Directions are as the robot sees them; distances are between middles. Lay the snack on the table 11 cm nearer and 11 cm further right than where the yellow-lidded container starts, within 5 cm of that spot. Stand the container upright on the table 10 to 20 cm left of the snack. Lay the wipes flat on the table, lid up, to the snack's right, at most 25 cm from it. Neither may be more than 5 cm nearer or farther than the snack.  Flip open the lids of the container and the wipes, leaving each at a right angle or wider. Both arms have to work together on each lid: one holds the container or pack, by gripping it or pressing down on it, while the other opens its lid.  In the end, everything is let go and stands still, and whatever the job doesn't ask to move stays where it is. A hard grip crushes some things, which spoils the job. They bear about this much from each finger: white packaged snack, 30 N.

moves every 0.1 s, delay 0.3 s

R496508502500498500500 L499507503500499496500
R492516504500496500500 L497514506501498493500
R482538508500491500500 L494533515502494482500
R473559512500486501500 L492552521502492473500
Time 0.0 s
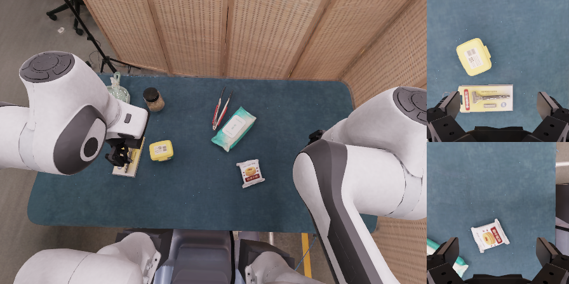C570 R568641279501600499488499401085e551555162 L444643293500600497486497401085e427555178

R463581515499481501500 L487571526502490465500
R458594516497479501500 L484583528501488462500
R457595516496479501500 L484588524501487461500
R459591517496479502500 L484589519500487463500
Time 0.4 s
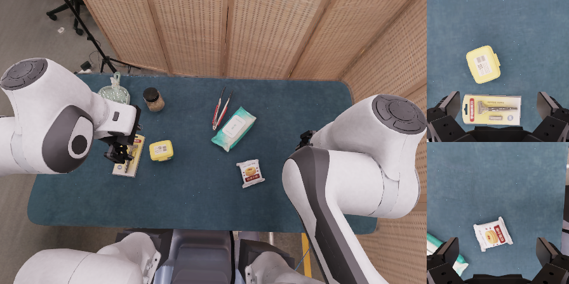C570 R564648282502600503496503400085e553554165 L443649298518598502491504400085e424554182

R468573515496483502500 L482588510500488465500
R476556512497487502500 L479587504500488467500
R486534508497493502500 L478581501500490469500
R492517506498496501500 L475577502501491471500
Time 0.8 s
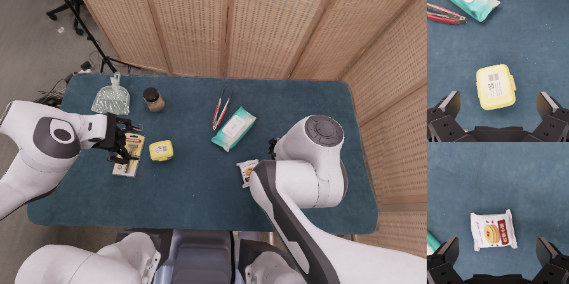C570 R552673286502600503516503401085e555549182 L440671303560579510508507401085e419550204

R494506505499497501500 L477567503500494479500
R495502504 L479559502499496484500
R496502503 L487542502499499491500
R496503501 L495523505500500494500
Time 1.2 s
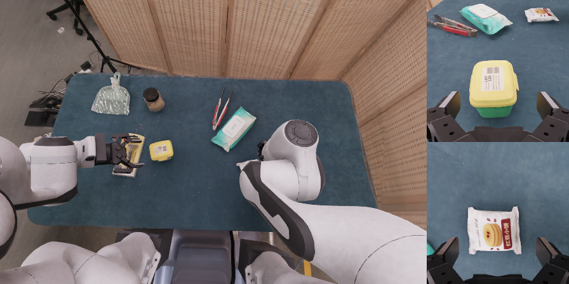C570 R549684288501600501523500403085e555548196 L436689302582553521523504403085e424553239

R497503501 L499508507501500497500
R497504501 L501500508502499498500
R499504501 L501498506502499498500
R500503501 L501498504502498498500
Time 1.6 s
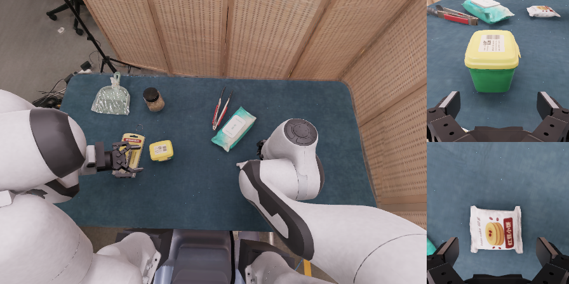C570 R548683288501600501524501403085e554548196 L432702301586546521524499403085e428566264

R500503502 L501499503
R501501502
R501500501
hold
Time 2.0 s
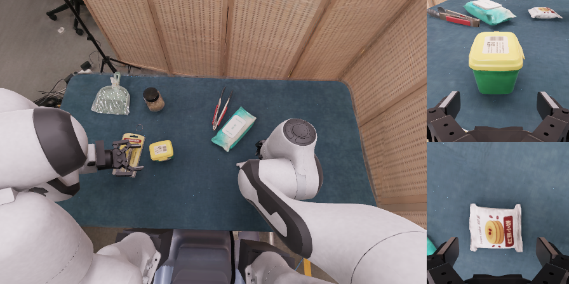C570 R547684288500600500525500403085e554548197 L432701302587545522525499403085e428567264

hold
hold
hold
hold
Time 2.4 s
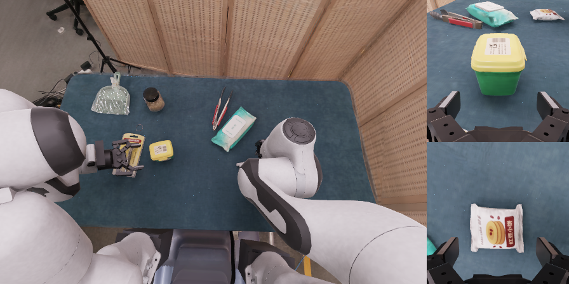C570 R547684289500600500525500403085e554548198 L432701303587544523526500403085e427567264

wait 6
R504504501500500500471 L503503500
R509510502500500500471 L505505501
R518521505500500500472 L511508503
R525532506500500500487 L515510504
R526536505 L515510504
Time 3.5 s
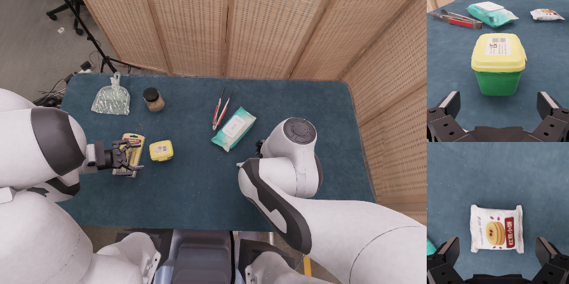C570 R548684289500600500525500403077e554548199 L432701303587543523526500403085e427567265

R527544505 L516511504
R526547505 L516510504
R522543505 L515510504499502502500
R518543505 L516509504499502503500
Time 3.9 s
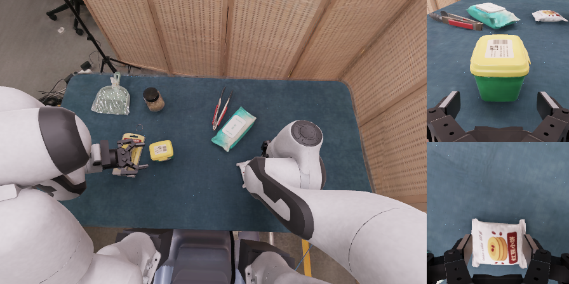C570 R554690291500600502524502403056e555548205 L436703304588542524526500404085e428568266

R513543506 L517509504499502503500
R507536506 L518508505499501504500
R502531505 L518508504499501503500
R495522503 L514507502499501503500
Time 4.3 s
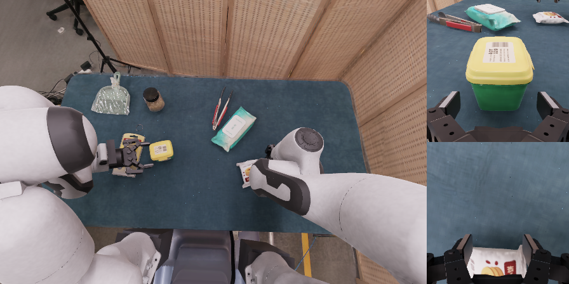C570 R560701291500600502524502403056e557551217 L441704305588541524526500403085e430569267

R489514502 L511506500498501503500
R479508500499500500500 L506505499498501503500
R469505498 L503504498498500503500
R459504497500503499500 L501503498498500503500
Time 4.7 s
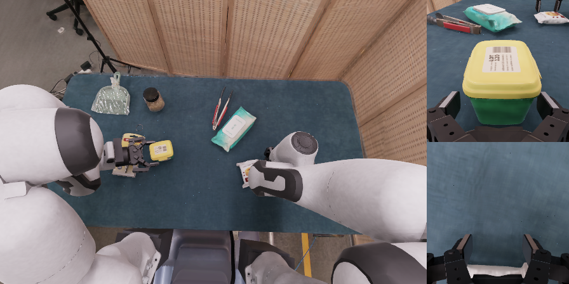C570 R561709291500600501524501403056e557554227 L446705307588541523525500403085e432570268

R452504494500504499500 L501503498498500503500
R448505492500505499500 L501503498498500503500
R447506490500505499500 L501503498498500503500
R461506491500504499500 L501502499
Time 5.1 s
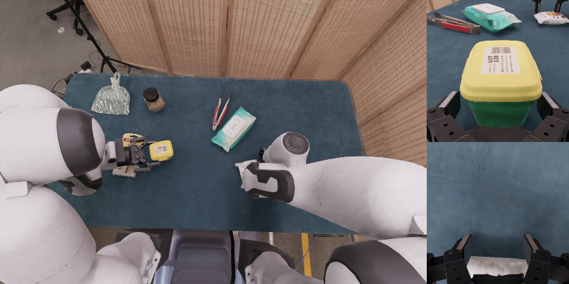C570 R553710291499600500524500403056e555554228 L447706307588541523525500403085e432570268

R463506490500504499500
R462507489500505499500 L500498500
R469507491500504499500 L499497501
R463507490500504499500 L499496501
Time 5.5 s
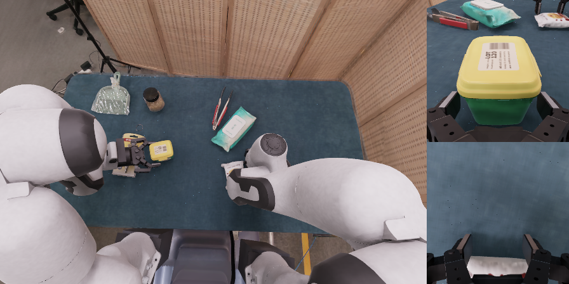C570 R539710290499600500520500402056e551554227 L447707307587543522525500403085e433570268

R459507490500505499500 L498496501
R465507492500504499500 L499496501
R461507493500505499500 L500496501
R457507494500505499500 L501496500
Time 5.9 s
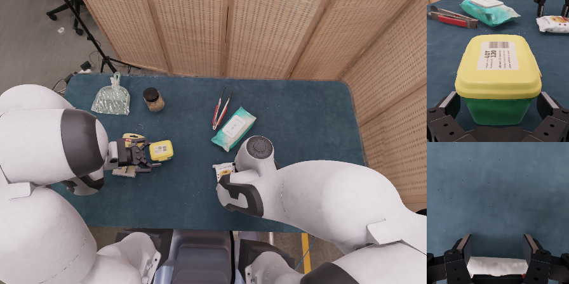C570 R530710288499600500516500401056e548554227 L447707307587544522525499403085e433570268

R465507496500505498500 L502496500
R460507495500505498500 L501496500
R457507494500506498500 L501497500
R465507496499505498500
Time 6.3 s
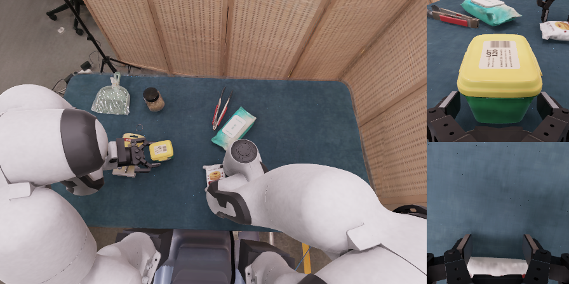C570 R519710285499600500511501401056e544555227 L447707307587544522525499403085e433570268

R465507496499506498500
R469506496499506498500
R470506496499506498500
R476506497499504498500
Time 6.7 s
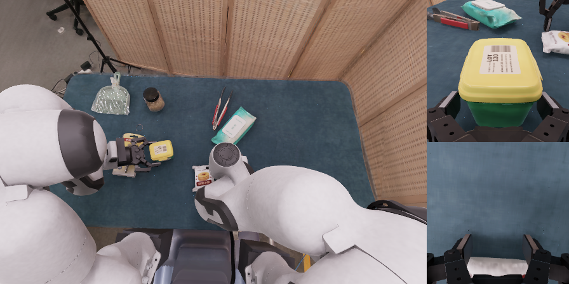C570 R508711284499600501507501400056e540556227 L447706307587543523525500403085e433569267

R479506497499504498500
R482505498499504498500
R483505498499504498500
R484505497499503498500
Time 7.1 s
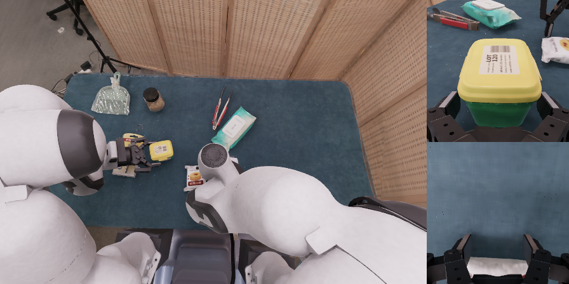C570 R500711283498600501502501400056e537557228 L447706307587544523525499403085e433569267

R485505497499503498500
R486505497499503498500
R487505497499503498500
R486505497499503498500
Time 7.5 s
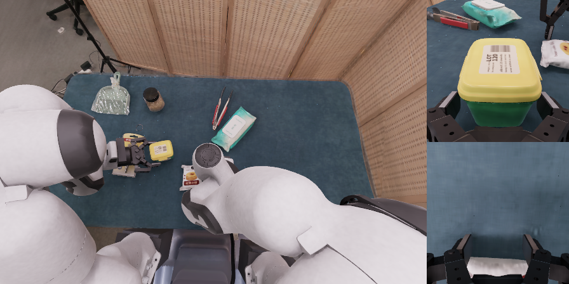C570 R496711283498600501499501400056e536557228 L447706307587544523525499403085e433569267

R489505497499502498500
R491505498499501498500
R494505498
R495505498499501497500
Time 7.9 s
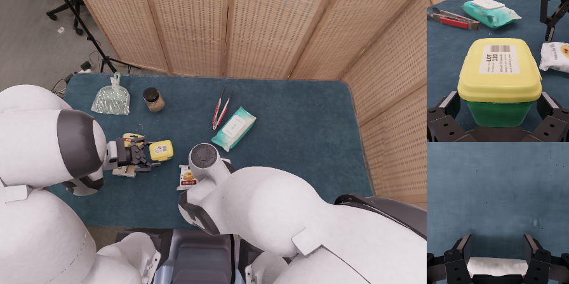C570 R494711283498600501497501400056e535557228 L447706307587544523525499403085e433569267

R495505498499501497500
R495504498
R496504499
R499503501
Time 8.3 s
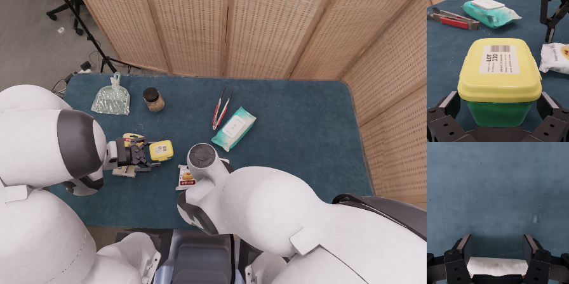C570 R493711283498600501497501400056e534558228 L447706307587544523525499403085e433569267

R501502502
R503501502
R503500501
R502499500
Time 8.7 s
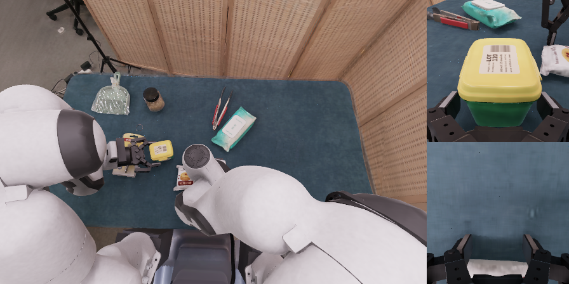C570 R491712282500600500497500400056e533558229 L447706307587544523525499403085e433569267

hold
hold
hold
hold
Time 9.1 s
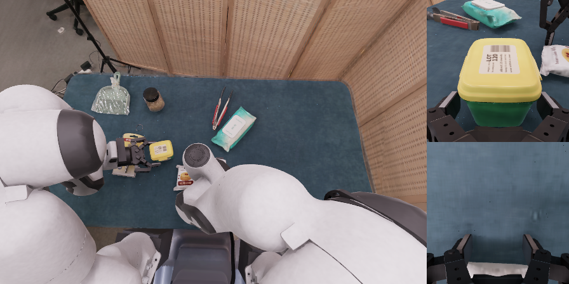C570 R492712283501600500496500400056e533558229 L447706307587544522525499403085e433569267

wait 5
R502497499500500501529 L500500500500500500460
R504495499500500501529 L500500500500500500460
R506484499500500501528 L500500500500500500460
R507473499500500501516 L500500500500500500460
R502459499500500501505 L500499500500500500460
R496448500 L500498500500500500460
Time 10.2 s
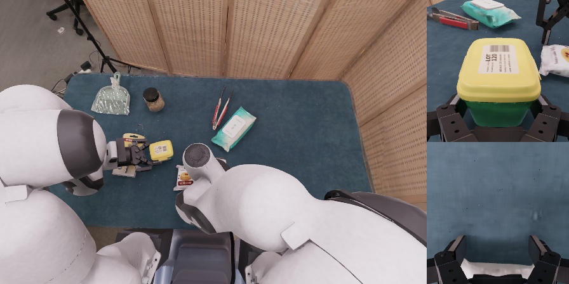C570 R492712283501600500496500400075e533558229 L447706307587544522525499403066e433569267

R494451499 L500498500500500500460
R482455498 L499494499
R471462498 L498489498500501500490
R465469499 L498486497
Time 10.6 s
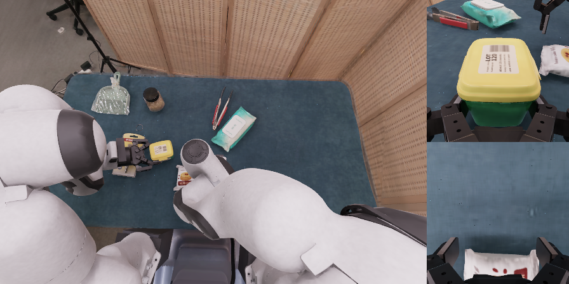C570 R492704283502600500496500400085e536555224 L447706307587544522525499403063e433569267

R457475500 L496483492501504500490
R453480502 L494482487501506500490
R449483503 L493481483501507499490
R459489503 L495484487501504499490
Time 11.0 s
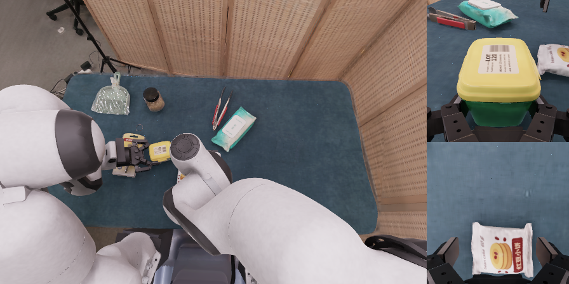C570 R485694284502600501498501400085e539552217 L446706306587544520523499403063e433568266

R458492504 L494486482501506498490
R456494505 L493489476501509498490
R451494506 L491490470501512497490
R457496505 L493490477502509496490
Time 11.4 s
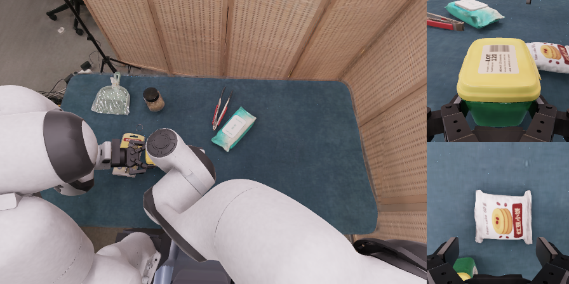C570 R473687285501600502497502400085e537553217 L444703301588546513515499401063e431566264

R459496505 L494493483503507496490
R463497505 L496496488503506496490
R467496506 L497498489503505497490
R470496506 L498500491502505497490
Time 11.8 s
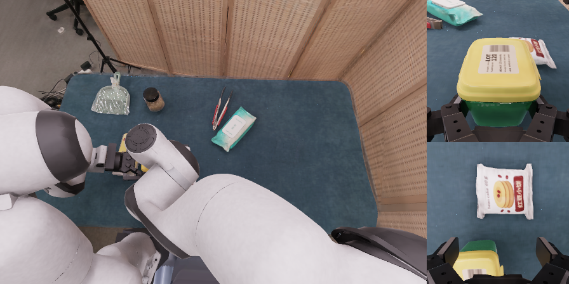C570 R464685286500600502497502400085e534554219 L441703294588547503505497400063e430566263

R473497505 L498501492502504496490
R479498504 L499501494502503496490
R482499504 L499503496502502496490
R484499503 L499506497501502497490
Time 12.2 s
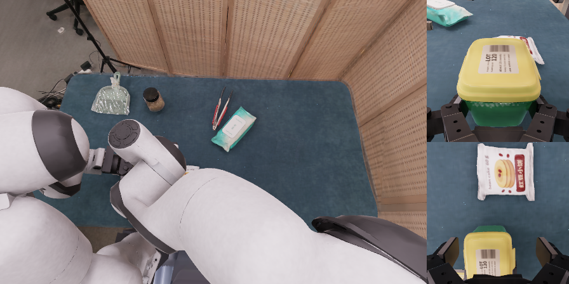C570 R454683287500600501496501400085e531556222 L439703290589547498499498400063e429566263

R484499503 L500508497501502497490
R484499503 L500510497501502497490
R484499502 L500510498501502496490
R487500502 L501510499501502496490
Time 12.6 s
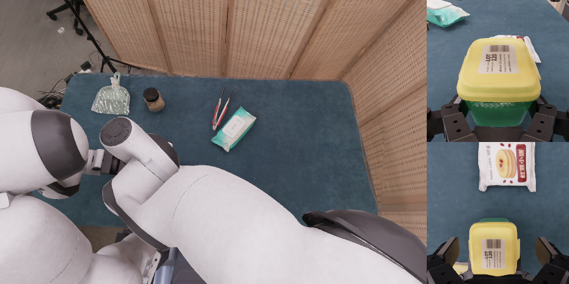C570 R451682287500600501496501400085e529557223 L439703289589546498498499400063e429566264

R490501502 L502509500501501496490
R492501502 L502508500501501496490
R493501502 L502505501501500496490
R494501502 L502504502501500496490
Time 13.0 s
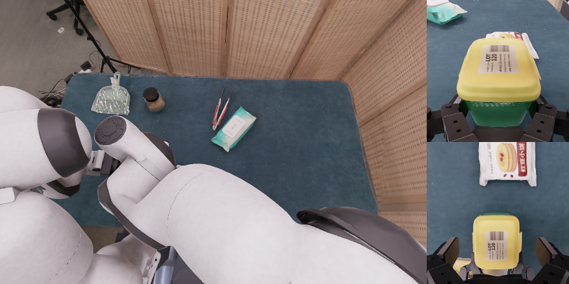C570 R448681288500600501496501400085e528558223 L438705288588547496496499400063e429568265

R496500502 L502503502501500496490
R498500502 L503503502502500496490
L502504502501500497490
R502499501 L501504502
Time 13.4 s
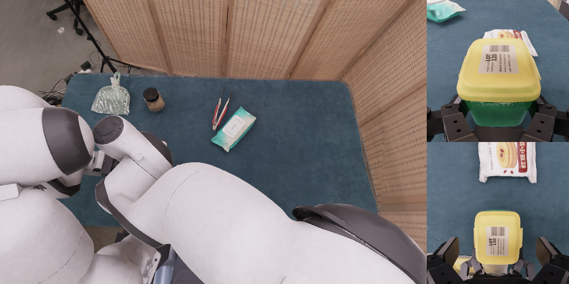C570 R447682288500600500496500400085e527558224 L438706288588546496496499400063e429569267

R502499500 L501503502
L501501503
L501501503
R501499498 L500501502
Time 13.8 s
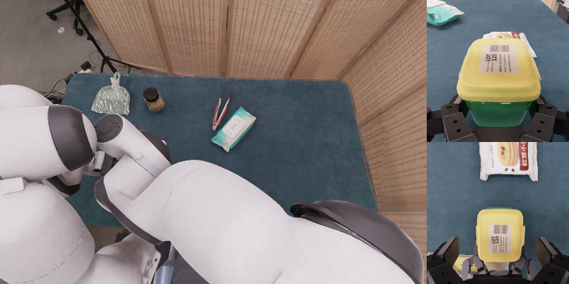C570 R446682288500600500496500400085e527559225 L438706288590544495495499400063e428570268

hold
hold
hold
R503504499
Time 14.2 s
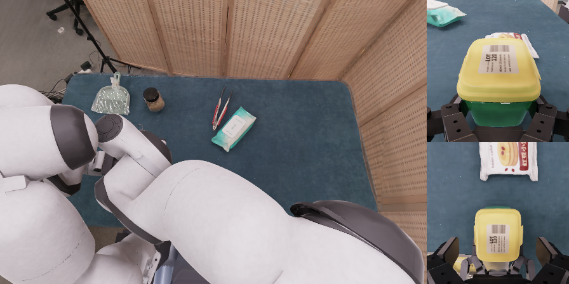C570 R446682288500600500496500400085e527559225 L439706288590543496496500400063e428571269

R504509499
R506521500
R507533500
R506539501
R505541502
R503535502
R501527503
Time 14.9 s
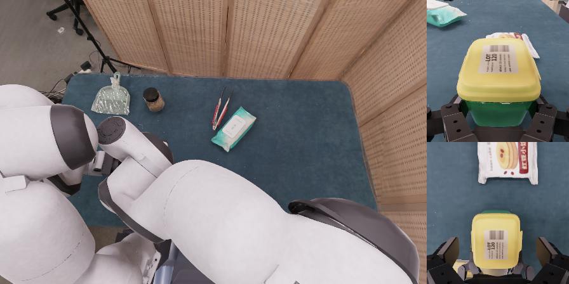C570 R448686288501600499497499400085e526560226 L439706288590543496496500400063e428571269

R500518504
R500512504
R500507505
R501505505
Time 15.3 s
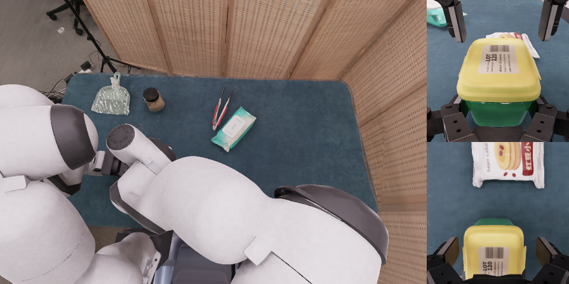C570 R449696287501600498497498400085e523563230 L439706288590543496496500400063e428571269

R501504505
R501504504
R501504504
R500504504
R501504503
R501503501
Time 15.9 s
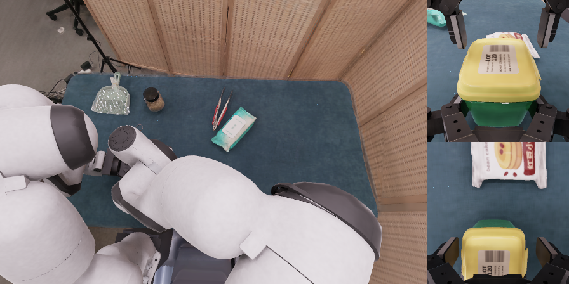C570 R448697287501600499497499400085e523563231 L439706288590543496496500400063e428571269

R500502499
R499501498
R499499498
hold
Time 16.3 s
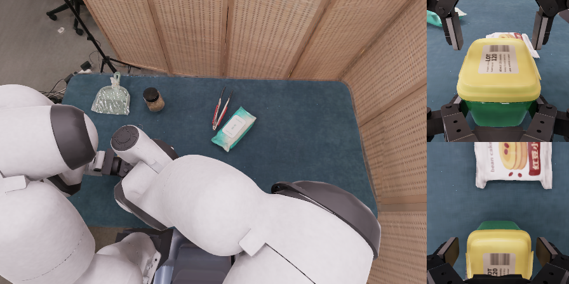C570 R449698289500600500496500400085e523564231 L439706288590543496496500400063e428571269

hold
hold
hold
R500499501500500500460
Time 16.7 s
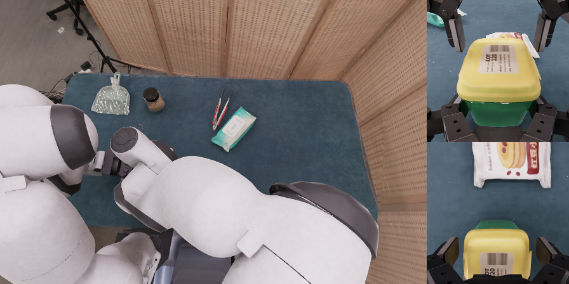C570 R449698288500600500496500400085e522564231 L439706288590543496496500400063e428571269

R500499500500500500460
R500499500500500500460
R500499500500500500460
R500499500500500500460
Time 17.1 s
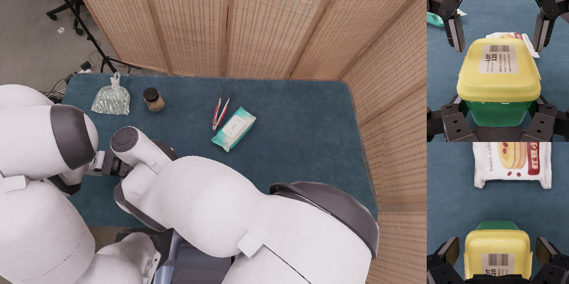C570 R449698288500600500496500400077e522564231 L439706288590543496496500400063e428571269

R500499500500500500460
hold
hold
hold
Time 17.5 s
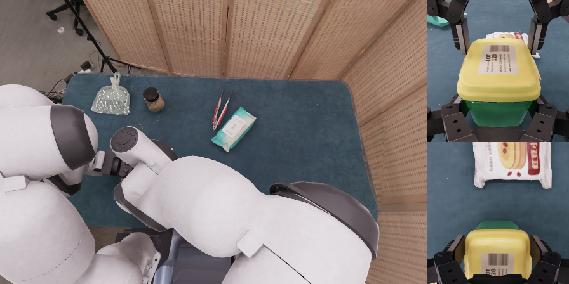C570 R449698288500600500496500400070e522564231 L439706288590543496496500400063e428571269

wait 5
R500498500497500500490
R500497500494500500490
R500496500489500500490
R500494500484500500490
R499493501479500500490
R498492502476500501490
R497492503473499501490 L497501500
R496492504472499502490 L497501500
R496492505471499502490 L496501500
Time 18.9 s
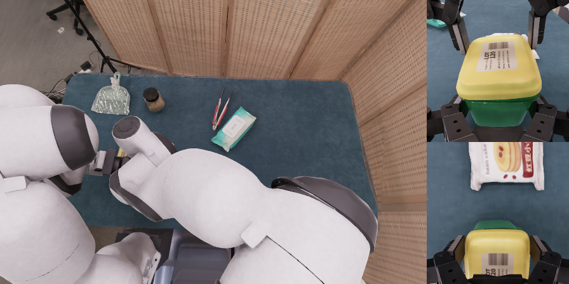C570 R450697288501599488495488401070e523565234 L439706288590543495495500400063e429571269

R496492505470499503490 L496501500
R496492506470499503490 L496501500
R496493507469500503490 L496501500
R496493507471500503490 L496501500
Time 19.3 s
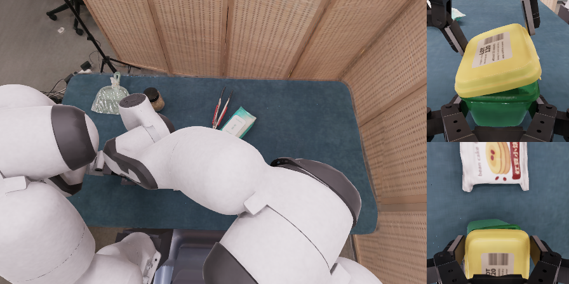C570 R450695289501594465495465406070e523570241 L440706288590543495495500400063e429571269

R495494507472500503490 L495501500
R495496506477500503490 L495501500
R495497506482500503490 L495501500
R495498504487500504490 L495501500
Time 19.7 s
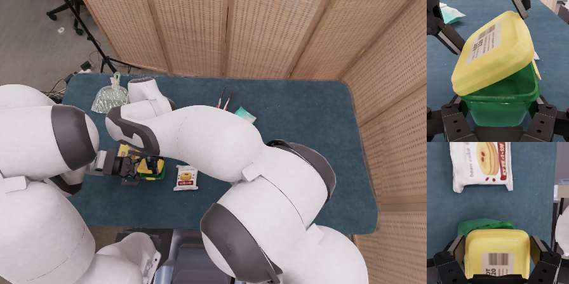C570 R450693290500582443495443418070e522579251 L440706288590543495495500400063e429571269

R495499503492500504490 L496501500
R496500503494501504490 L496501500
R496500502495501504490 L496501500
R496500502495501504490 L496501500
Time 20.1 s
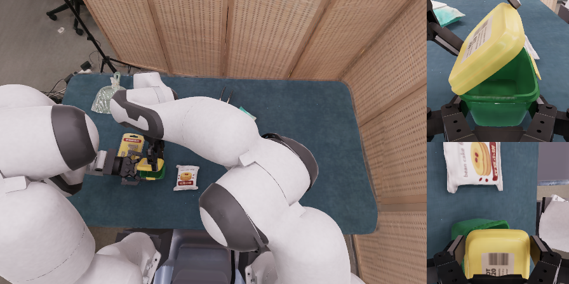C570 R450692290500573431495431427070e521587257 L440706288590543495495500400063e429571269

R496500502496501504490 L496501500
R496501502497500504490 L496501500
R496501502498500503490 L496501500
R495501501 L496500499
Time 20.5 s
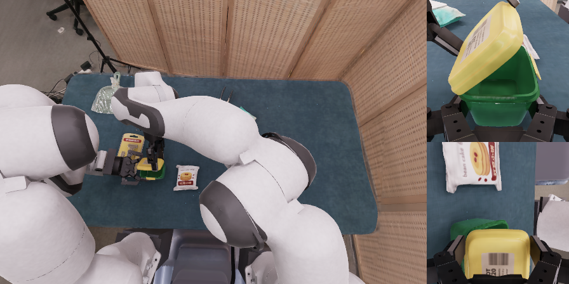C570 R450692291499571430495430429070e521589258 L440706288590543495495500400063e429571269

R495500501 L496500499
R495500500 L496500499
R496500500 L496500499
R496501500 L497500499
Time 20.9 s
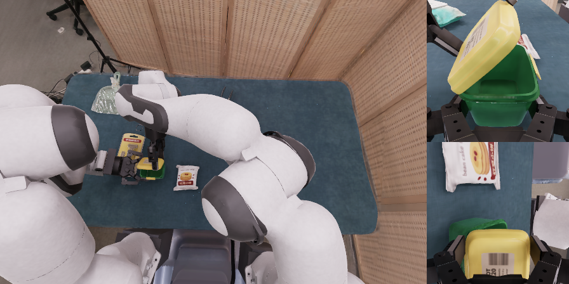C570 R450692291498569427497427432070e522591260 L440706288590543495495500400063e429571269

R496501500 L497500499
R496501500 L497500499
R497501500 L497500499
R497500500 L498500498
R498500500 L498500498
L499500498
hold
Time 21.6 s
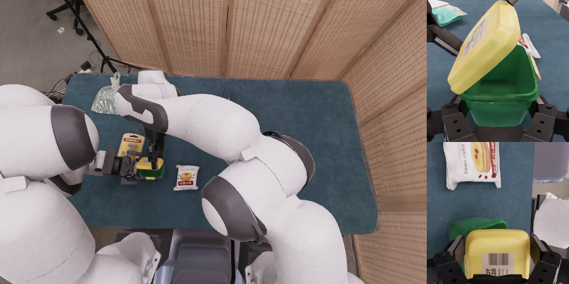C570 R449692291497569427497427431070e522591260 L439706289590543496496500400063e429571269

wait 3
L500500498
L500500498
R500501498503500500515 L501500498
R500503497505500500515 L501500498
R499504496511500499515 L501500498
R500504494517500499510 L502500498
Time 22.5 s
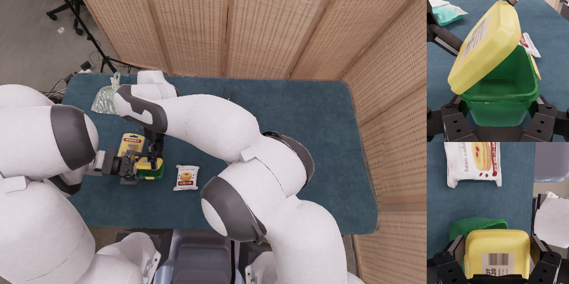C570 R449692291497569428498428431070e522591259 L438706289590544497496500400063e429571269

R506501491521500496500 L502500497
R512499493526501495500 L502500497
R518499495528501494500 L502500497
R523500496529501493500 L502500497
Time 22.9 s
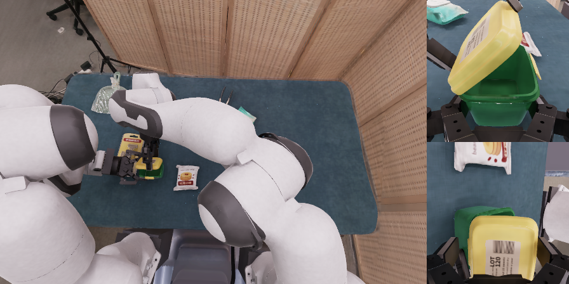C570 R443694292494576435500435424085e521588257 L438707289590544497497500400063e429571269

R527501496525502492500 L502500497
R529503496521502492500 L502500497
R531503496514502492500 L503500497
R531502497509502492500 L502500497
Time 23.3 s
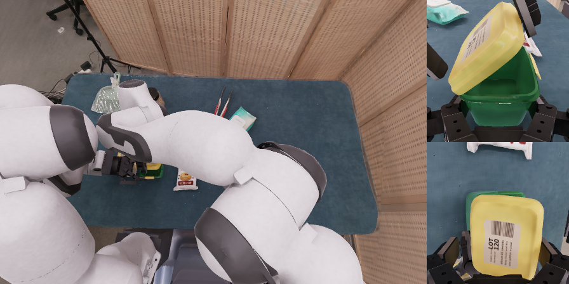C570 R438695292493590457501457410085e520578249 L438707289590544497497500400063e429571269

R531501501505502493500 L502500497
R529499506503502493500 L502500497
R528496509502502493500 L502500497
R526492512502502493500 L502500497
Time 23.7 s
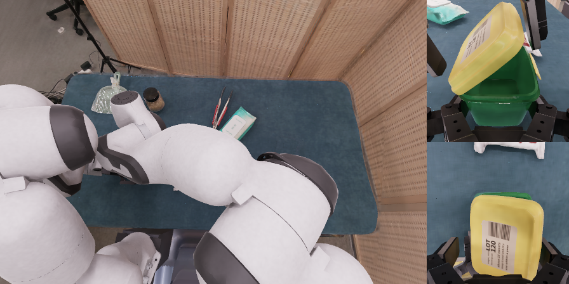C570 R439696292494595470500470404085e520573243 L438707289590544497497500400063e429571269

R526489518501502493500 L502500496
R526486524501502493500 L502500496
R526486530501502493500 L502500496
R526488535500501493500 L502500496
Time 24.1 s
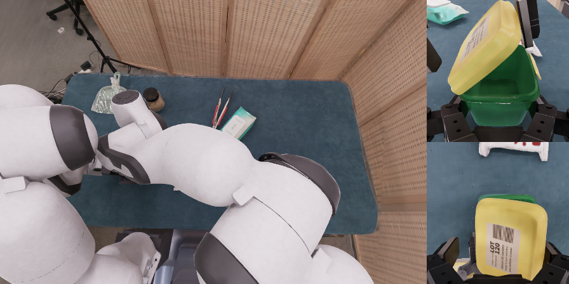C570 R439695294494596472499472404085e520573243 L438707289590544497497500400063e429571269

R525494536500501493500 L502500496
R523500536499500494500 L502500496
R520507535498500494500 L502500496
R519512533498499494500 L502500496
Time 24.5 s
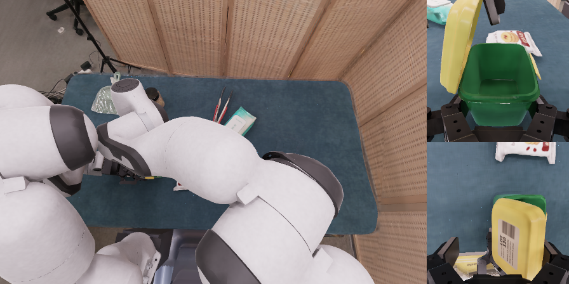C570 R441690302494596474498474404085e521573244 L438707289590544497497500400063e429571269

R519512527498499494500 L502500496
R519510521498499494500 L502500496
R522500511498499494500 L502500496
R525489504499498494500 L502500496
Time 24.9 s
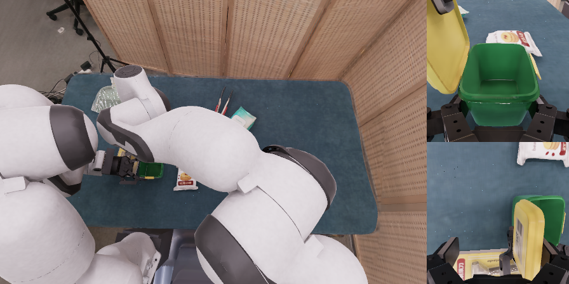C570 R442689311494596474497474403085e520577247 L438707289590544497497500400063e429571269

R537479503501495494500 L502500496
R550472503502492495500 L502500496
R571472507504488495500 L502500496
R588476509505486495500 L502500496
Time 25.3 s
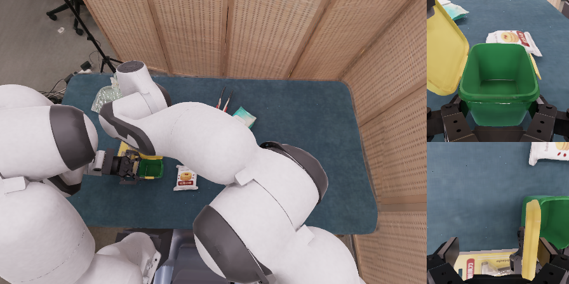C570 R442690315494596474499474403085e520579249 L438707289590544497497500400063e429571269

R602484510506485495500 L502500496
R606490509507484496500 L502500496
R606497508507484497500 L502500496
R604501505507484497500 L502500496
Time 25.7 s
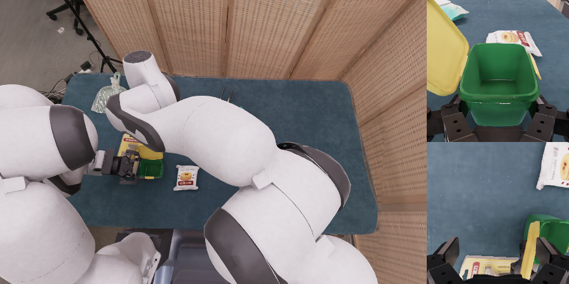C570 R453683320496598479511479403085e525574247 L438707289590544497497500400063e429571269

R602503504507483496500 L502500496
R601504503507483496500 L502500496
R599504503507483497500 L502500496
R598503503507483497500 L502500496
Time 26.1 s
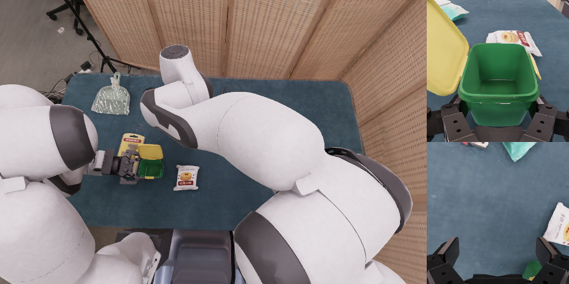C570 R478682328497599487528488405085e535567244 L438707289590544497497500400063e429571269

R594503501506484497500 L502500496
R589503499505486497500 L503500496
R571502494504489497500 L502500496
R556501490502492496500 L502500496
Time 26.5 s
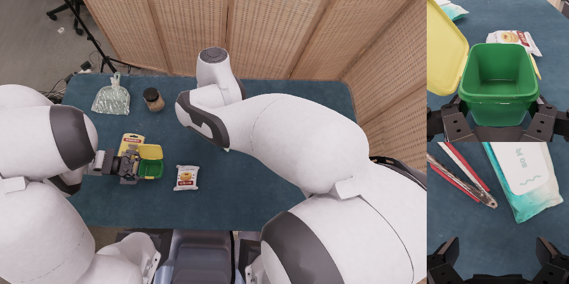C570 R502684334497600496545497411085e542563241 L438707289590544497497500400063e429571269

R537500484500495496500 L502500496
R525499481499497496500 L502500496
R519498480498499496500 L502500496
R518498481498500496500 L502500496
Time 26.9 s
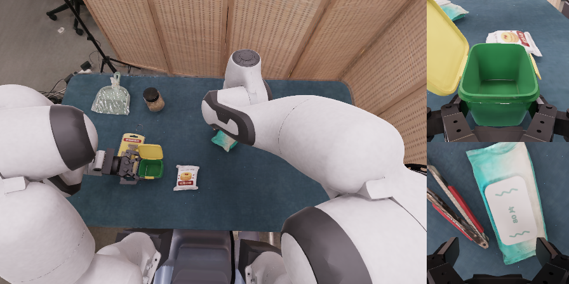C570 R519685339497600501555503417085e547561240 L438707289590544497497500400063e429571269

R518498481498500496500 L502500496
R518499481498500496500 L502500496
R517499482498501497500 L502500496
R514499485498501497500 L502500496
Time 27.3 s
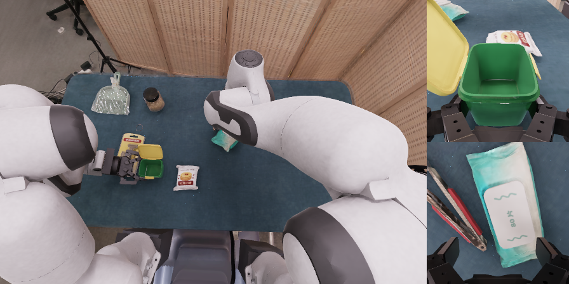C570 R520685338497600502557503418085e548561239 L438707289590544497497500400063e429571269

R509500489 L502500496
R503500495 L502500496
R499501499 L502500496
R497502502 L502500496
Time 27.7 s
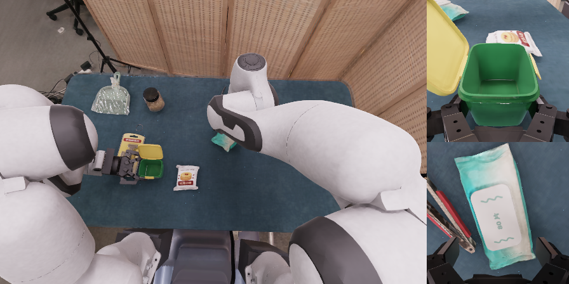C570 R524684334500600501557501418085e549559237 L438707289590544497497500400063e429571269

R497502503 L502500496
R497502503 L502500496
R496502503 L502500496
R497502503 L502500496
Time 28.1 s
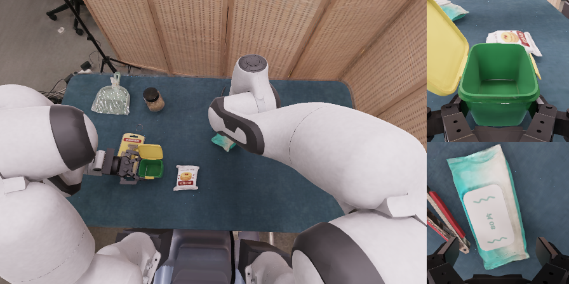C570 R525684333500600500557500418085e549558235 L438707289590544497497500400063e429571269

R497502503 L502500496
R498502503 L502500496
R498502504 L502500496
R499502504 L502500496
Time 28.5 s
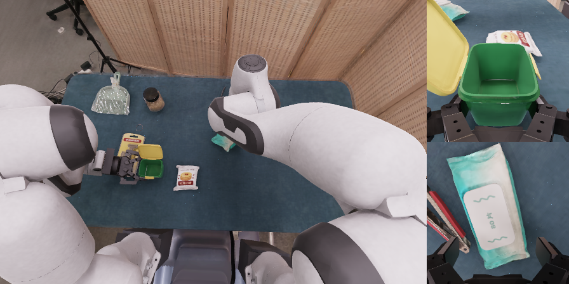C570 R525684333500600500557500418085e549558235 L438707289590544497497500400063e429571269

R499505504500498500493 L502500496500501499522
R499509504500496500493 L502500496500501499522
R500518506500490501494 L502500496500501499522
R501525508500484501500 L502498497500501499516
R502531510501479501500 L496493498500501497500
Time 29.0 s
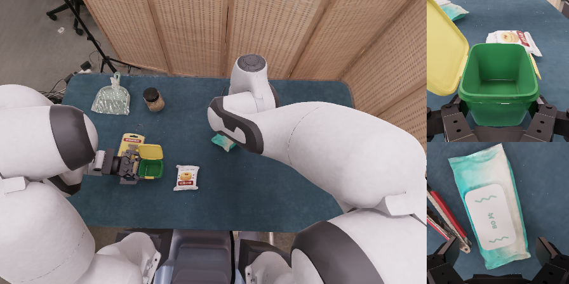C570 R525684333501600500557500418081e549559236 L438707289590545497497500400066e429571269

R503535512501478501500 L487490498500501497500
R503534512501481502500 L475482499500501497500
R502531511501485502500 L463474499500501497500
R502524509501490502500 L460457502501502497500
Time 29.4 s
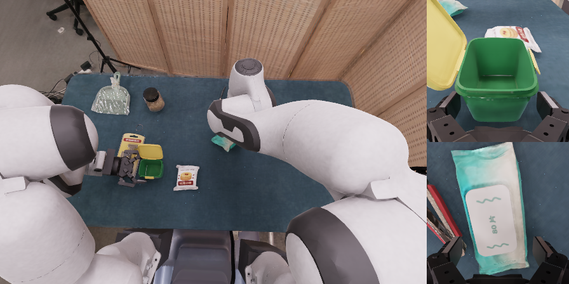C570 R525690334501600499567499426078e549561240 L437708289589546497497499400084e428571269

R502519507501494502500 L462442504501502497500
R501512506502496502500 L475425509500505499500
R501507505502497501500 L488413512500506501500
R502503505502497501500 L501410514500508503500
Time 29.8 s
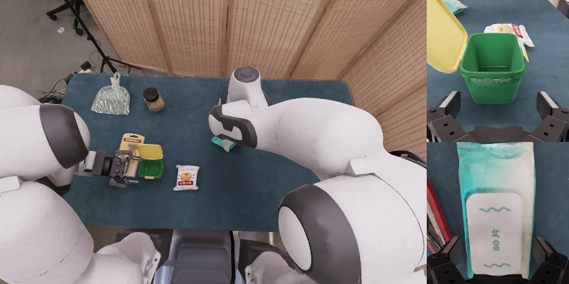C570 R525700335501600498576498435078e549565246 L429705288588547496496500400084e426569266

R502501504502497501500 L510411514500510505500
R501500504502498502500 L513428509500509505500
R501500504502498502500 L511446504500507504500
R501500504502498502500 L506468499499504503500
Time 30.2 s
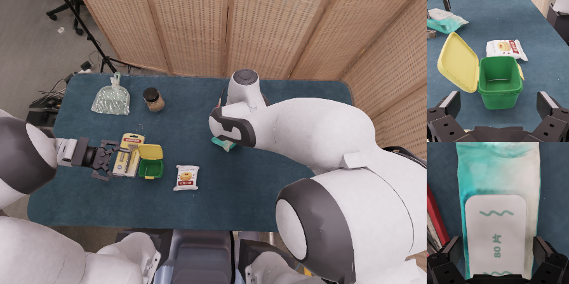C570 R525702336501600498577498436078e549567248 L423686292587549491489500401084e423559252

R502500504501498502500 L502484493498502502500
R502501502 L500494491497502501500
R502501501 L500497490497501501500
L500496490497501501500
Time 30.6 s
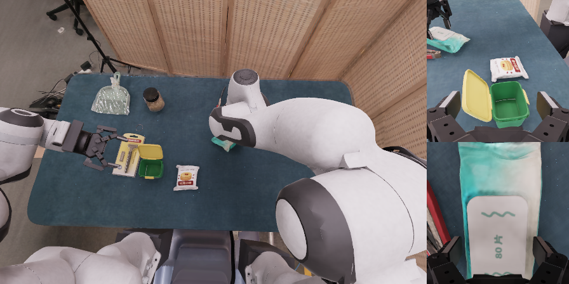C570 R525702336501600499577499436078e549567248 L426670296584552487483503401084e422552236

L500496491497501501500
R498500499 L500495493
R497500499 L501494496
R498500499 L501494498
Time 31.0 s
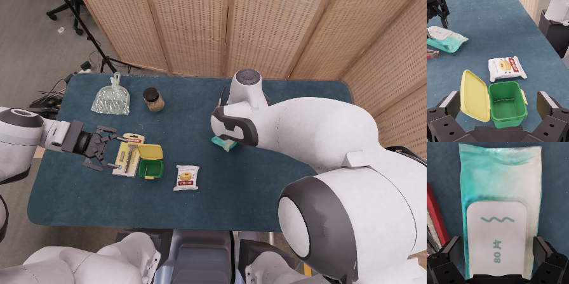C570 R526702337500600500578500438078e549567248 L426671295584553486483501402084e422552235

L501495499
L501496499
hold
hold
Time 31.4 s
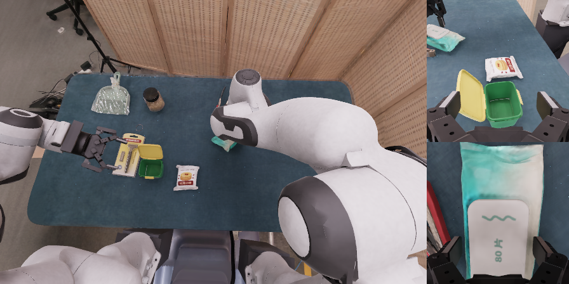C570 R525703337500600500578500438078e549567248 L426670294583553485482500402084e421551234

hold
hold
hold
hold
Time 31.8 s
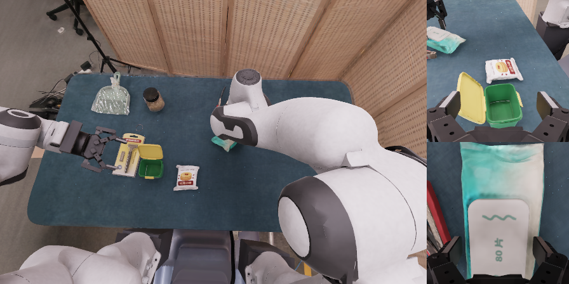C570 R525703337499600500578500437078e549567248 L426669293584553485483500402084e421551232

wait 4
R500500499500500499460 L499501501500501500460
R500500499500500499460 L499501501500501500460
R500500499500500499460 L499501501500501500460
R500500499500500499460 L499501501500501500460
R501500499500500499460 L499501501500501500460
R501500499500500499460 L499501501500501500460
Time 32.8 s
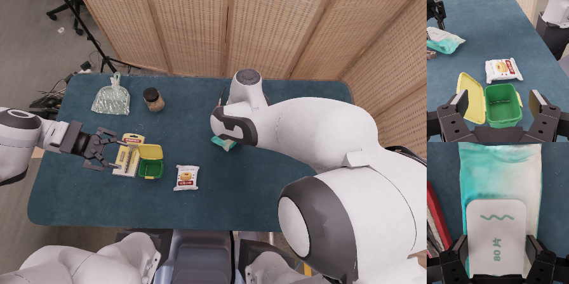C570 R525702337499600500578500437061e549567248 L426669293584553485483500402060e421551232

R501500499500500499460 L499501501500501500472
L499501501500501500487
hold
hold
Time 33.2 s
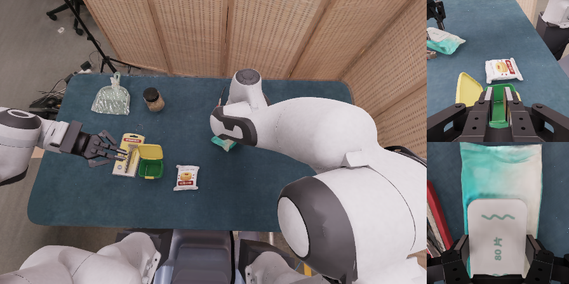C570 R525702337500600500578500438060e549567248 L426669293584553485483500402008e421551232

hold
hold
L500502500
L500502499
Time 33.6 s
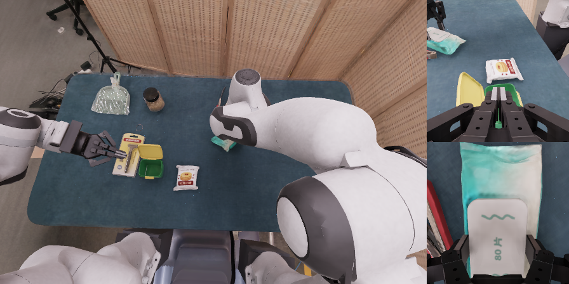C570 R525702337500600500578500438060e549567248 L426669294583553485482500402001e421551232

hold
hold
hold
hold
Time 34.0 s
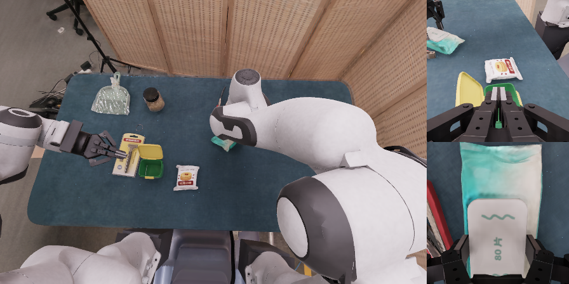C570 R525702337500600500578500438060e549567248 L426669294583553484482500402001e421551233

R500500495500499500490
R499500492500498500490
R497500482500494500490
R495500473500491500490
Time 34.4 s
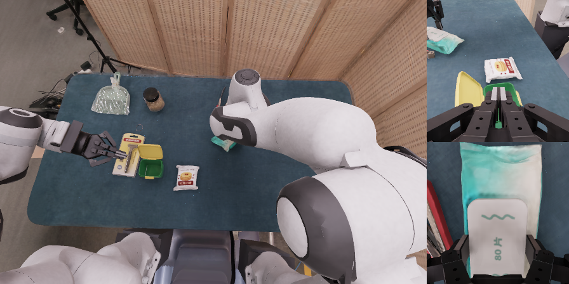C570 R525702337500600500578500438060e549567248 L426669293583553484481500402001e421551233

R491500460500486501490 L505499504500501500499
R489499450500483501490 L511499508500503500499
R487497442500481502490 L527499520500508500499
R486497437500480502490 L540500530500512501499
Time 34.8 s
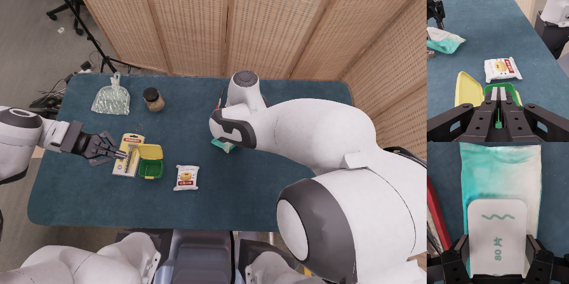C570 R525703335501600500581499441060e549566247 L426669293583553484481500402001e422551234

R486497436500479502490 L555503539500516502499
R487497436500478501490 L564506545500518502499
R489497438500478501490 L570511542499518502499
R489497439500479501490 L572514537498518502499
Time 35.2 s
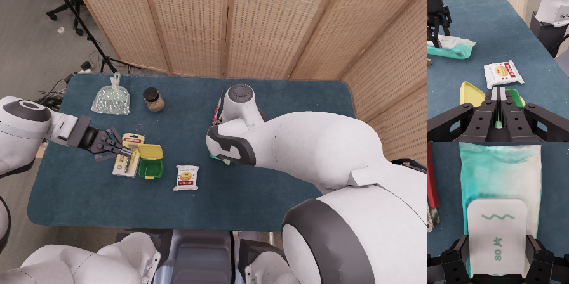C570 R520703321501600500589499455060e548562241 L433668297581554477472502404001e424552236

R490497440501479501490 L573518530498517502499
R490497441501479501490 L573519525498517502499
R491498446501480501490 L572520520498515502499
R492499450500482501490 L572520517499513502499
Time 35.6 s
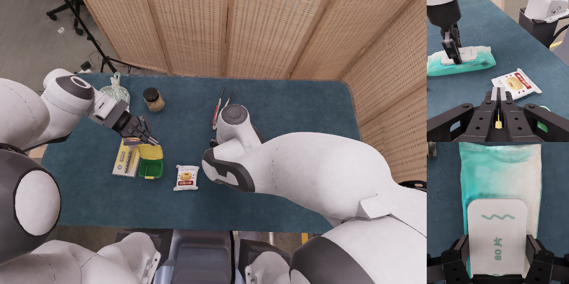C570 R516703305501600499597499474060e548557233 L454670306573556460451502413001e433555245

R495499462500486502490 L568521511499508502499
R496499472500490502490 L565523506500504502499
R498499482500494502490 L558524501
R499499489500497502490 L552524498500497502499
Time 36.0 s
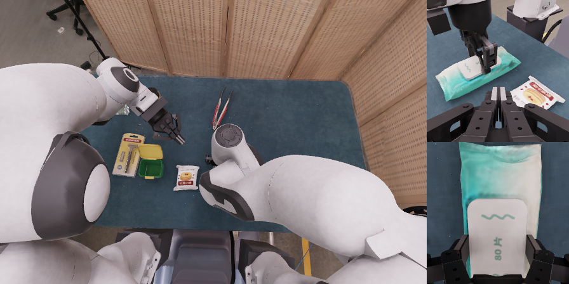C570 R512703291501600500600499492060e547554226 L477676309562556446434501425001e443560254

R499499492 L539518499500495502499
R499499493 L529513501501494502499
R499499493 L517507505501494502499
R499498493 L509502507501494501499
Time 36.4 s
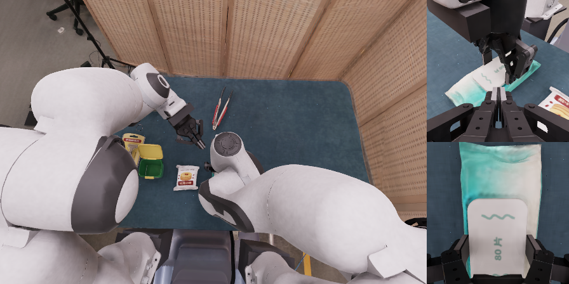C570 R512703287501600500600499497060e546553223 L494683306558556441429500430001e450564258

R499499493 L505500508501493501499
R499499495 L504499508501493501499
R499499497 L504499508501493501499
L504500508501494502499
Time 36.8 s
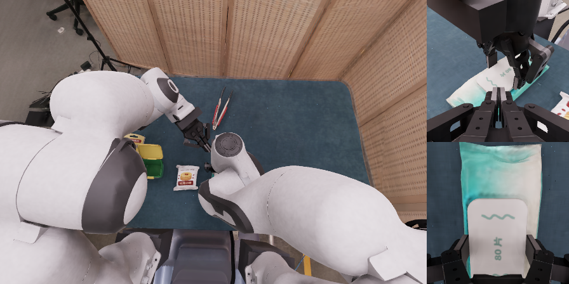C570 R512703286501600500600499498060e546553223 L499686305558556441428500430001e452565258

L503499505501495501499
R501499502 L502499502500496501499
R501499502 L501498500
R501499503 L500498498
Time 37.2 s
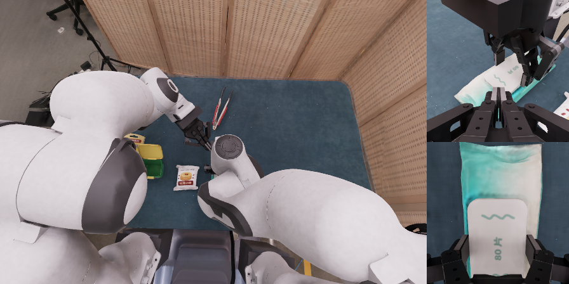C570 R511703285500600500600500499060e546552222 L499686306559557443431500428001e452565258

R501499503 L500498497
R501499503 L500497497
R501499503 L500497498
R501499503 L500496499
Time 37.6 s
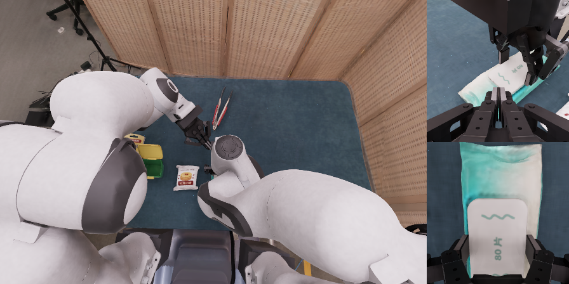C570 R511703285500600500600500499060e546552222 L500687307561557444433499426001e452565258

R501499503 L500496499
R501499502 L500497499
R501499502
R500499502
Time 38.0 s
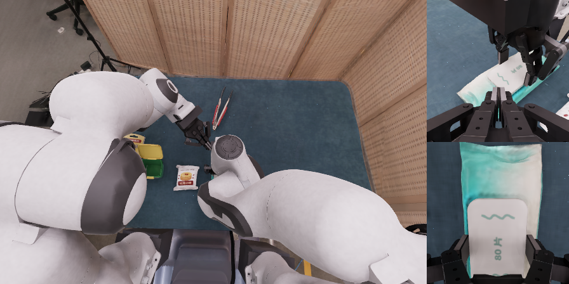C570 R511703285500600500600500499060e546552222 L500686307561557445433499426001e452565258

R500499502
R499499501
R498499501
R498499501
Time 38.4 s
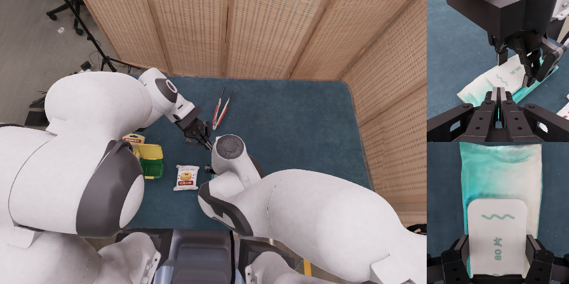C570 R512703285500600500600500498060e546552222 L500686306561557445433500426001e452564257

R498499501 L505505499
R498499501 L511508498
R498499501 L522517496
R498499501 L532524495
R498499501 L528523496
R498499501 L526529497
R498499501 L524534499
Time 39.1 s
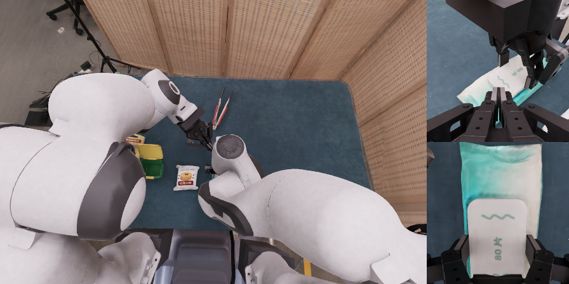C570 R512703285500600500600500498060e547552222 L503687305561558445433500426001e453565257

R498499501 L519535502
R498499501 L515535504
R498499501 L510531506
L507527509
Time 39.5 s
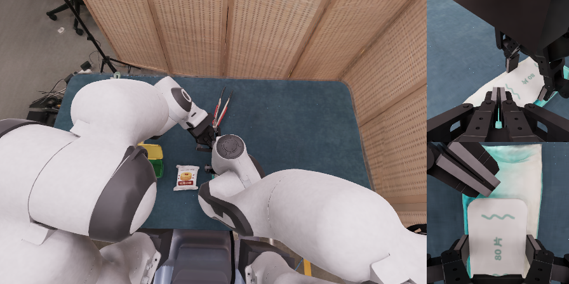C570 R512703285500600500600500498060e547552222 L511692302561558446433500425001e456566258

L505522510501502498499
L504519510501502497499
R500499500500500502490 L505515510501502497499
R500499500500500503490 L505512509501502497499
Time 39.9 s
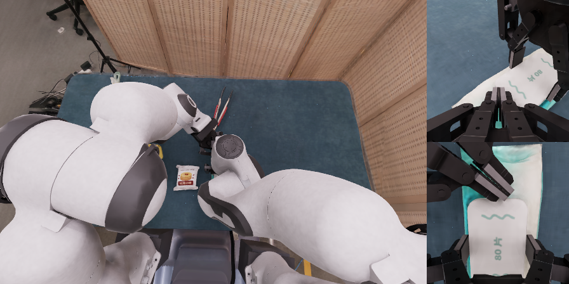C570 R511703285500600500600500499060e546552222 L513699301560558445434497425001e459569261

R500498501500500506490 L505512509501502497499
R499497501500500507490 L505512509501502497499
R500496500501500508490 L504512508501502497499
R501496499501499508490 L504512507500502498499
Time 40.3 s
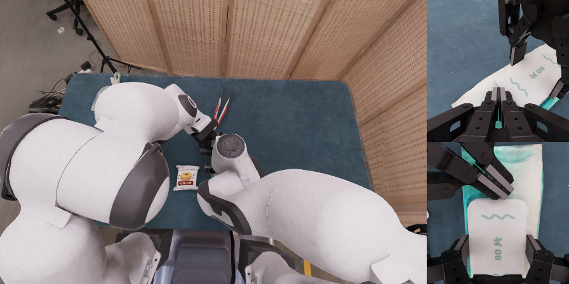C570 R511703286498600499600502499060e546552221 L513700301560558445434497425001e459570261

R501496498502499508490 L503511505
R501496497502499508490 L502509504
R501496497502499507490 L501508503
R501496497501499507490 L501508503
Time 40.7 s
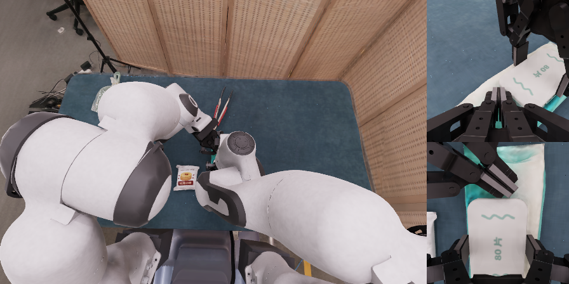C570 R510702287489599499599511498060e547552221 L513701303560558445433499426001e460571262

R501496497501499508490 L500508502
R501496497501499508490 L500508502
R501495497501499509490 L500508502
R501495497500499509490 L500508502
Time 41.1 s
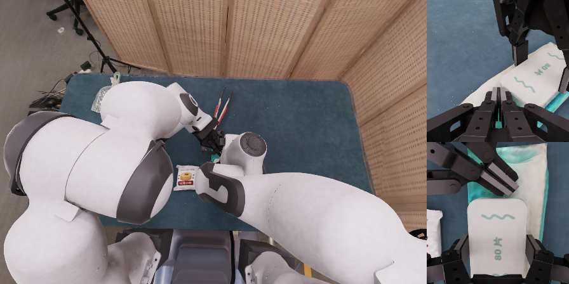C570 R511701287480598500598520498060e547552220 L514701303560557445433499426001e460572263

R501494497500499511490 L500508502
R501494497499499513490 L500508502
R502493497499499516490 L500508502
R502493497499499518490 L499508502
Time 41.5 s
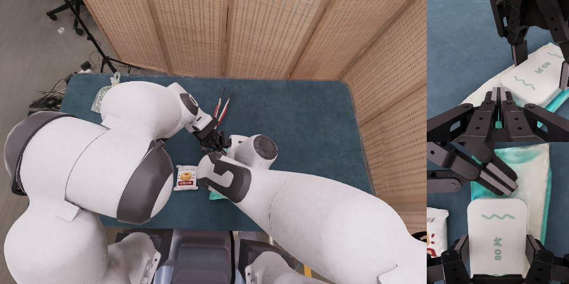C570 R511701287471596501596529498060e547552220 L514701303560557445433499426001e460572263

R503492496499499522490 L499508502
R504492496499499525490 L499508502
R505492496499499526490 L499508502
R505493497499499526490 L498508503
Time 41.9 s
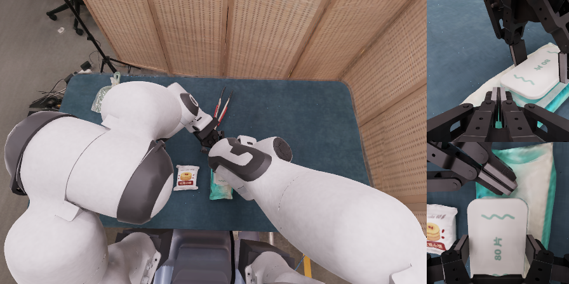C570 R511700287457590502590543498060e549552220 L514701303560557444432499426001e460572263

R503495498499500521490 L497509504
R501497499499500516490 L495509505
R499499500499500511490 L494509505
R497499501499500507490 L493509505
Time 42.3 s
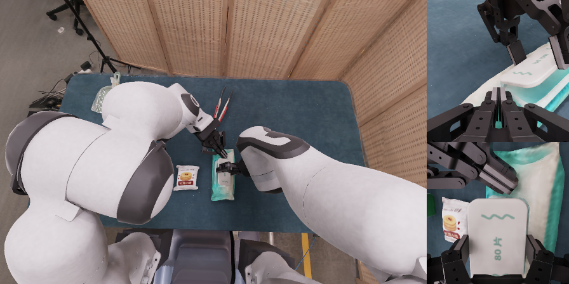C570 R513697286437577502577563500060e553552221 L515701302560557444432500426001e460572263

R496499501499500505490 L493509505
R496499501499500505490 L493509505
R496499501499500505490 L493509505
R496499500499500504490 L493508505
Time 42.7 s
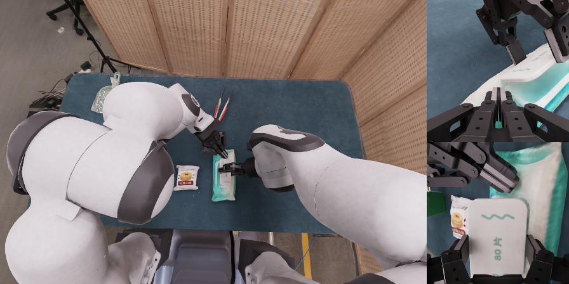C570 R514697285431572502572569500060e555552223 L516701302561556444432500426001e460572263

R497500500499500503490 L494509504
R498500499 L494508504
R498500499 L495508503
R498500499 L495508503
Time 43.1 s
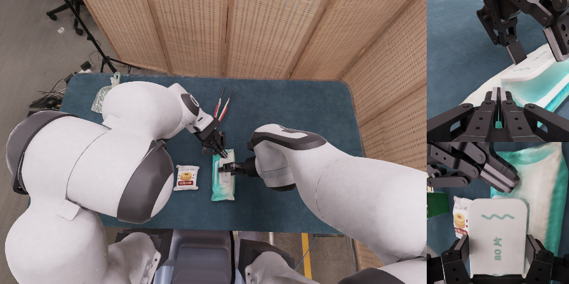C570 R514697286429570502570571500060e556553224 L515701303561556444433499426001e460572263

L496508503
L496508503
L496508503
L496508503
L496508503
L496508503
L496508503
L496508503
R499500499500500498514 L496508503
R499501499500500495514 L496508503
R500501499500500489514 L496508503
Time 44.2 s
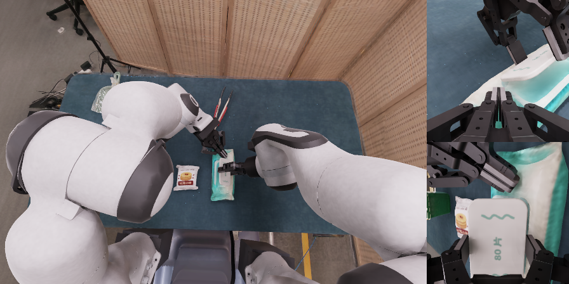C570 R514697286428569501569572499060e556553225 L515701303561556444433499426001e460573263

R501501500500500482510 L496508503
R506502500500501474500 L496508503
R508500499500501470500 L496508501
R510499499501502469500 L496508501
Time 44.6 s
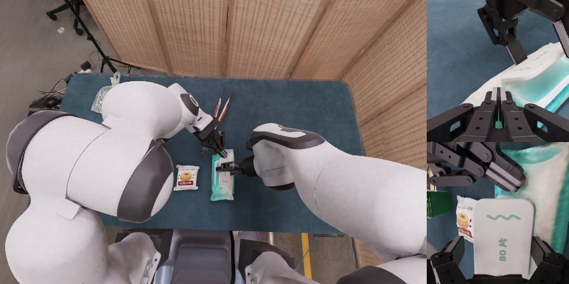C570 R512697286429571501571571500074e555553224 L515701303561556444433499426001e460573263

R512499499502502470500 L496508501
R514500499503502473500 L497508500
R516501500504503476500 L497508500
R517501502504503480500 L497508500
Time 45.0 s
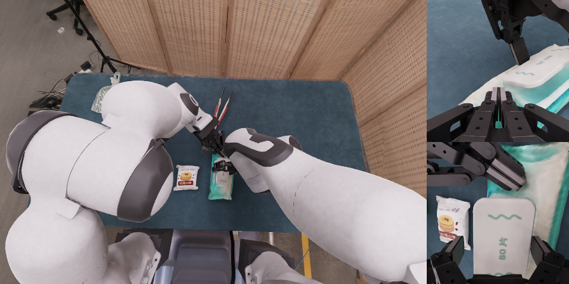C570 R510698286448586498586552500074e550552220 L515701303561556445433500426001e460573264

R518502502504503482500 L497508500
R521502503505503486500 L497508500
R523502504505503489500 L497508500
R526499504505503492500 L497508500
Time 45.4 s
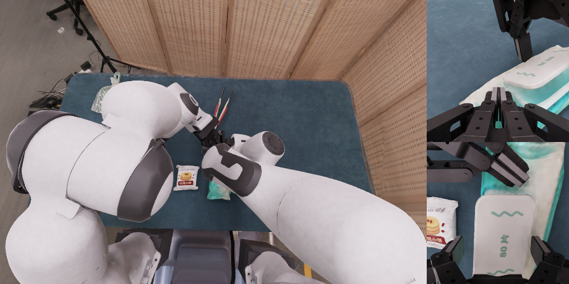C570 R510699285467594496594533500074e548551218 L515701304561556445433500426001e460573264

R530496504505503494500 L497508500
R536491505505503495500 L497508500
R542487506505503495500 L497508500
R548485505505502495500 L497508500
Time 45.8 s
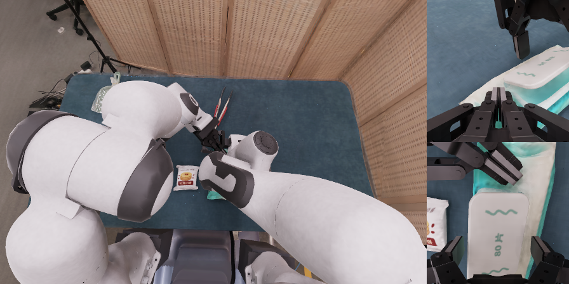C570 R511699284473596496596527500074e548551217 L515701304561556445433500426001e460573264

R554486505505501495500 L496508499
R557490504505501495500 L496508499
R558494503504501495500 L495508498
R551499501503501495500 L495507498
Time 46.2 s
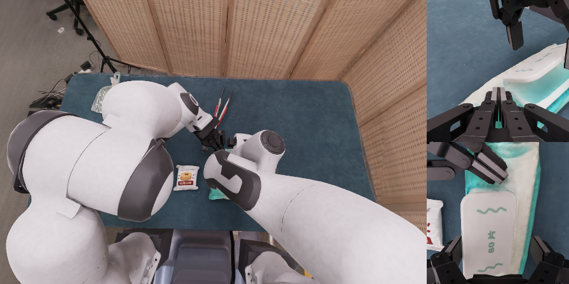C570 R516697285473596497596527499074e548550214 L515701304561556445433500426001e460573264

R541500500503501495500 L495507498
R529500500503501495500 L492500500
R522500500503500495500 L490493502
R519499500503500495500 L485481506
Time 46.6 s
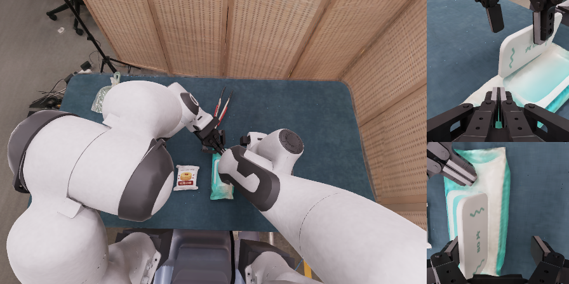C570 R526695286473596498596527499074e549549210 L515701304561556445433500426001e460573264

R519499500503501496500 L481469509
R519499500503501496500 L480465509
R519499500503501496500 L480463505
R518499501503501496500 L486466498
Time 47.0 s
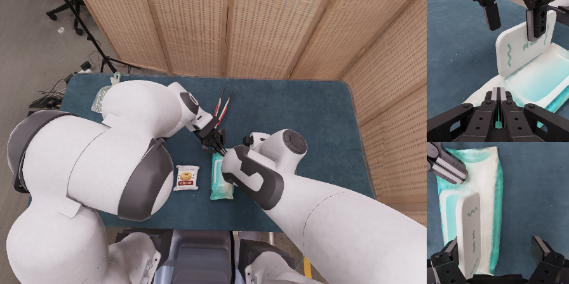C570 R528695285474596498597526499074e549549210 L515700305562557445433500425001e460573264

R513498501503501497500 L490470493497501501499
R507498501 L493475490497502501499
R502499501 L494478488497502502499
L493479488497502502499
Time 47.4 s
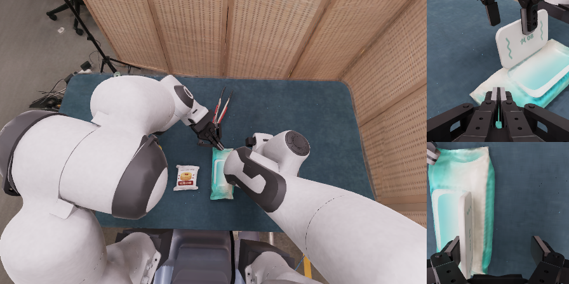C570 R532695285476597499597524499074e550549209 L511697310562558447434502425001e458572264

R499501501 L493479489497502502499
R498501501 L495479491
R498501501 L496483493
R498501501 L497489495
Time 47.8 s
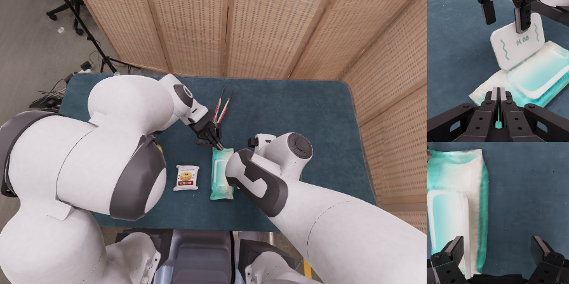C570 R533694285477597501597523499074e549549207 L511696309561558446433501426001e457571263

R498501501 L497496495
R498501501 L498501497
R498501501 L499504499
R498501501 L501505501
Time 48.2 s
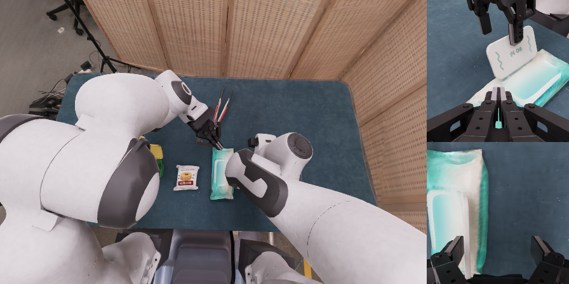C570 R533694285477597501597523499074e549549207 L510690308560557444432500426001e456568261

R498501501 L501504503
R498501501 L502503503
R498501501 L502503503
R498501501 L502503503
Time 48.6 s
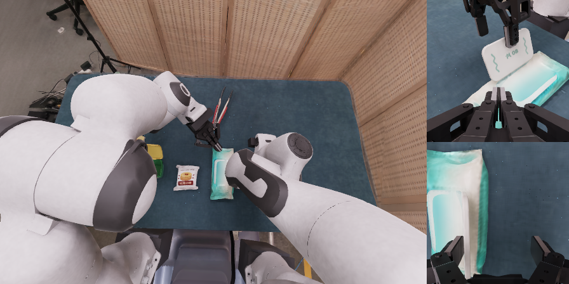C570 R533694285477597501597523499074e549549207 L509690306560557444433499426001e455567260

R498501501 L502503503
R498501501 L502503503
R498501501 L502503503
R497498501499500500511 L497497505501500500540
R497494501499500500511 L492491506501500499540
R495484501499500500510 L478475510500500500540
R493473500 L464460513500500500540
R495456499500500499500 L449445512501498502540
R499441498 L440434508503494505540
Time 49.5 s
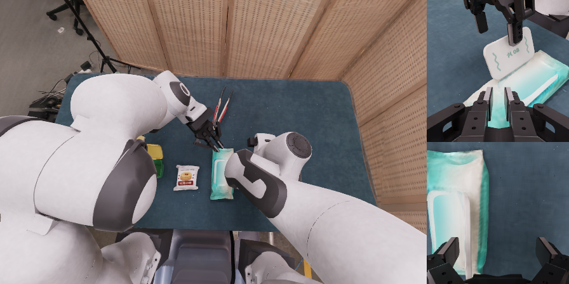C570 R533694285478598501598522499084e549549207 L509690307560557445433499426015e455567260

R510427496502500493500 L433433499506489511534
R520419495502501489500 L430436486508485516521
R528420493502501485500 L428442475511482519509
R533425493502502483500 L429447469513480521500
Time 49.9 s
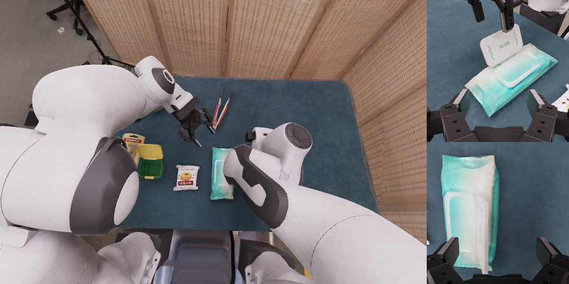C570 R530685287478598499598522499085e548549199 L494680315558563448434499425070e448562255

R529443493502501486500 L433452466514480520500
R523459493501501489500 L437456467514481519500
R515478493500501493500 L452467471511484514500
R510490493499501496500 L466477475509488510500
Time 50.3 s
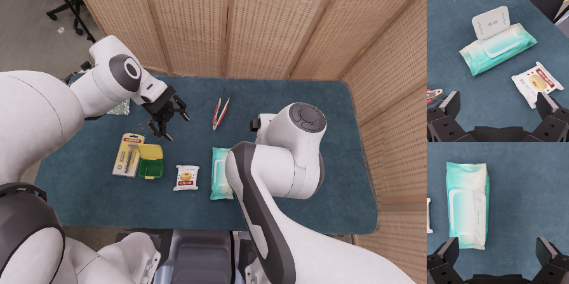C570 R536664287492600500600508500085e543550180 L471664315549580465446496416085e435552235

R507496494 L483489481505492505500
R506498494 L494499485502495503500
R505497494 L499504489500497502500
R505497494 L500505491
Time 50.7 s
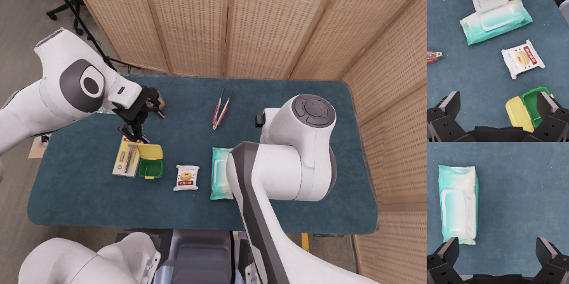C570 R540656287498600501600502500085e541552173 L456653310541590482459500409085e423548213

R504497495 L500504492
R503496497 L499503493
R501496498 L499502493
R500497499 L499501494
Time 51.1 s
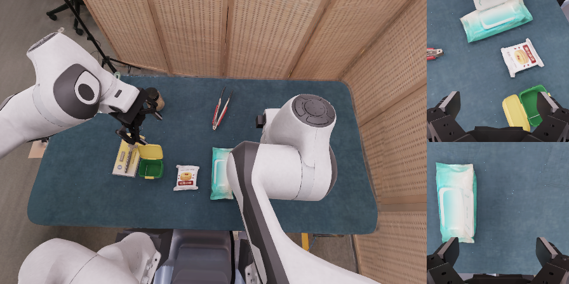C570 R540657286499600500600501499085e541552173 L455652309540590484461501408085e422548209

L499499496
L500497497
L500497498
R500502500 L500498499
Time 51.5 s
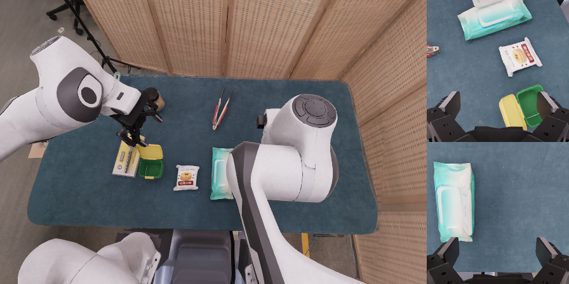C570 R541655285500600500600500499085e540553172 L455654308539591483462499408085e422548208

R500502500 L500499500
R500502500
R500502500
R500502500
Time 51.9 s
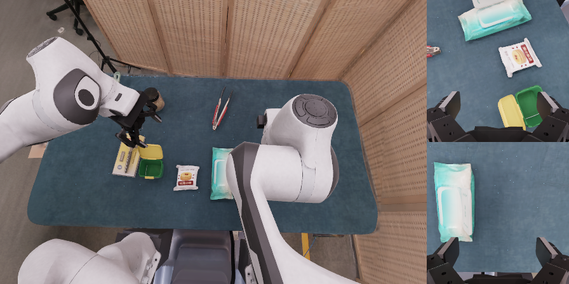C570 R541655285500600500600500499085e540553172 L455653307539591484462500407085e421549207

R500502500
R500502500
R500502500
hold
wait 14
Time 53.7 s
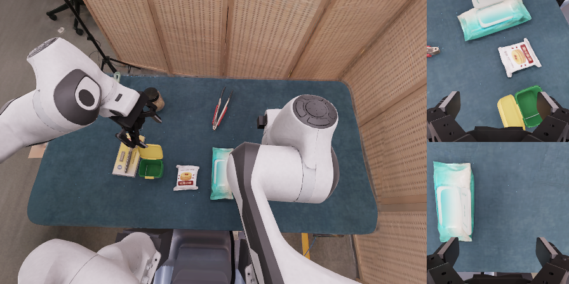C570 R541656285500600500600500499085e540553172 L455653307539591484462500407085e421549207

done
